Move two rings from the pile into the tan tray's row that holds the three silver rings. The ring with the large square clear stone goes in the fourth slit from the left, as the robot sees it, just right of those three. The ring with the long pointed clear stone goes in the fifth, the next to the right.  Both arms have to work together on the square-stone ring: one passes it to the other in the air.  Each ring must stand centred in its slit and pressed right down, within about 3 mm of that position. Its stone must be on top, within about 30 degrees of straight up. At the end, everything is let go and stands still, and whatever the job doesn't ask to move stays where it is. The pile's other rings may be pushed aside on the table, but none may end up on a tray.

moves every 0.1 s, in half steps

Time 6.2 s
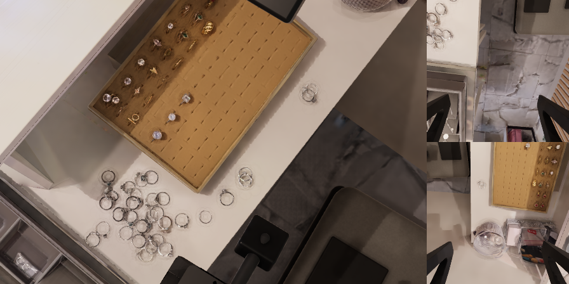C576 R524635327498600500416499555089e611581336 L500681244500600501585501448089e515595169

R492528503500502500460 L494506509497512502460
R484554508500504500460 L485512517493522504460
R484572508499504498460 L483514522493526504460
R482572504499504498469e472518501 L484512524493528504466
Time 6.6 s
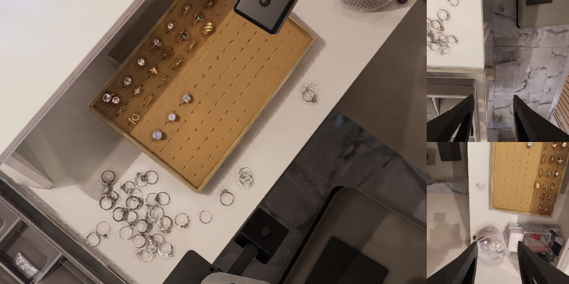C576 R523646328500600500418500557035e608585337 L497683247497600498577501437034e513596172

R476568508502504499485e468516499 L484512524492530505482e487492532
R479556504500502500495 L483510522493526504494e487490532
R473552505502502503500 L480508524494526506500
R476564508 L480510524493528507500
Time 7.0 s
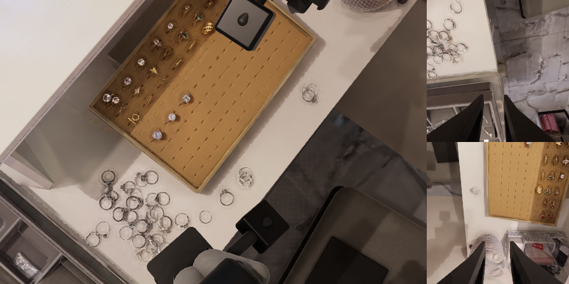C576 R519658329500600500419500558024e603590337 L494686252493600495565501424020e511595178

R478562507500502500500 L487514520492526505500
R482566502499502498500 L487512520492526503500
R478568507 L482512521492528505500
R479566504500502500500 L483512518492526505500
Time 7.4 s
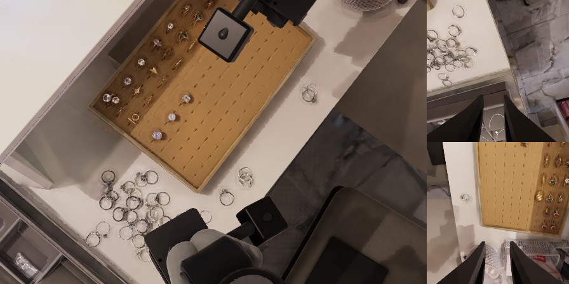C576 R516670331501600499420501560024e598598338 L491688257488599492550499413020e509597182

R488540500 L483516522492530505500
R492510498 L478518528490536506500
R494496501 L474520530488540507500
R492494503 L478518533488540507500
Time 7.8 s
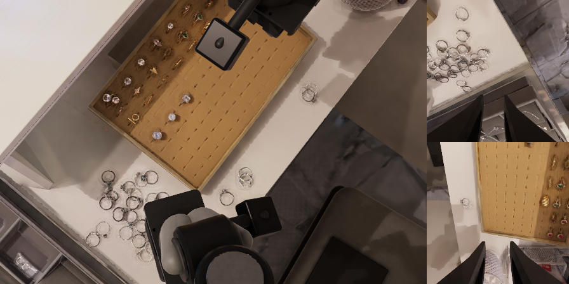C576 R516675330502600498421503561024e597601338 L486691263482598491527496404020e507599188

R492496503 L476518534489538509500
R492496503 L475516535489538509500
R494496501 L474518533488540507500
R497496502 L474516533488540507500
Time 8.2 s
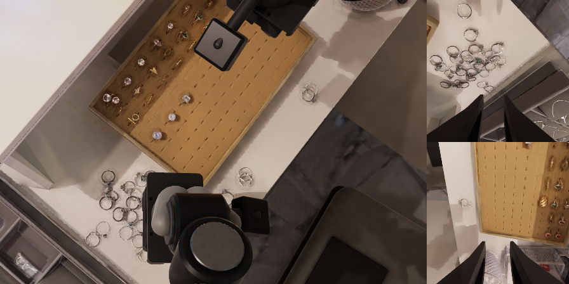C576 R515674330502600499420502561024e597601338 L482696269474596489501489401020e505601196

R497496502 L474516533489538509500
L475516535489538509500
L475516539491540508500
L475516539491540508500
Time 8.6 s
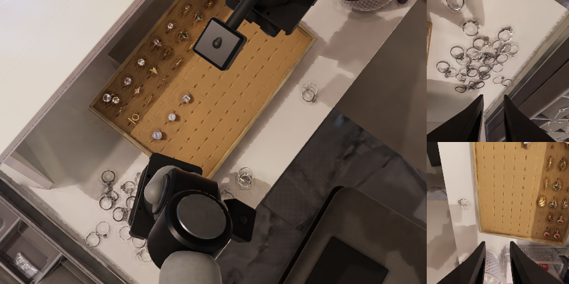C576 R515674331501600499420502560024e596601338 L477700275467594490476481405020e504604204

L475516539491540508500
L477516538491540508500
L477518538493538507500
L478520537492538505500
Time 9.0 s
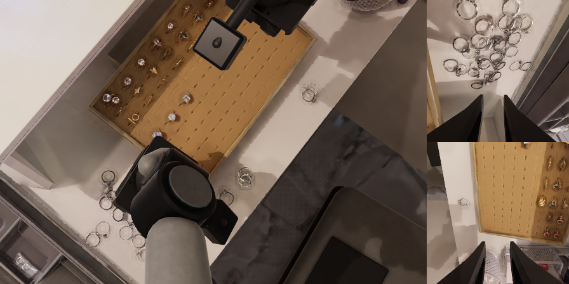C576 R515674331501600499420502560024e596601338 L472703282459591494453474416020e504606212

L479520534492534505500
L482518528493528504500
L489516521495520503500
L490516511497512502500
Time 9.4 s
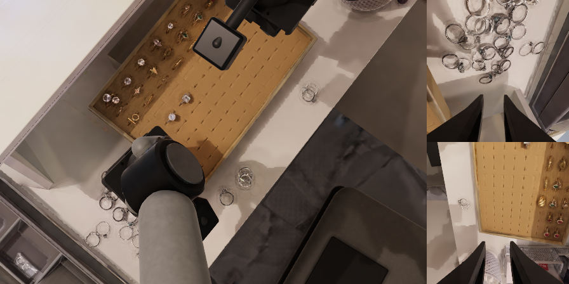C576 R515674331501600499420502560024e596601338 L468706287456590498440469426020e505608219

L493516504498506501500
L494516501
L493514500
L494512501
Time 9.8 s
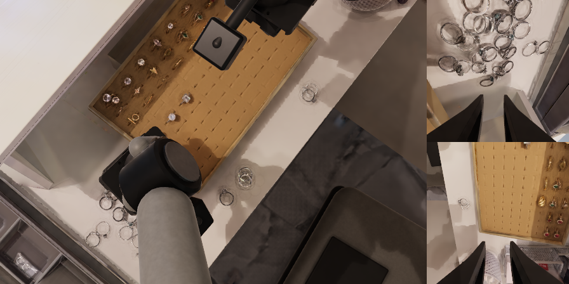C576 R515674331501600499420502560024e596601338 L467708287456590499439469427020e506610221

L496510500498504501500
L496510500
L494512499
L496510498
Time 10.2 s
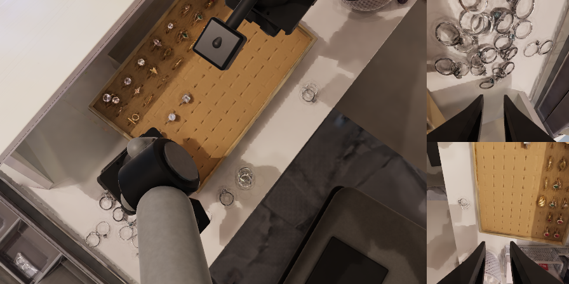C576 R515674331501600499420502560024e596601338 L466710287455589499439468428020e506611222

L499504498
hold
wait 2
L497504495494514499500
L495508492489528497500
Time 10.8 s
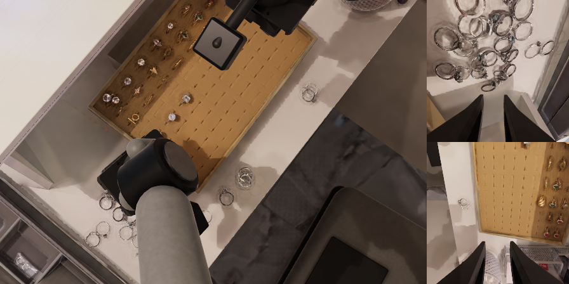C576 R515674331501600499420502560024e596601338 L466711287456590500434468432020e506611222

L493510488486532497500
L495510489487534494500
L493508493488532496500
L492508491489528497500
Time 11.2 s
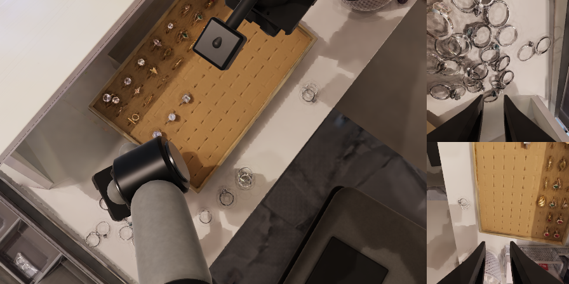C576 R515674331501600499420502560024e596601338 L466714285460592502419466452020e507611226

L496506493492516498500
L496506498497506499500
L494506499498504501500
L495510496
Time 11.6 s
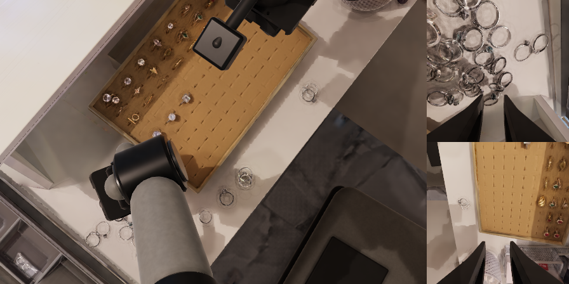C576 R515674331501600499420502560024e596601338 L465715285461592502417465457020e508612227

L495510496498504501500
L498512497
L500512496
L501508497
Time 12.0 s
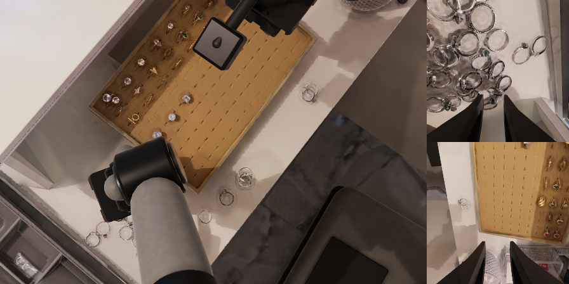C576 R515674331501600499420502560024e596601338 L464716285461592502416465459020e508612228

L501506497
hold
L498502497
L498502497
L498502497
hold
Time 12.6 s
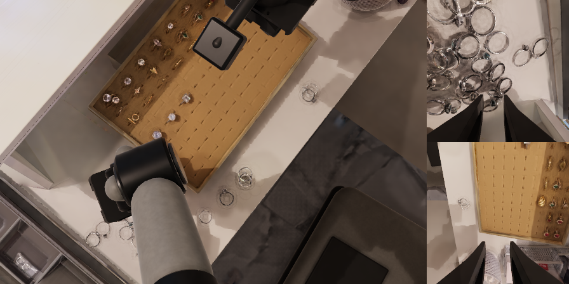C576 R515674331501600499420502560024e596601338 L464716284461592502416465459020e508613228

hold
hold
L498502501
L495504503
L495506503
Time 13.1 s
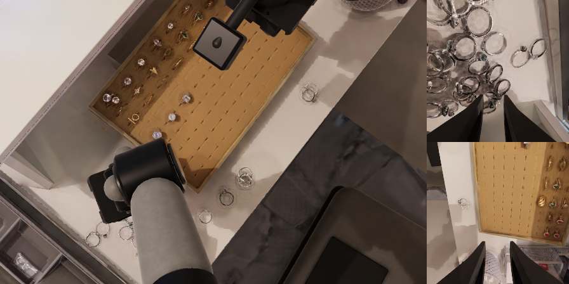C576 R515674331501600499420502560024e596601338 L463717284460592501416464459020e509613229

L496508505
L496510505
L496510505
L500504507
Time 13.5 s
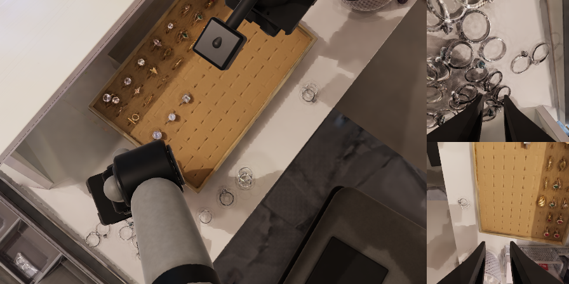C576 R515674331501600499420502560024e596601338 L463719284460592501416464460020e509615230

L500500507503500498492
L500498507502500499492
L499498506502500499488
L499498506502498499492
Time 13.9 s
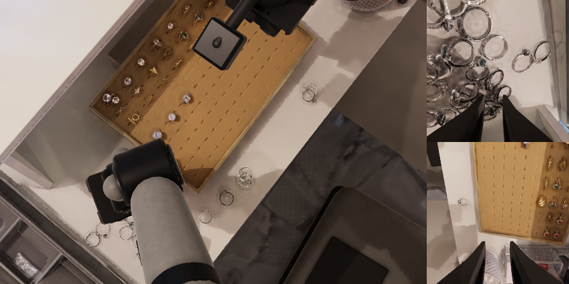C576 R515674331501600499420502560024e596601338 L463719284461592501415465460018e510615231

L499498503502498499492
L500500500500500500492
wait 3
R497502492489496502500 L497486502500500500508
R492504484476490503500 L492470503
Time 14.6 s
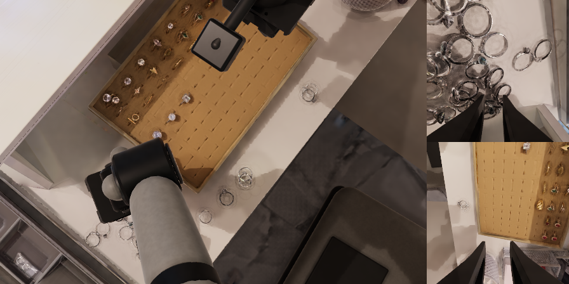C576 R513673329499600495418502558024e597601338 L463719285461592502415465459018e509614230

R492506479470490505500 L503464508501504506500
R500516481471490502500 L505460508504508514500
R500518477469488503500 L521464508508514524500
R496514479469490503500 L531464509512516530500
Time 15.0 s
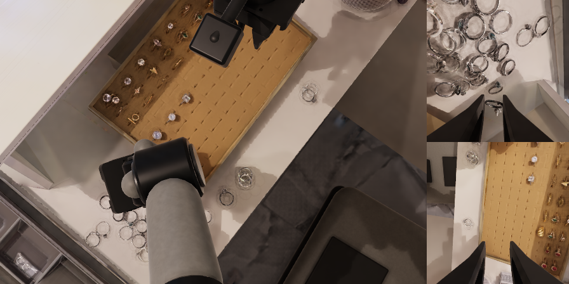C576 R510674325496597475413509549024e599605339 L468712288453588510416459465018e507609225

R496514479471490502500 L539462509513516532500
R493512474469488503500 L536460513513518532500
R494512471469488503500 L536462513512518535500
R492512472469488503500 L537462514512518535500
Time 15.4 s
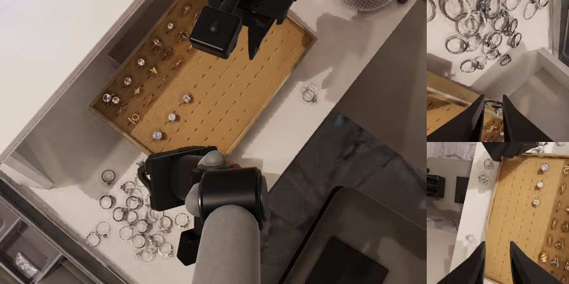C576 R508675321496590457409515539024e599611339 L477705291437574524423444471018e506605218

R494512471469486503500 L540462515514518534500
R493510474470488505500 L539460518514520534500
R492510472470488505500 L542460518514520534500
R492510472469488503500 L546460521513520532500
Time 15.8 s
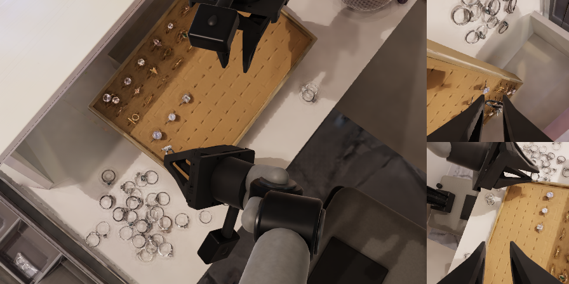C576 R506676317498580440406519528024e597617338 L486699294427556540433430475018e507604217

R491510470469486503500e476522489 L549462521515520531500
R491510470468486506500e474518488 L550462523516520533500
R495512473476490503500 L549466521514518529500
R495510473485494502500 L542472518512516523500
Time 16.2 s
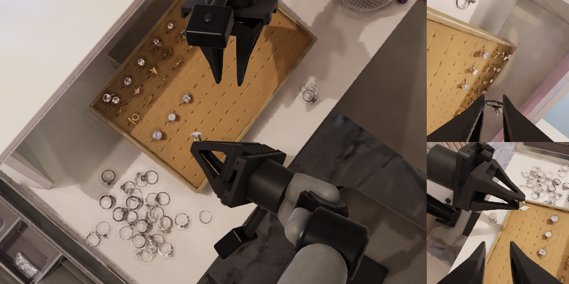C576 R504678312501568427404520517024e593620336 L495693298423536553446420476018e507604219

R497510476487494501500 L536478515510514520500
R500506486491496501500 L519486507506508513500
R500508488e494490499 L517486508505506508500
R502510485e496484500 L519486507505506511500
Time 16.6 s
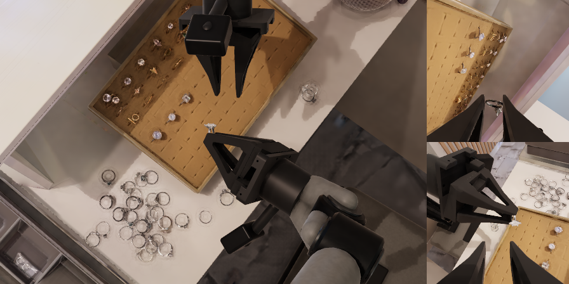C576 R505680309502565424403520514024e591622336 L499690299424527559451416475018e508605220

R501512487 L520488506505506511500e506494520
R496504490 L516488507504506510500e506492520
R497502492 L510488508504506507500
R498506489 L503486505505504508500
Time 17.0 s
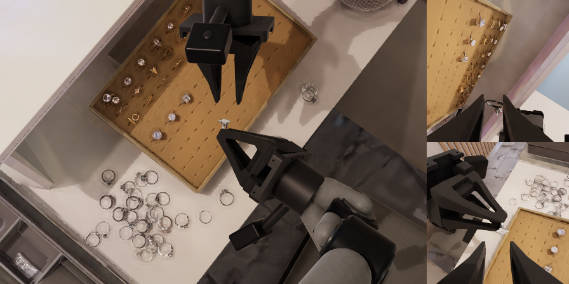C576 R504681308502565424403520515024e591621335 L503689300425522563454415476018e508604223

R500508488 L507490503503504508500
R501508487e494488499 L507490503503502508500
R503508489e494484499 L508490505503502508500
R500502496 L504492502501502506500
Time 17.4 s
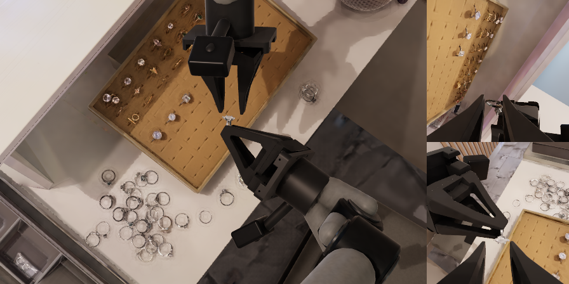C576 R505684305503565424403521514024e590620335 L504687301425519564457414474018e509604224

R494494501 L503496501
R497496499
hold
hold
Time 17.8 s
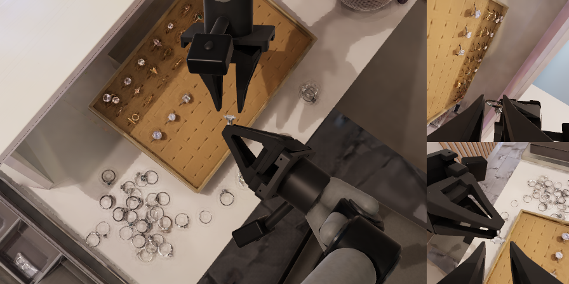C576 R505683306502565424403520514024e590619335 L504687301425518564457414474018e509605224

hold
hold
hold
R500504496
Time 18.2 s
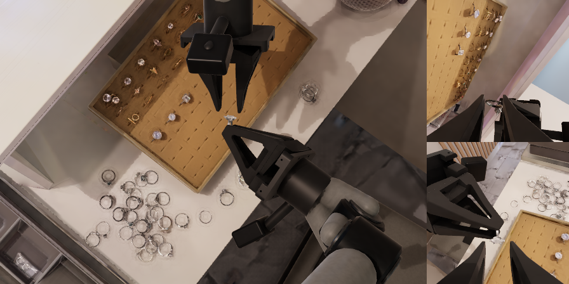C576 R505683306502564424403520514024e590619335 L504687301425518564457413474018e509605224

R500508493
R501508490
R501508487
R502514485
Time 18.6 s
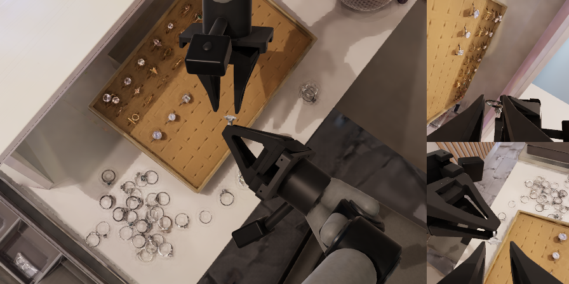C576 R504683305501565424403519515024e590620335 L504687301425518564458413474018e509605224

R504514481
R505510485499498498492e494496499
R505508492501498497492e494494499
R499502498502500499487
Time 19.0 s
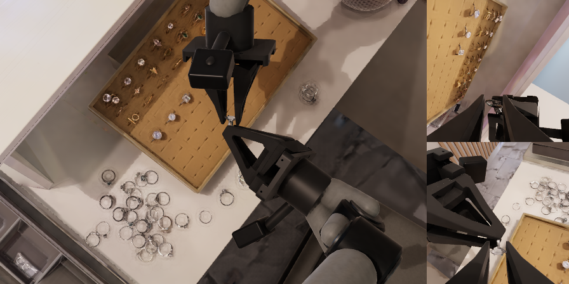C576 R505686302503564423403521514015e589620335 L504687301425518564458413475018e509605224

R498498501501500502490
R498498501501500502491
R498500501500500500495
R498498501500500500495
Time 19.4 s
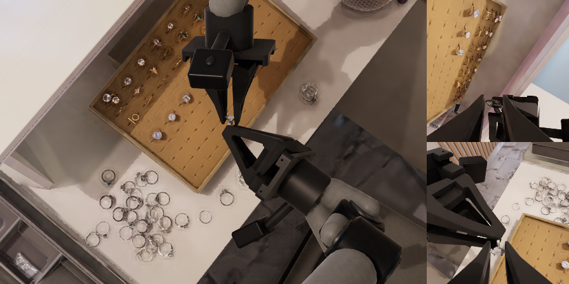C576 R505686302502564423403521514014e589620335 L504687301425517564458413474018e509605224

R498498501500500500495
hold
hold
hold
L497500499500500500516
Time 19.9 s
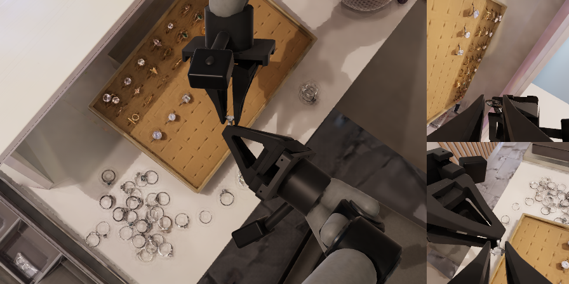C576 R505686302502564423403520514014e589620335 L504687301425517564458413474021e509604224

L500500500502500499516
L500500500502500499510
R502504499
R503504498
R503502498
R504492514502500499490 L509498487497500499500
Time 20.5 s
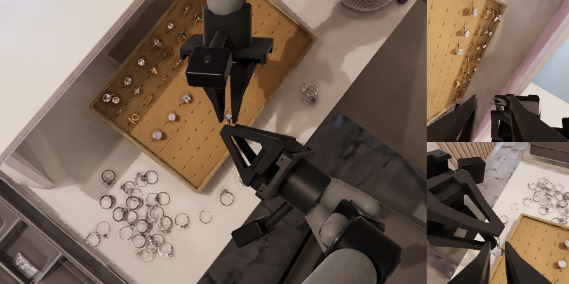C576 R504685303502564423403520514014e589619335 L504687301426517565458413474033e509604224

R503482531 L515494474496498498500
R502484537512506500490 L508502471491494489495
R498494539520510502490 L489512471485488484495
R500506531527514502490 L478518476481486477495
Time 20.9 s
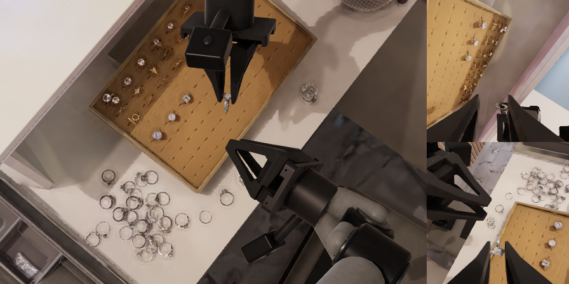C576 R504683309498570429404518521014e591616336 L505688296425528560451415478028e508602221

R502516525529514501490 L476516480480486472495
R502516525531514500490 L473518479479486471495
R498512530532516501490 L468520475480486472500
R498510527532516501490 L470520479480486472500
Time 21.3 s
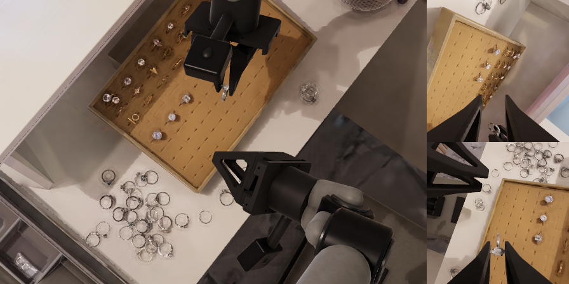C576 R503686314491583445407513534014e593611337 L501692292428551548436425484023e508597218

R498512527532516501490 L471520476477486472500
R500514526532514501490 L470518479477484472500
R499512524530514502490 L471518476480484472500e497492492
R499510524530514502490 L474520481480486472500
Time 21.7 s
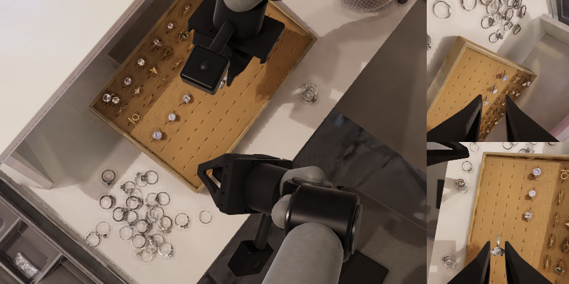C576 R503690319486593465411504546014e593608337 L496696289436570533424436488023e508594217

R497510525530514502490 L477522479479486471500
R498512523530514502490 L479524478479486471500
R497512521530514502490 L483524477480486468500
R496512517529514501490 L483524480480486468500
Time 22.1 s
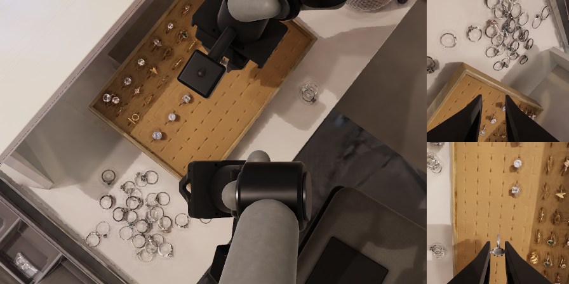C576 R503693325483598487417492556014e591607336 L490700284450585516414451488023e507594219

R495510518530514502490 L482522483481486470500
R495514518529512501490 L487524482479486471500
R498520515526512500490 L487524482479486471500
R494524513519508500490 L489524486482488471500
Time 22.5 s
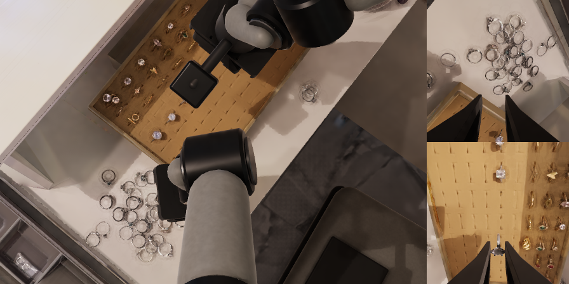C576 R502695329482598508423481560014e587608334 L486704280467594499407467485023e508597224

R496528512512506500490 L493524488485490476500
R501528506506502499490 L497520492490494485500
R503524501 L503520501496498490500
R498518501 L503518501
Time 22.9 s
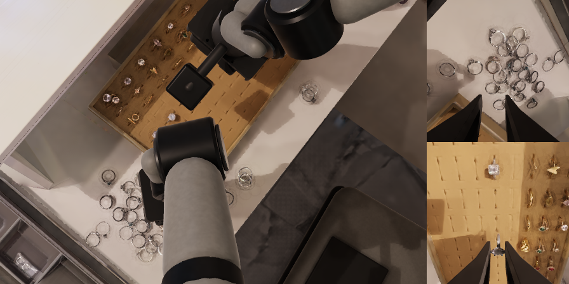C576 R501699331482598512424479561014e585611333 L484708279475597492405474484023e509601227

R497516502 L502516499
R496514498 L502514499
R497514499 L501514502
R498512501 L501514502
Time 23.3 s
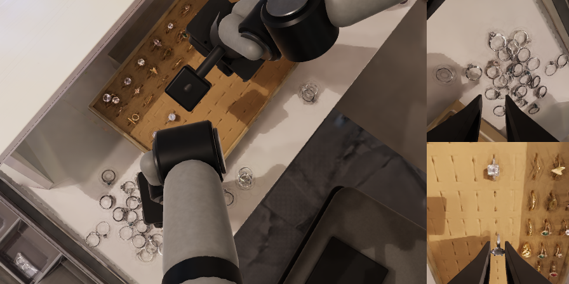C576 R501701331483598512424479561014e584612333 L483710278476597491405475484023e509603228

R498512501 L501512502500498496500
R497512499 L503510501
R499508498 L502506503
R499504498 L505504504
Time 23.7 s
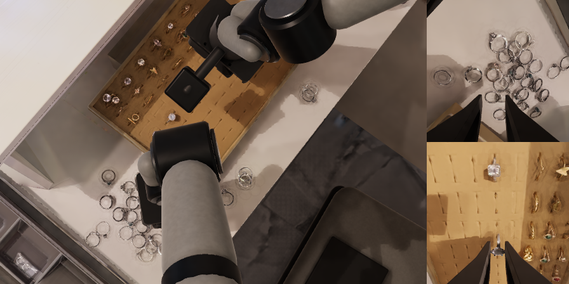C576 R501702331483598512424479561014e584613332 L483712278477597491404476483023e509604229

L504502502
L504502502
L504502502
L504502502
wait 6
R500506500 L497512488502502499500
R500508500 L493522478503504498500
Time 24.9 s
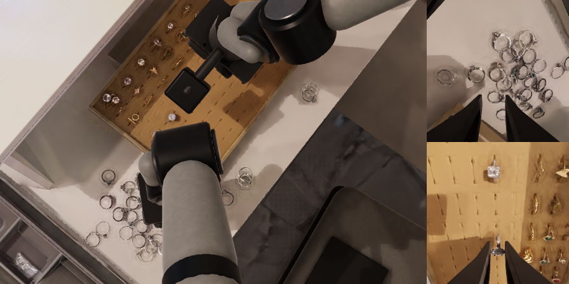C576 R501703331482598512423479561014e584613332 L484713278478597493404477484023e509605229

R502508499 L492520479
R500506500 L492522479
R499508503 L492522491
R499506503 L494520494
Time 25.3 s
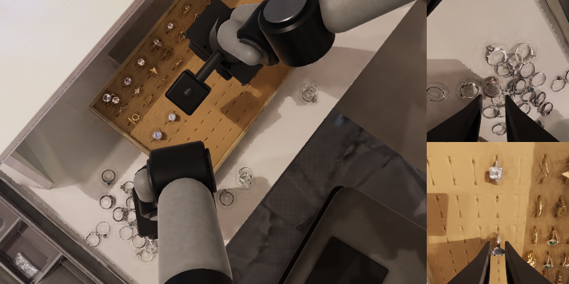C576 R501705331483598512423479561014e583614332 L482716275479597493404478484023e508607227

R498508501 L500512496
R497508502 L500504500
R497510502
R498510504
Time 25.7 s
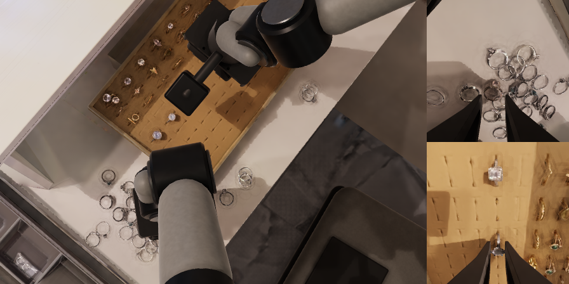C576 R500706331482598512423479560014e583616332 L482717275479598493404478484023e508608227

R498510501
R498508501
R497510502
R497510502
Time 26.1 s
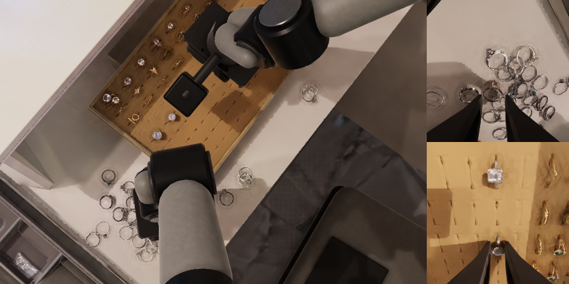C576 R500708331482598512423479560014e582617331 L482717275479597493404478484023e508608227

R498506501
R500504500
R500504500
R500504500
R501504502
R500504500
R500504500
R500504500
R500504500
R500504500
R500504500
R500504500
R500504500
R500504500
R500504500500500500514
R500504500500500500513
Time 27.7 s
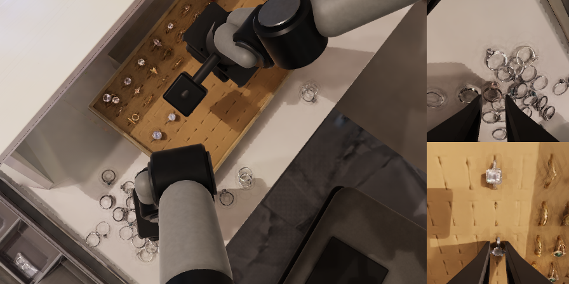C576 R500708331483598512423479560019e582617331 L482717275479597493404478484023e508608227

R500504500500500500512
hold
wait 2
R506476499
R516452495 L501502502
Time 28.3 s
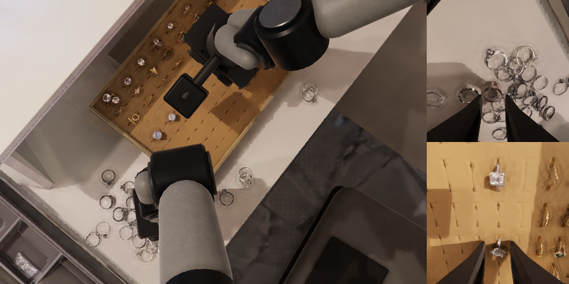C576 R500706330482598512423479560025e583616331 L482717275478597493404478484023e508608227

R524430492500502500495 L499504503
R527424497502502499494 L501506502502502499500
R528434496 L503508501
R527446495 L502508499
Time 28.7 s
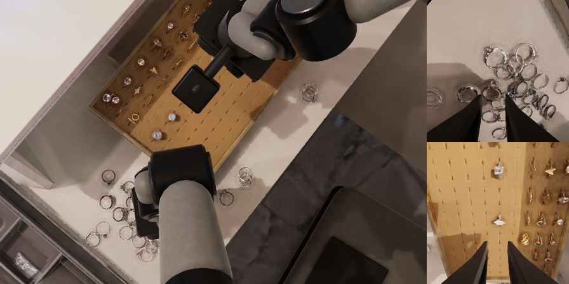C576 R503693328481597512423477560020e588608334 L481718276479597494404478485023e509608228

R525458498 L503508498
R522466498 L501506497
R519472497 L502506499
R517476497 L502506499
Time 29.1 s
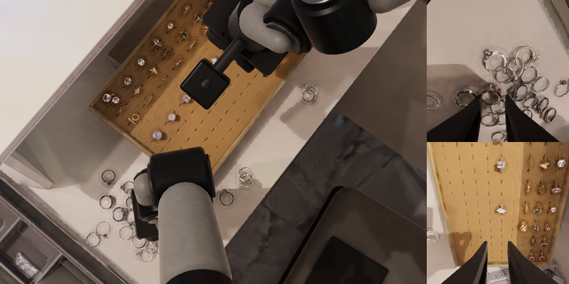C576 R506687327481597512423477560020e590603335 L481719275478597494404478485023e509609228

R515482498 L503506501
R513486499 L503504501
R514488496 L503504501
R512488497 L503504501
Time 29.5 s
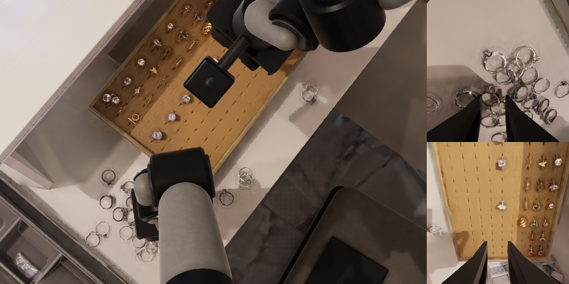C576 R507684327481597513423477560020e591601336 L481719275479597494404478485023e509609228

R513488499 L503504501
R513488499 L503504501
R513492499 L503504501
R511496498 L502504499500500500492
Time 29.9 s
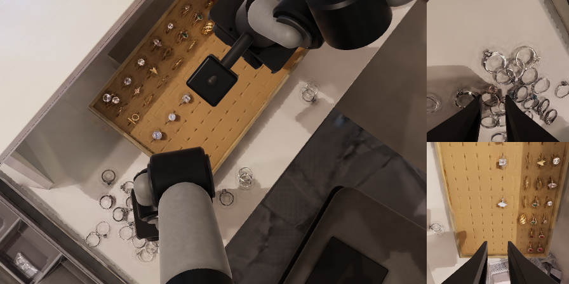C576 R508682327481597513423477560020e592600336 L481719275479598494404478485022e509609228

R509498499 L503504501500500500492
R509498499 L500504500500500500487
R508498497 L499504498500500500489
R508500497 L499504498498500501490
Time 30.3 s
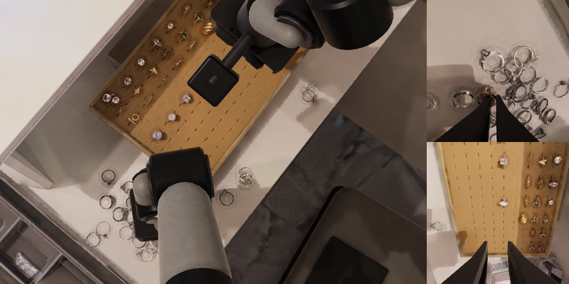C576 R508682327481597512423478560020e592600336 L480719275478597494404478485005e509609228

R504500500 L506504499499500498495
L506504499499500498495
L506504499500500500495
L506502499
L503502498
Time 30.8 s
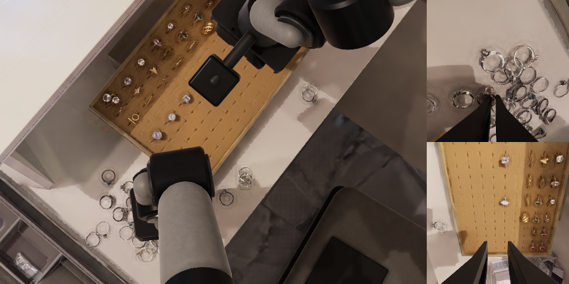C576 R509682327482598512423478561020e592600336 L480719275478597494404477485005e509609228

L504502500
L504502500
L504502500
L503502498
L504502500
L504502500
L504502500
L504502500
L504502500
L504502500
L504502500
L502492496499498498507
L502484492499496498500
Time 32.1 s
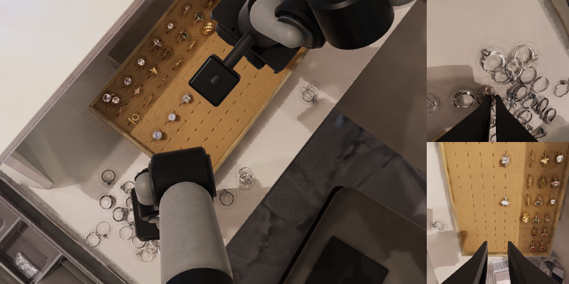C576 R509682327482598512423478561020e592600336 L482719275478597494404478485005e509609227

L510484486500486493500
L504486481503476489500
L500488474501468487500
L502490473500466486500
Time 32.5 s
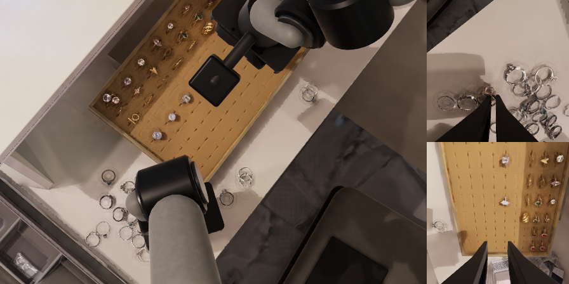C576 R509682327482598512423478561020e592600336 L486719272490599493406489468005e507609224

L507492474500466486500
L502492477500470488500
L497492481499478491500
L493494485499482494500
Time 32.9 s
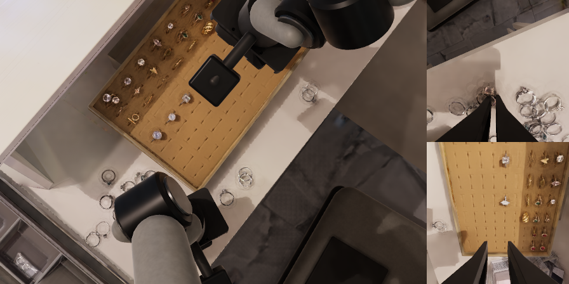C576 R509682327482598512423478561020e592600336 L490719269502600494412499452005e506609220

L491494486500482496500
L487494487499484498500
L484498493500492500500
L487500501
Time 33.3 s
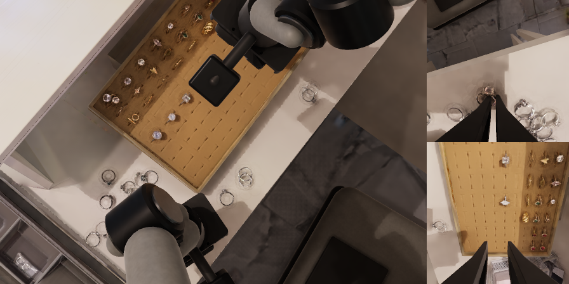C576 R509682327482598512423478561020e592600336 L491720267506600494417502445005e506610219

L486500504
L486502500
L487502499
L487500499
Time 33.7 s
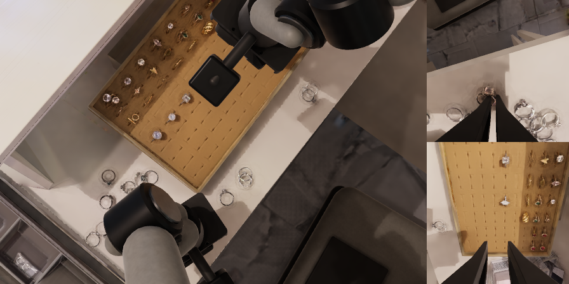C576 R509682327482598512423478561020e592600336 L491720267507600493417502445005e506611219

L486500500
L487500501
L486500500
L486500500
L486500500
L486500500
L486500500
L487500499
L486500500
L487500501
L486500500
L487500499500500504514
L486500500500500504507
L488500503
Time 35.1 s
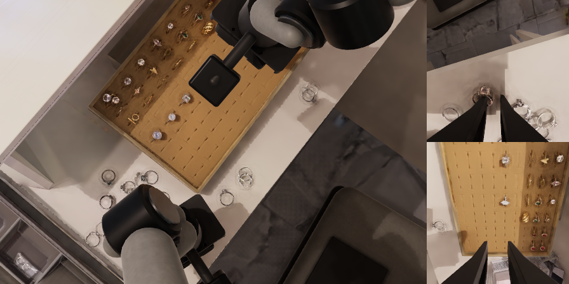C576 R509682327482598512423478561020e592600336 L490720266506600493417501445013e506611219

L490500504
L490498504
L490498504
L489498502
L489492502499500503511
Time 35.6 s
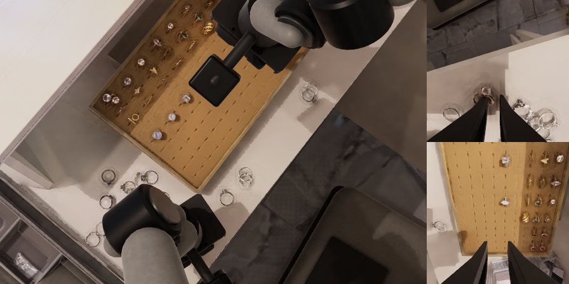C576 R509682327482598512423478561020e592600336 L490720267506600493417501445014e506611219

L490484499499500503511
L492482503499504503508
L493484507499506506500
L486486509500506507500
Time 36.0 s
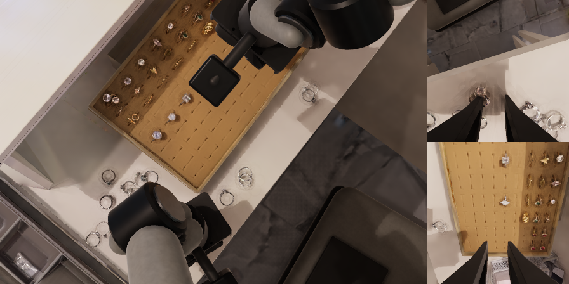C576 R509682327482598512423478561020e592600336 L492720267507600493416502446022e506611219

L488484510500506507500
L488484510500506507500
L485486507499504506500
L484488505499504506500
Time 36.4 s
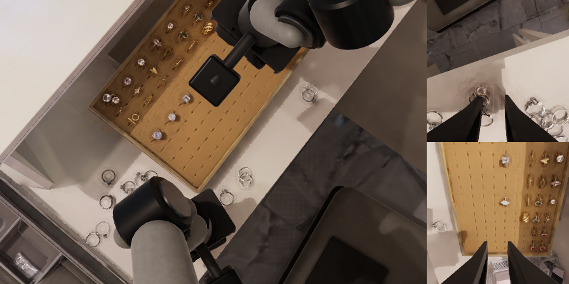C576 R509682327482598512423478561020e592600336 L493719269506600493414502448022e506610219

L482488502499502506500
L482488502
L481488500
L479488501
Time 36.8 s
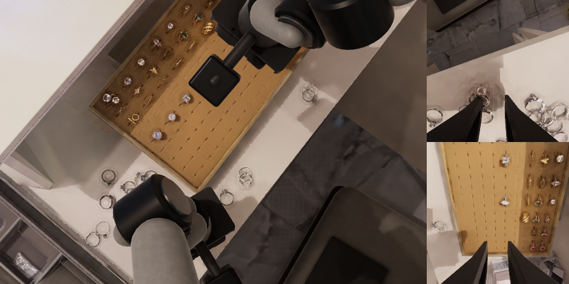C576 R509682327482598512423478561020e592600336 L492719269505600493414501449022e506610219

L487492501
L491496501
L496498500
L496498500
hold
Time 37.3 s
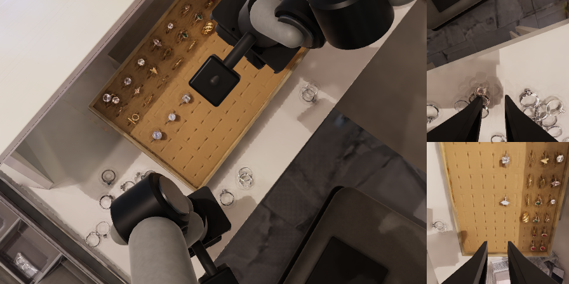C576 R509682327482598512423478561020e592600336 L491718269504600493414500449022e506609219

hold
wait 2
L496500498514500508500
L492500495526500515500
L493500485531498516500
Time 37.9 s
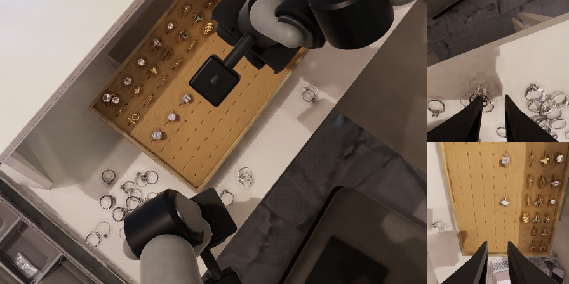C576 R509682327482598512423478561020e592600336 L491718270497600505413500450022e505607213

L489500479530496517500
L497500483527498514500
L503502489526500512500
L500506493519498507500
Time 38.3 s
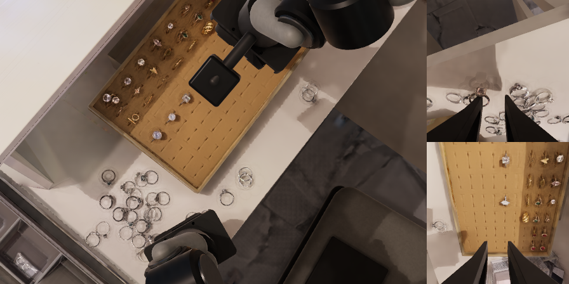C576 R509682327482598512423478561020e592600336 L488717268485596523414499449022e505605202

L505508492510498501500
L506512499
L509512504
L508512505
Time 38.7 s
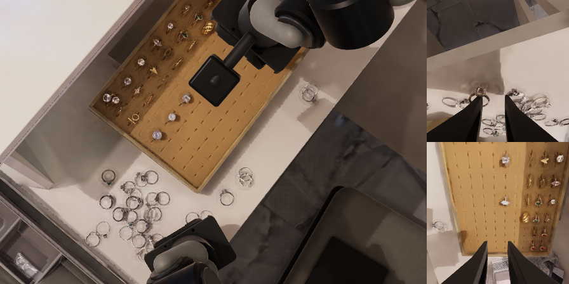C576 R509682327482598512423478561020e592600336 L488719267484596524414499449022e505605201

L505508504
L507506503
L508504502
L508504502
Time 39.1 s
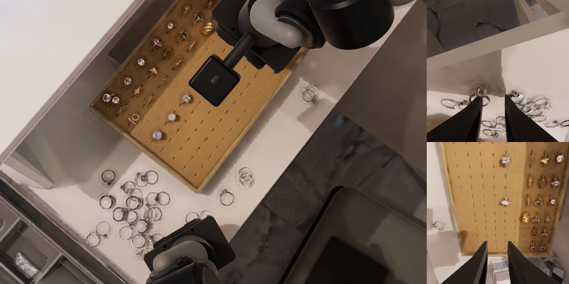C576 R509682327482598512423478561020e592600336 L488719267484596525414499449022e505606201

L508504502
L507504500
L504502500
hold
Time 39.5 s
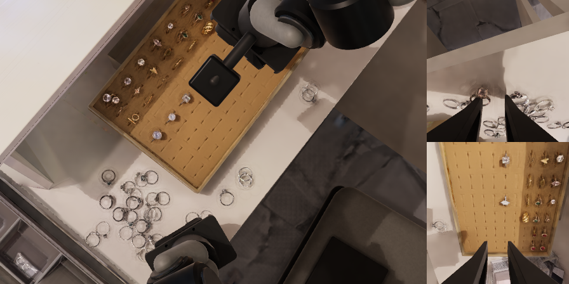C576 R509682327482598512423478561020e592600336 L488719268485596525414500448022e505606201

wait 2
L499500498508500505500
L499500498515500509500
L500502493516500511500
L495502489514498510500
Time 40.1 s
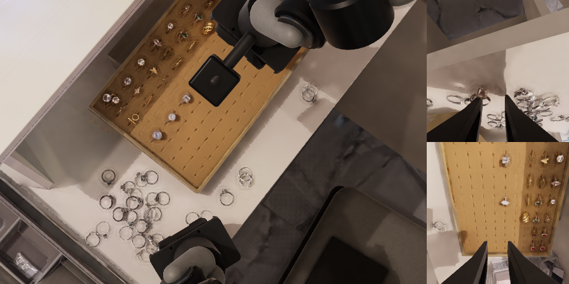C576 R509682327482598512423478561020e592600336 L489719269480591535414501449022e506607198

L495504489509498506500
L495504492505500504500
L496500493497500502500
L493496493490500499500
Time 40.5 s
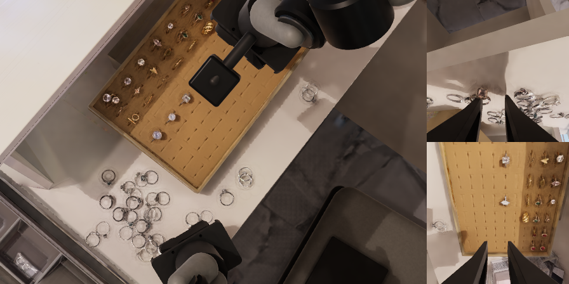C576 R509682327482598512423478561020e592600336 L489719269479590538414501449023e506607197

L495488496484500493500
L499486494476502489500
L499488498471508488500
L500488504468512487500
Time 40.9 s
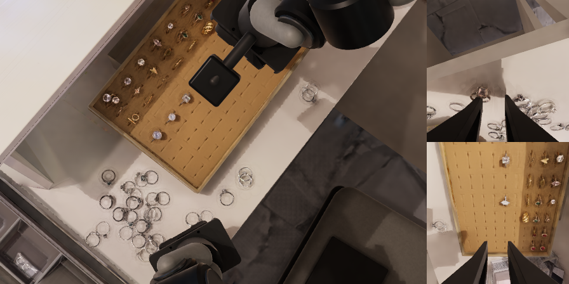C576 R509682327482598512423478561020e592600336 L490719267488597522412500452022e505606202

L501486513471512488500
L503486517473512486500
L501490513480510491500
L502490511481508493500
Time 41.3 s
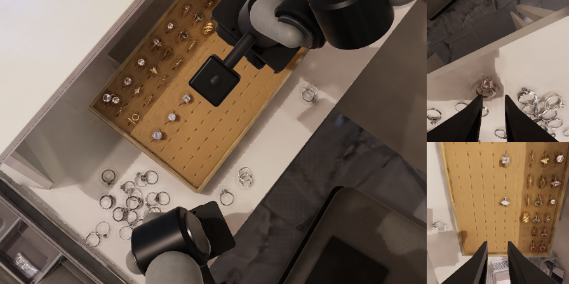C576 R509682327482598512423478561020e592600336 L491718268498600505409500459022e505606213

L507492507476510489500
L504492510479508489500
L503494512491506496500
L500496504
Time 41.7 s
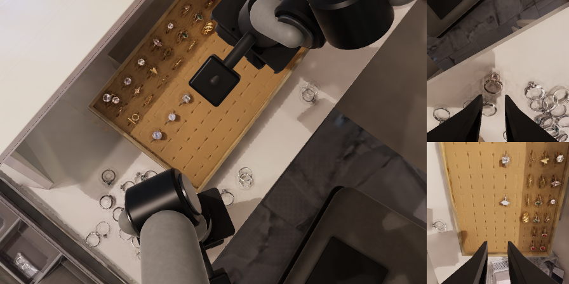C576 R509682327482598512423478561020e592600336 L492717270503600495407501463023e506608221

L496498498
L495498496
L495498496
L496498498
L496498498
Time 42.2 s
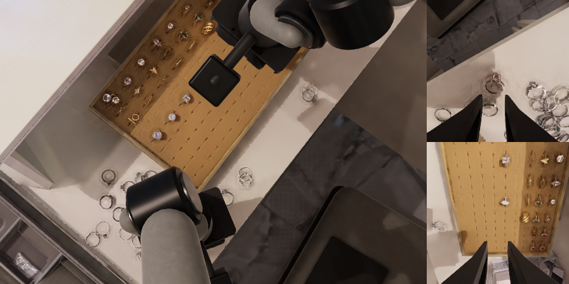C576 R509682327482598512423478561020e592600336 L493717270503600495407501463023e506608221

L496498498
hold
L499504498
L501510497
L500512496
L501514494
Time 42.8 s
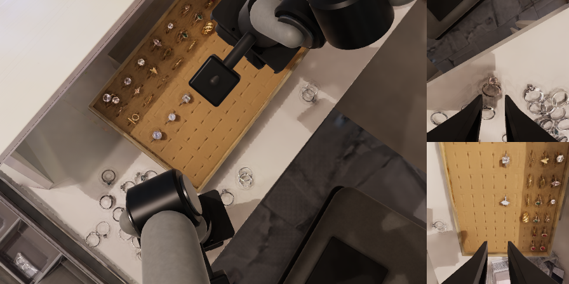C576 R509682327482598512423478561020e592600336 L492718269502600494407500463023e506608221

L501510497
L501510497
L501512497
L502512496
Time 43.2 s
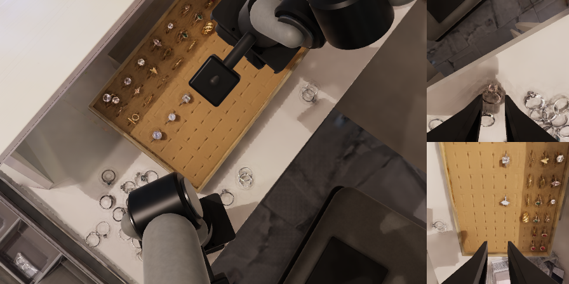C576 R509682327482598512423478561020e592600336 L492720268503600493407500463023e506609221

L502508499502500499492
L500506500502500499492
L500506500502500499487
L500506500501500502489
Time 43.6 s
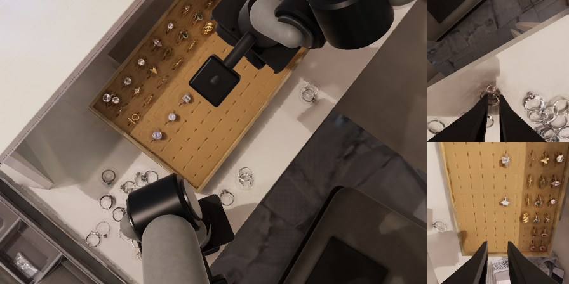C576 R509682327482598512423478561020e592600336 L492720268503600494407500464009e506609220

L502506499500500500492
L503506501502498499495
L504504500502500499495
L503506501500500500495
L504504502
L503504501
L503504501
L503504501
L503504501
L503504501
L503504501
L503504501
L503504501
L503504501
L503504501
L503504501
L503504501
L499494498500500500507
L494484494
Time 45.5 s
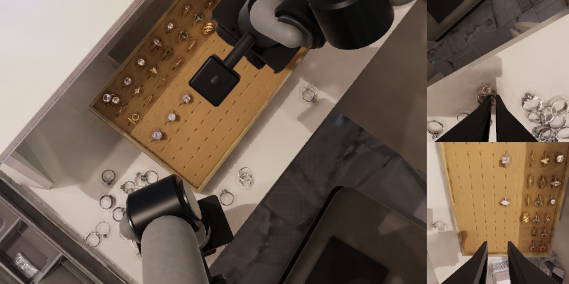C576 R509682327482598512423478561020e592600336 L492720268503600494407500464005e506609220

L492486495
L496490498
L497492502
L497492502
L497492502
L497492502
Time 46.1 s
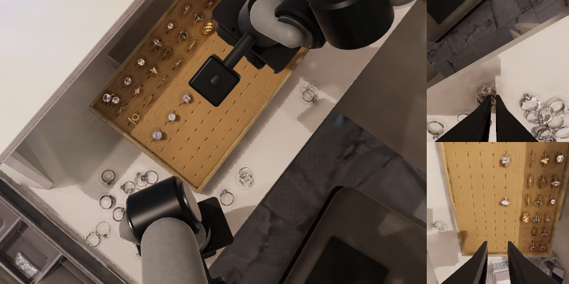C576 R509682327482598512423478561020e592600336 L492719267503600493407500464005e506609220

L498494501
L498496501
hold
hold
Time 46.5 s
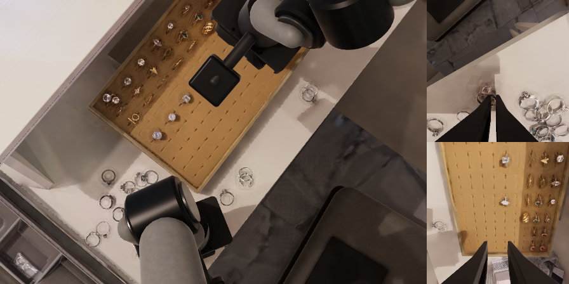C576 R509682327482598512423478561020e592600336 L491719267503600494407500464005e506608220

hold
L500500500500500500528
L500500500500500500528
L500500500499500498519
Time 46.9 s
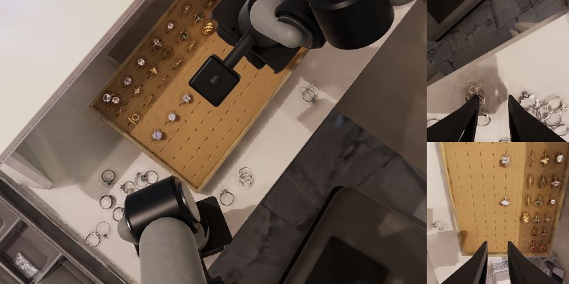C576 R509682327482598512423478561020e592600336 L492719267503600494407500464030e506608220

hold
hold
hold
hold
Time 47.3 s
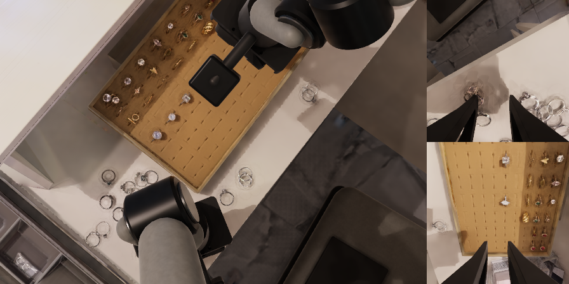C576 R509682327482598512423478561020e592600336 L492719267503600494407501463032e506608220

L503500501
L506500506
L508498509501502502500
L512498511
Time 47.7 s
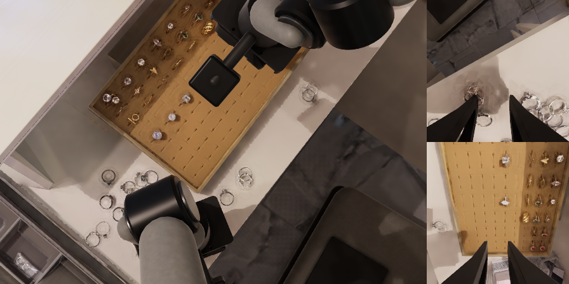C576 R509682327482598512423478561020e592600336 L492719267504600493407501464032e506608220

L509498511
L501498506
L501498506
L501498506
L501498506
L500500504
L500500504
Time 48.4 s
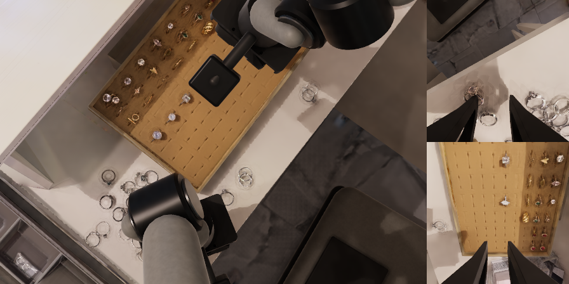C576 R509682327482598512423478561020e592600336 L493719268503600493407501464032e506608220

L500498504
hold
hold
hold
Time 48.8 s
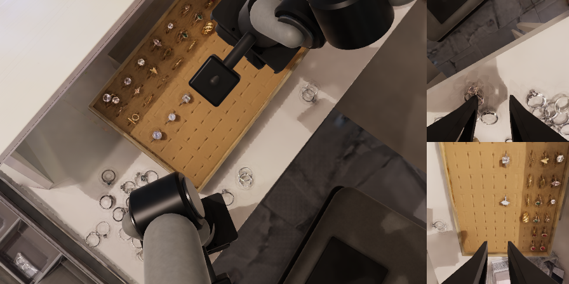C576 R509682327482598512423478561020e592600336 L493718268503600493407501464032e506608220

hold
hold
hold
L491500496513498506492
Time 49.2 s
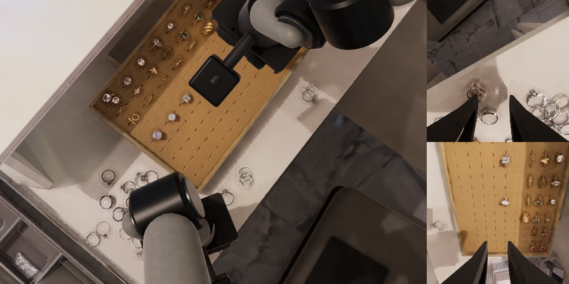C576 R509682327482598512423478561020e592600336 L494718269503600495407501464031e506608219

L481500493527496514492
L475502483533494515488
L470504471530492517494
L479504482526492512500
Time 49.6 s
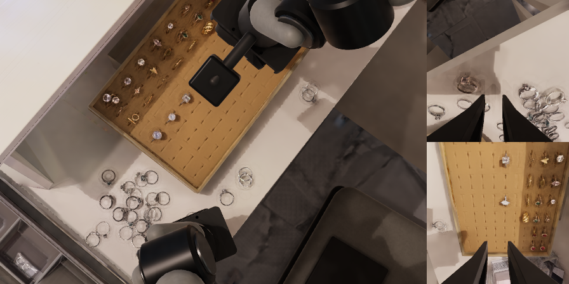C576 R509682327482598512423478561020e592600336 L490718269493598517408500461017e505605208

L491506489521496508500
L491508496512498504500
L501514497
L499512498
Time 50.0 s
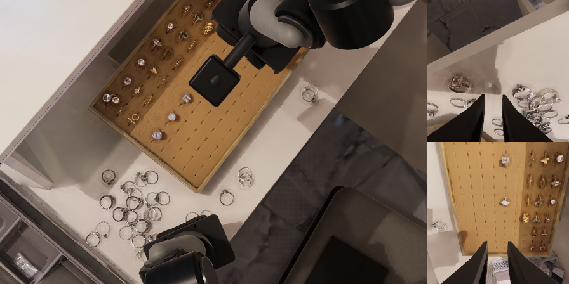C576 R509682327482598512423478561020e592600336 L489719268489597524409500459017e505605204

L496510498
L500502500497500499500
L500498500496500498500
L498492501490500495500
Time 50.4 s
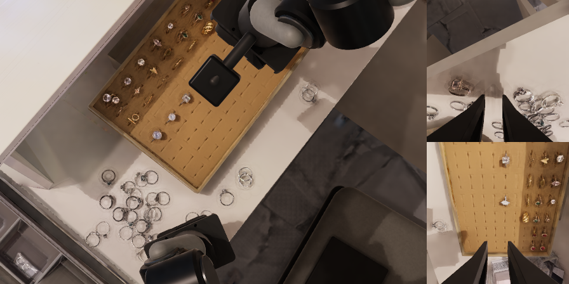C576 R509682327482598512423478561020e592600336 L489719268491597522409500460017e505606205

L498490497483498492500
L500488504478498491513
L509492506476496489513
L506496506484498493509
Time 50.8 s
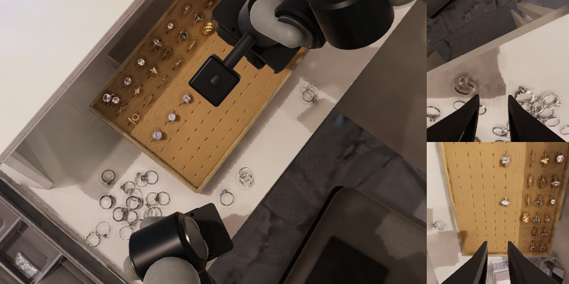C576 R509682327482598512423478561020e592600336 L490718268497600508409501458029e505606211

L507500503487498494500
L506502499486496492500
L507502500486496492500
L514502503486498492500
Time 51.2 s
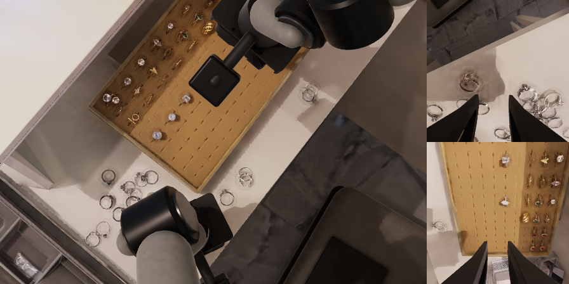C576 R509682327482598512423478561020e592600336 L491717269501600498410500456030e506607216

L510504501487498494500
L507504500493498497500
L503504498
L501504494
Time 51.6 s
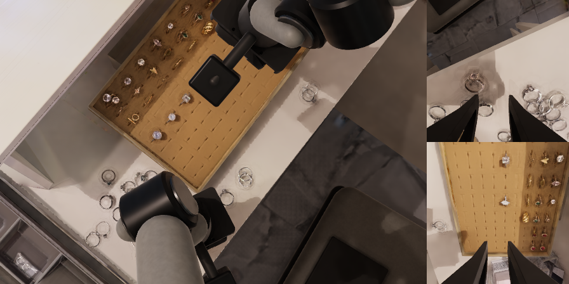C576 R509682327482598512423478561020e592600336 L492717269502600494410500456030e506608219

L500504496
L500504496
hold
hold
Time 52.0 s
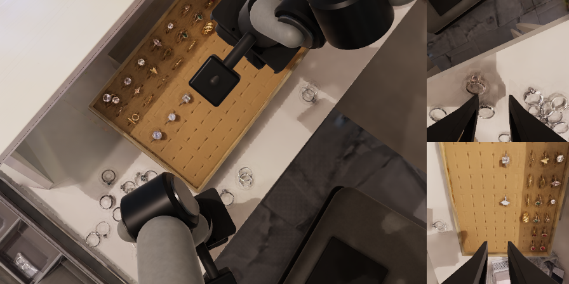C576 R509682327482598512423478561020e592600336 L492718269503600494410500455030e506608219

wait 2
L510500501
L518500503
L524502504
L518504503502498499500
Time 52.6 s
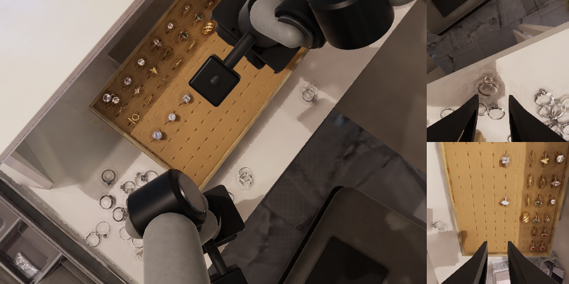C576 R509682327482598512423478561020e592600336 L496717270504600494410501455030e506608219

L512504497
L506508499
L504512500
L501512502499500503500
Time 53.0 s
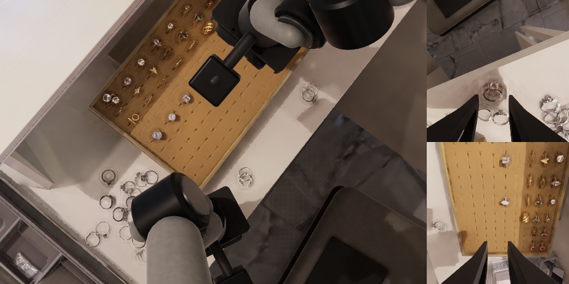C576 R509682327482598512423478561020e592600336 L497718269505600494411502454030e506609219

L501512502
L500512504
L502512503
L498508501
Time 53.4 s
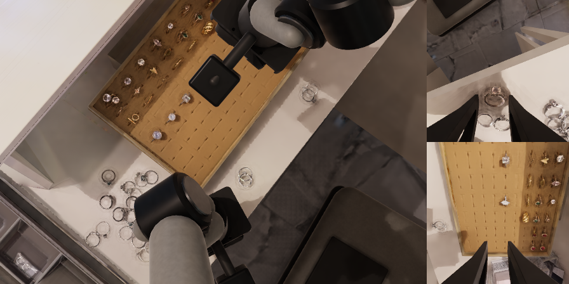C576 R509682327482598512423478561020e592600336 L498720270505600494411501454030e506610219

L497504502
L497502502
hold
hold
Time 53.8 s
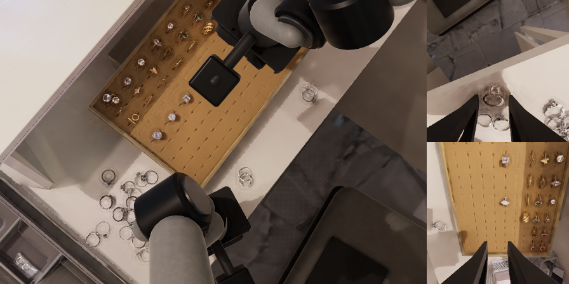C576 R509682327482598512423478561020e592600336 L498720270504600494411501454030e506610219

hold
hold
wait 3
L500502500500500500492
L500500500500500500492
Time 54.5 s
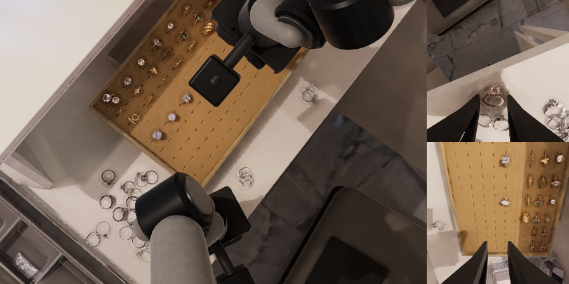C576 R509682327482598512423478561020e592600336 L497721270504600494411501454025e506610219

L500500500499500498485
L500500500499500498486
L500500500500500500488
L499502498500498500488
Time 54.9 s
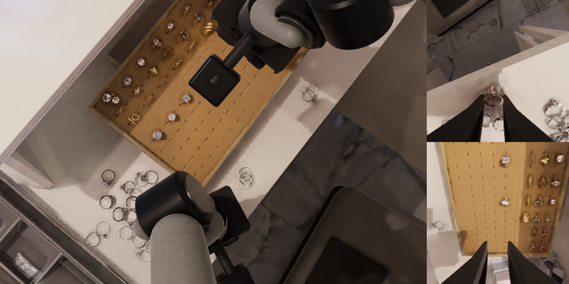C576 R509682327482598512423478561020e592600336 L497721270504600494411500455019e506610220

L500500500502498499492
L503500501502500499492
L503500501502500499492
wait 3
R511506479506494510500 L497486499500500500508
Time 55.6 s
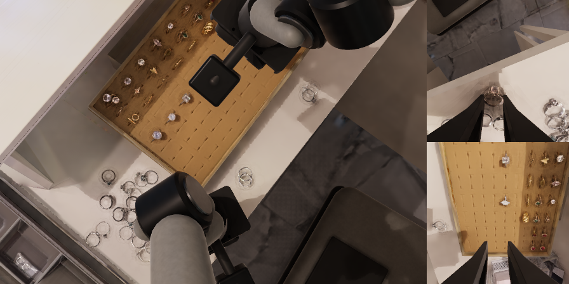C576 R509681326480597513423476560020e593600336 L497721270504600494411501454019e506610220

R523512457516488521500 L496470498
R532520442517484523500 L488456515498494497500
R531522448516486521500 L475448532497488495500
R514506458515488524500 L469450545495482492500
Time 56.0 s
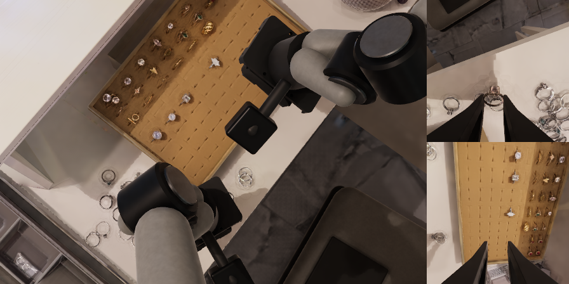C576 R512683316463590521423457548020e597604337 L494714273507600494414503448019e506607221

R508504457514488522500 L478450559494478487500
R509506469509490514500 L487464543495484489500
R505504466510490515500 L495466541495482489500
R495496463515488524500 L499460543494474483500
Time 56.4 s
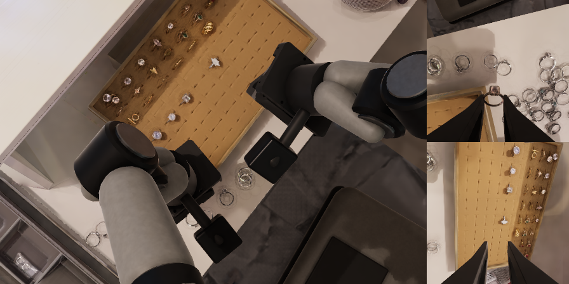C576 R513683311449582526427443538020e598608337 L490707282516598493424507435019e509607231

R501502452517486523500 L498454549494468483500
R499502449514484522500 L512458545493472481500
R492496453516484525500 L518460540493472481500
R490496457518484524500 L522464536494472483500
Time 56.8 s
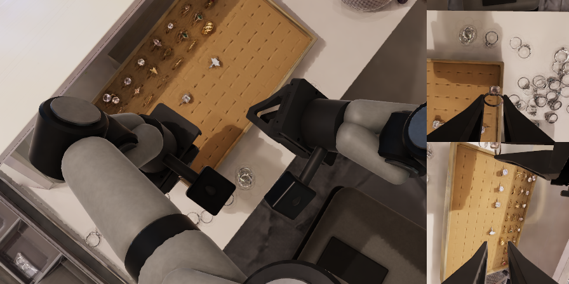C576 R512682302434569529435428523020e596614335 L489698290528596494443512419019e514607244

R490498457517486523500 L527470528493472481500
R487494461516486525500 L529468527494472480500e501496513
R485500465513488520500 L525472517496472482500
R486508474509490514500e497540488 L520474516496474486500
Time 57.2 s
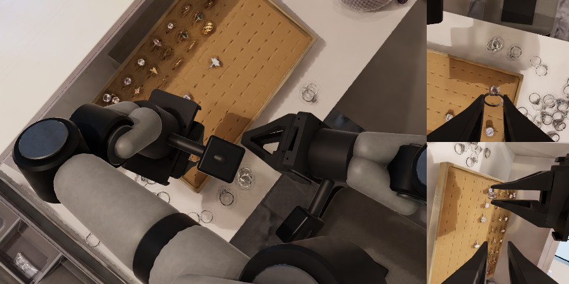C576 R509681295421554529446417509020e593620333 L494694294541591497463514408019e516606248

R483506485506494510500e505538492 L513474518496482490500
R491516494 L509474522500488493500
R490516504 L510480515501490494500
R484508505 L507486507500490496500
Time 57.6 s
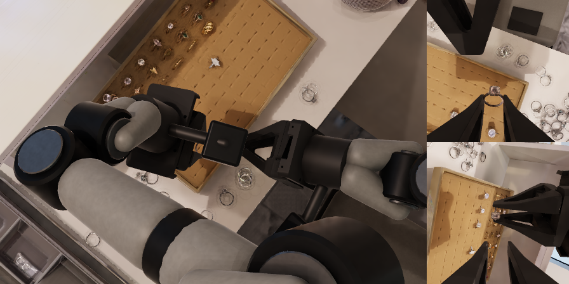C576 R507682294419552529448415506020e594624332 L495691296546589500473514405019e517603251

R487508501 L506484510500492496500
R490508499e507520496 L507484515501494497500
R490508499e508520497 L506486510501494497500
R493510500 L506486510501494497500
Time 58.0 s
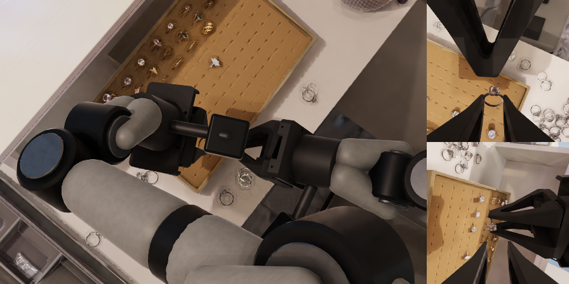C576 R504683294419551528449414505020e594626331 L497690297548588501478513403019e518602252

R496512500 L505486511502494496500
R495508503 L504488510
R498508501 L501492506
R501506497 L500492504
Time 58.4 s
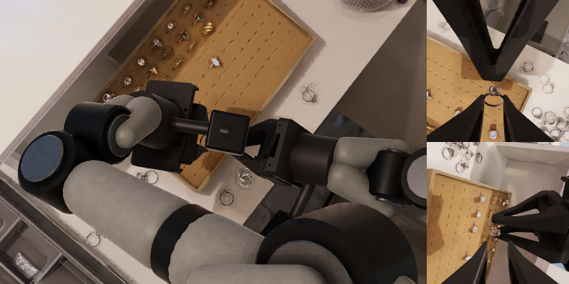C576 R504683295419551529448414505020e594627331 L497689297549587502480514403019e519601253

R501506497 L501492506
R502506499 L501492506
R501506497 L502494503
R500504500
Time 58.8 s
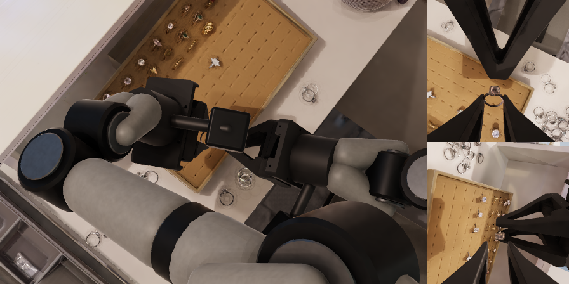C576 R504684295419551528448415506020e594627331 L497688298549587503481514403019e519601253

hold
hold
hold
hold
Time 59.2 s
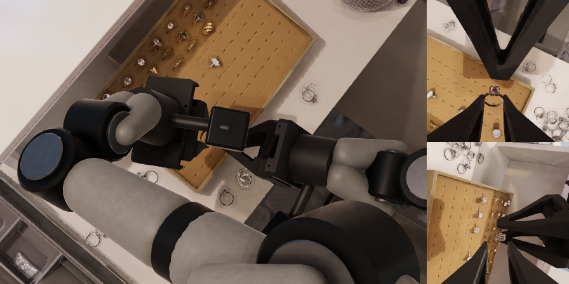C576 R504684295419551528448415506020e594627331 L497688298549587503481515403019e519600253

hold
hold
R493500504504498502500
R488500510505498504500
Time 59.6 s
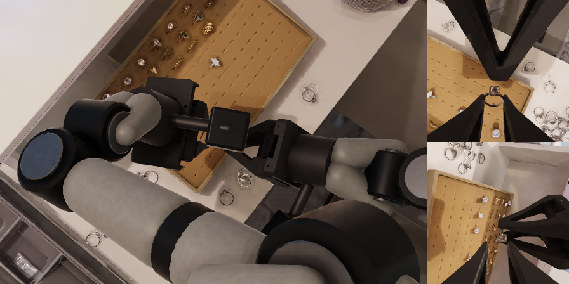C576 R503685295419552528448415505020e594627331 L497688298549587503481514403019e519600253

R486496511506498506500
R487492506503498505500
R488496503
R486498504
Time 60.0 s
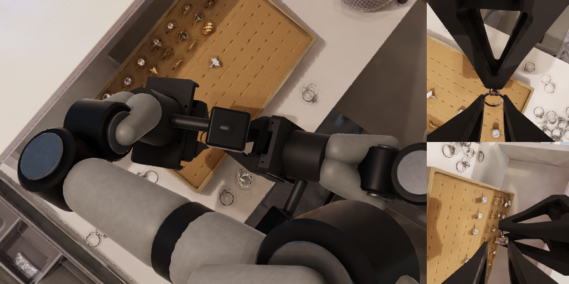C576 R502686297419551528448415504020e593627331 L497688298549587503481514403019e519600253

R484502505e503514498
R491500501e505512497
hold
hold
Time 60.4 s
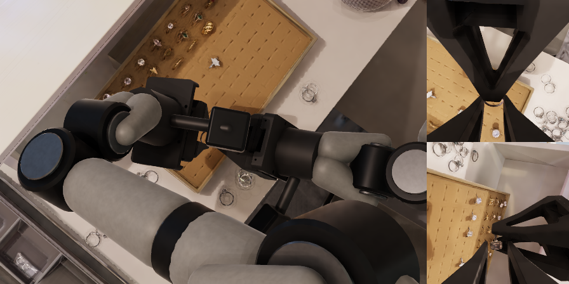C576 R499685297417549529450413503020e594629331 L497688298549587503481514403019e519600253

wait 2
R496504500
R490506499
R493506500
R493498497498500501492
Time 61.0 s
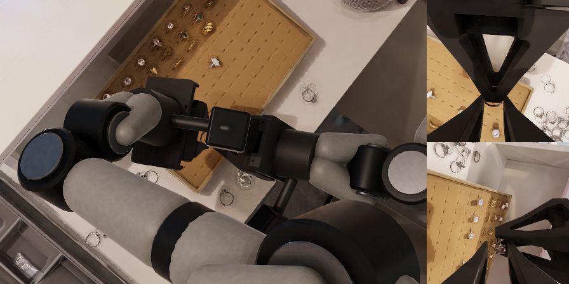C576 R499686297417549528450414503018e593629330 L497688298549587503481514403019e519600253

R497498499500500500492
R497500499500500500490
R500500500500500500492
R498500501500500500493
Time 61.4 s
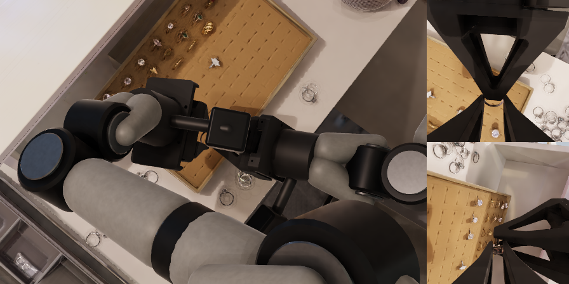C576 R499686297417549528450413503010e593629330 L497688298549587503480514403019e519600253

R498500501500500500495
R500500500500500500495
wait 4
L500500500500500500515
L500500500500500500515
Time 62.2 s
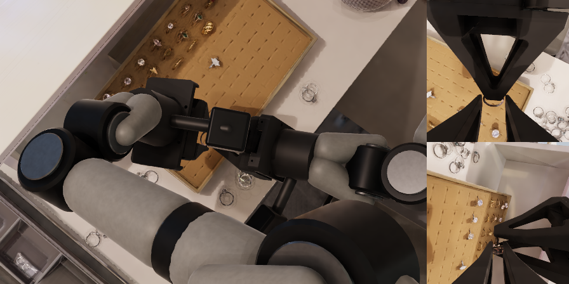C576 R499686297417549528450414503010e593629330 L497688298549587503481514403028e519600253

L500500500500500500510
hold
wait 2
R515492498499502498492 L492492495
R531484497498502497492 L486484492501502502500
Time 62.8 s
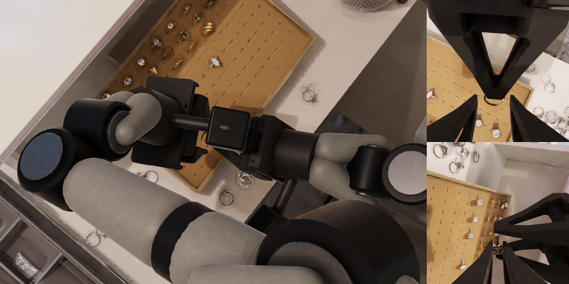C576 R500685297418549528450414504010e593629331 L497687298549587503480514403033e518600252

R524490508492506491492 L466474476500504504500
R513504528488510484492 L451464460503504508500
R499498524491508489492 L461476468501502506500
R497498521492508491492 L463476467501502506500
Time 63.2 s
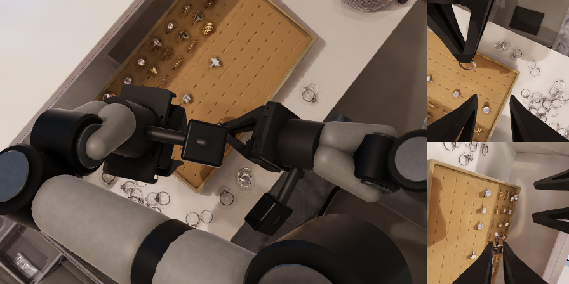C576 R502686300424558529443419513010e596627332 L489682293545589503478515404033e516597249

R496508524488510484492 L457472461503504508500
R493508530488512484492 L453470459503506508500
R493508530488510484492 L445466454503504508500
R494510532487510482492 L448468455503504508500
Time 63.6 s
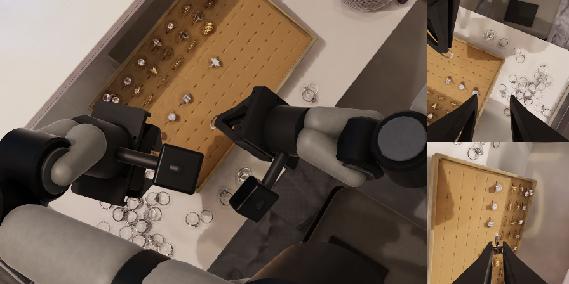C576 R501689304434570527435428525010e595625333 L481676286541591504474516405033e513595245

R493508538489512486492 L450470454503504508500
R492510540487514482492 L469482473501502506500
R491516539481514477492 L488494489
R487514543480516475492
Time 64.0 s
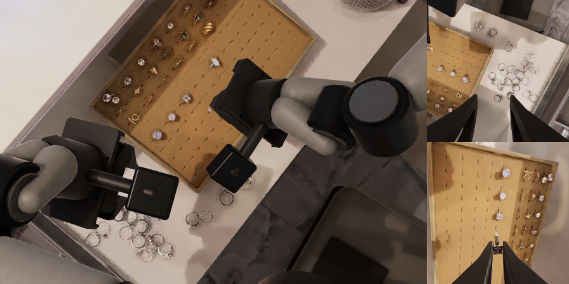C576 R500692312448582524428443540010e594624334 L475672281538592505473516405033e510594240

R485510545482516476492
R487514539482516478492
R487514536482516478492
R492506524490510488492
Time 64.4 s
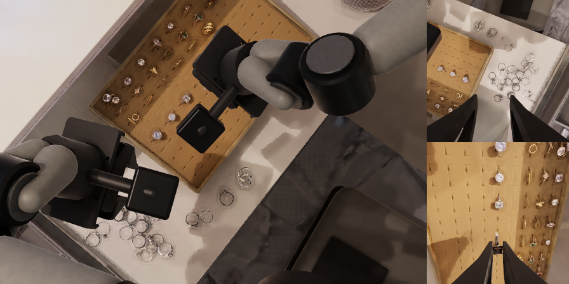C576 R498695320464591519426460554010e591622334 L475672281538592504473516405033e510594241

R491510513494504494492
R493520507494502494492
R494522513496504493492
R497522507
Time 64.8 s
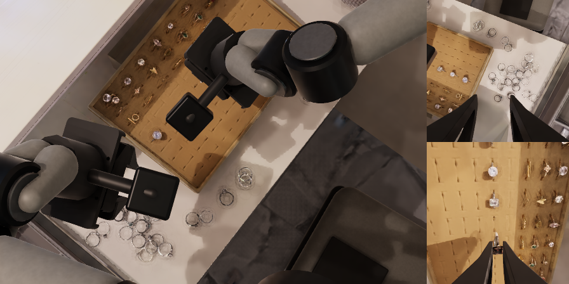C576 R497698323468593517426464557010e589622333 L476673281538592504473516405033e511594241

R496518500
R496514500
R495512503
R495510503
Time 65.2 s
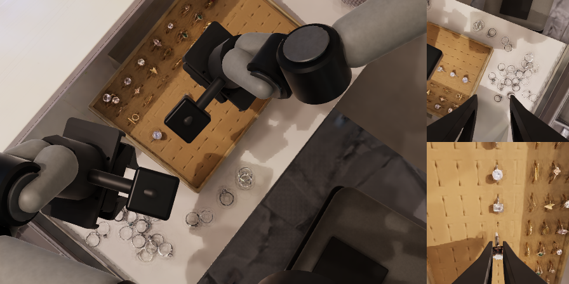C576 R497701322469594515426466557010e588624332 L476673281538592504473516405033e511594241

R495510503
R496510505
R494506506
R496502505
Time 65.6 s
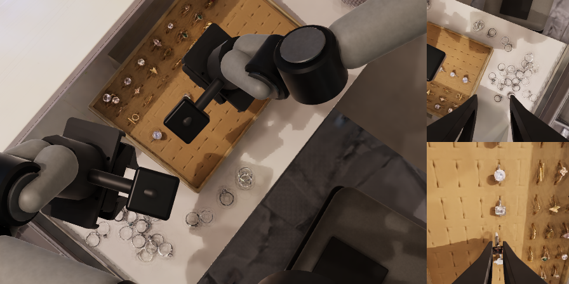C576 R496703323469594515425466558010e587625332 L476673281538592504472516405033e511594241

R495498503
R497498502
R497498502
R498498504
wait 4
R499504503
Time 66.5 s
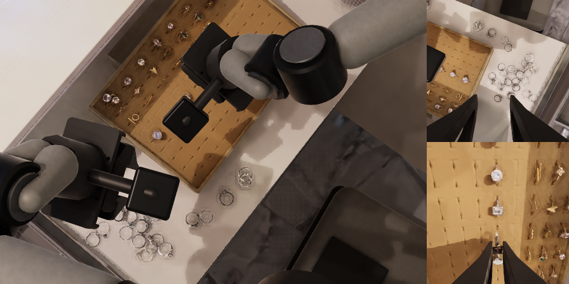C576 R496703323469594516426465557010e587625332 L476673281538592504472516405033e511594241

R499506506
R497510507
R496510505
R497512502
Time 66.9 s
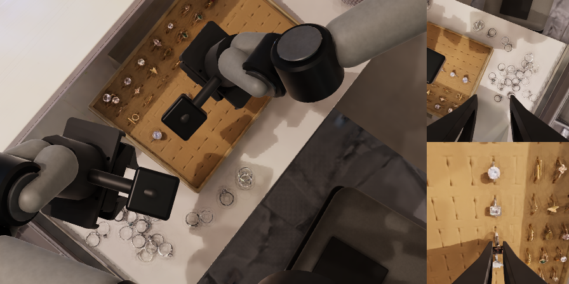C576 R495704324469594516426465557010e587626331 L476673281538592504472516405033e511594241

R496514500
R497512499
R497512499
R496512500
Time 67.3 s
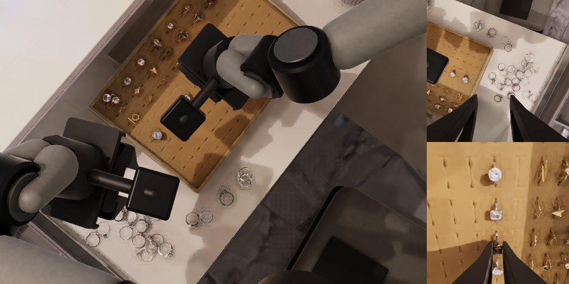C576 R495707325469594516426465557010e587627331 L476673281538592504472516405033e511594241

R497512502
R497506499
R499504498
R497504499
R499504498
R499504498
R497504499
R499504498
R499504498
R500504500
R499504498
R499504498
R499504498
R499504498
R499504498500500500518
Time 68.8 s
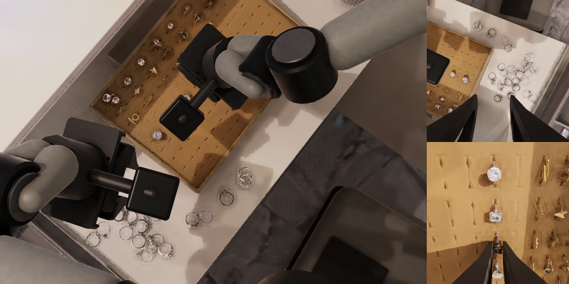C576 R495707325469594516426465557010e586628330 L476673281538592504472516405033e511594241

R499504498500500500518
R499504498500500500515
hold
hold
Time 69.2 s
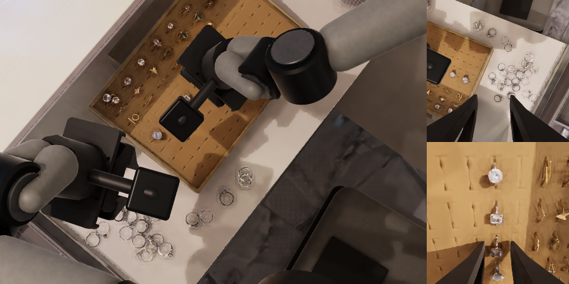C576 R494708325469594516426465557026e586627331 L476673281538592504472516405033e511594241

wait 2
R508476497
R516450492
R521416489
R524402490
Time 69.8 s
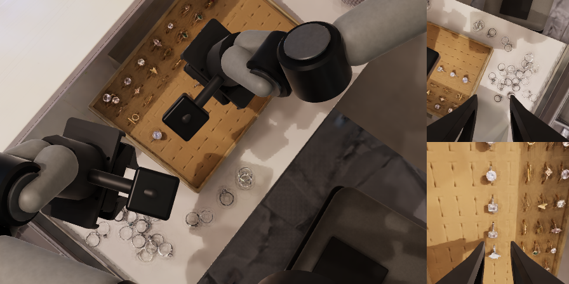C576 R496697322467593516426464557026e588623333 L476673281538592504472516405033e511594241

R518436496
R512478500
R513506501
R512508500499502494500
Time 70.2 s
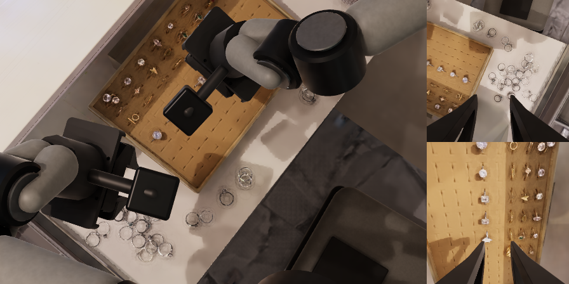C576 R496690322466593517426463557026e589618334 L476673281538592504472516405033e511594241

R511508498
R511508498
R506502499
hold
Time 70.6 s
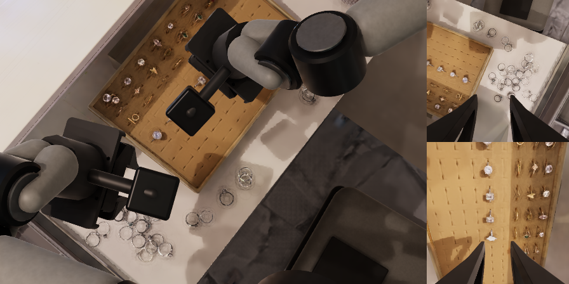C576 R498691322468593516426465557026e589619334 L476673281538592504472516405033e511594241

hold
hold
hold
hold
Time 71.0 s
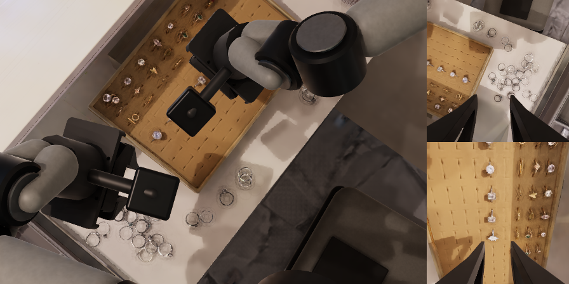C576 R498692322469594516426465558026e589619334 L476673281538592504472516405033e511594241

hold
hold
hold
hold
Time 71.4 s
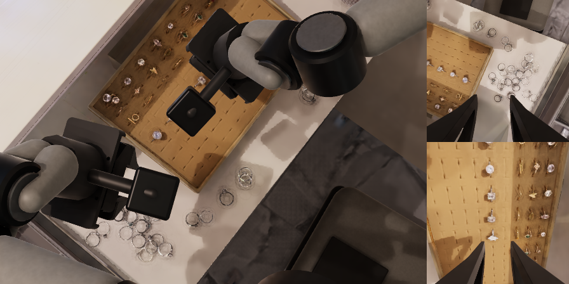C576 R498692322469594516426465558026e589618334 L476673281538592504472516405033e511594241

hold
hold
hold
hold
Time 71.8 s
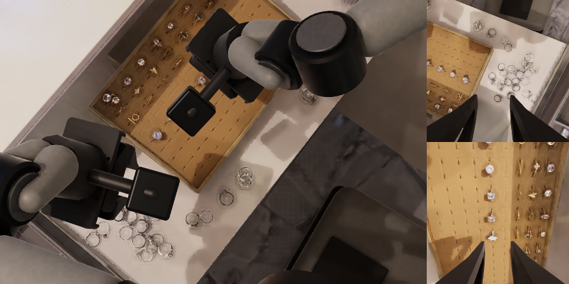C576 R498691322469594516426465558026e589618334 L476673281538592504472516405033e511594241

done
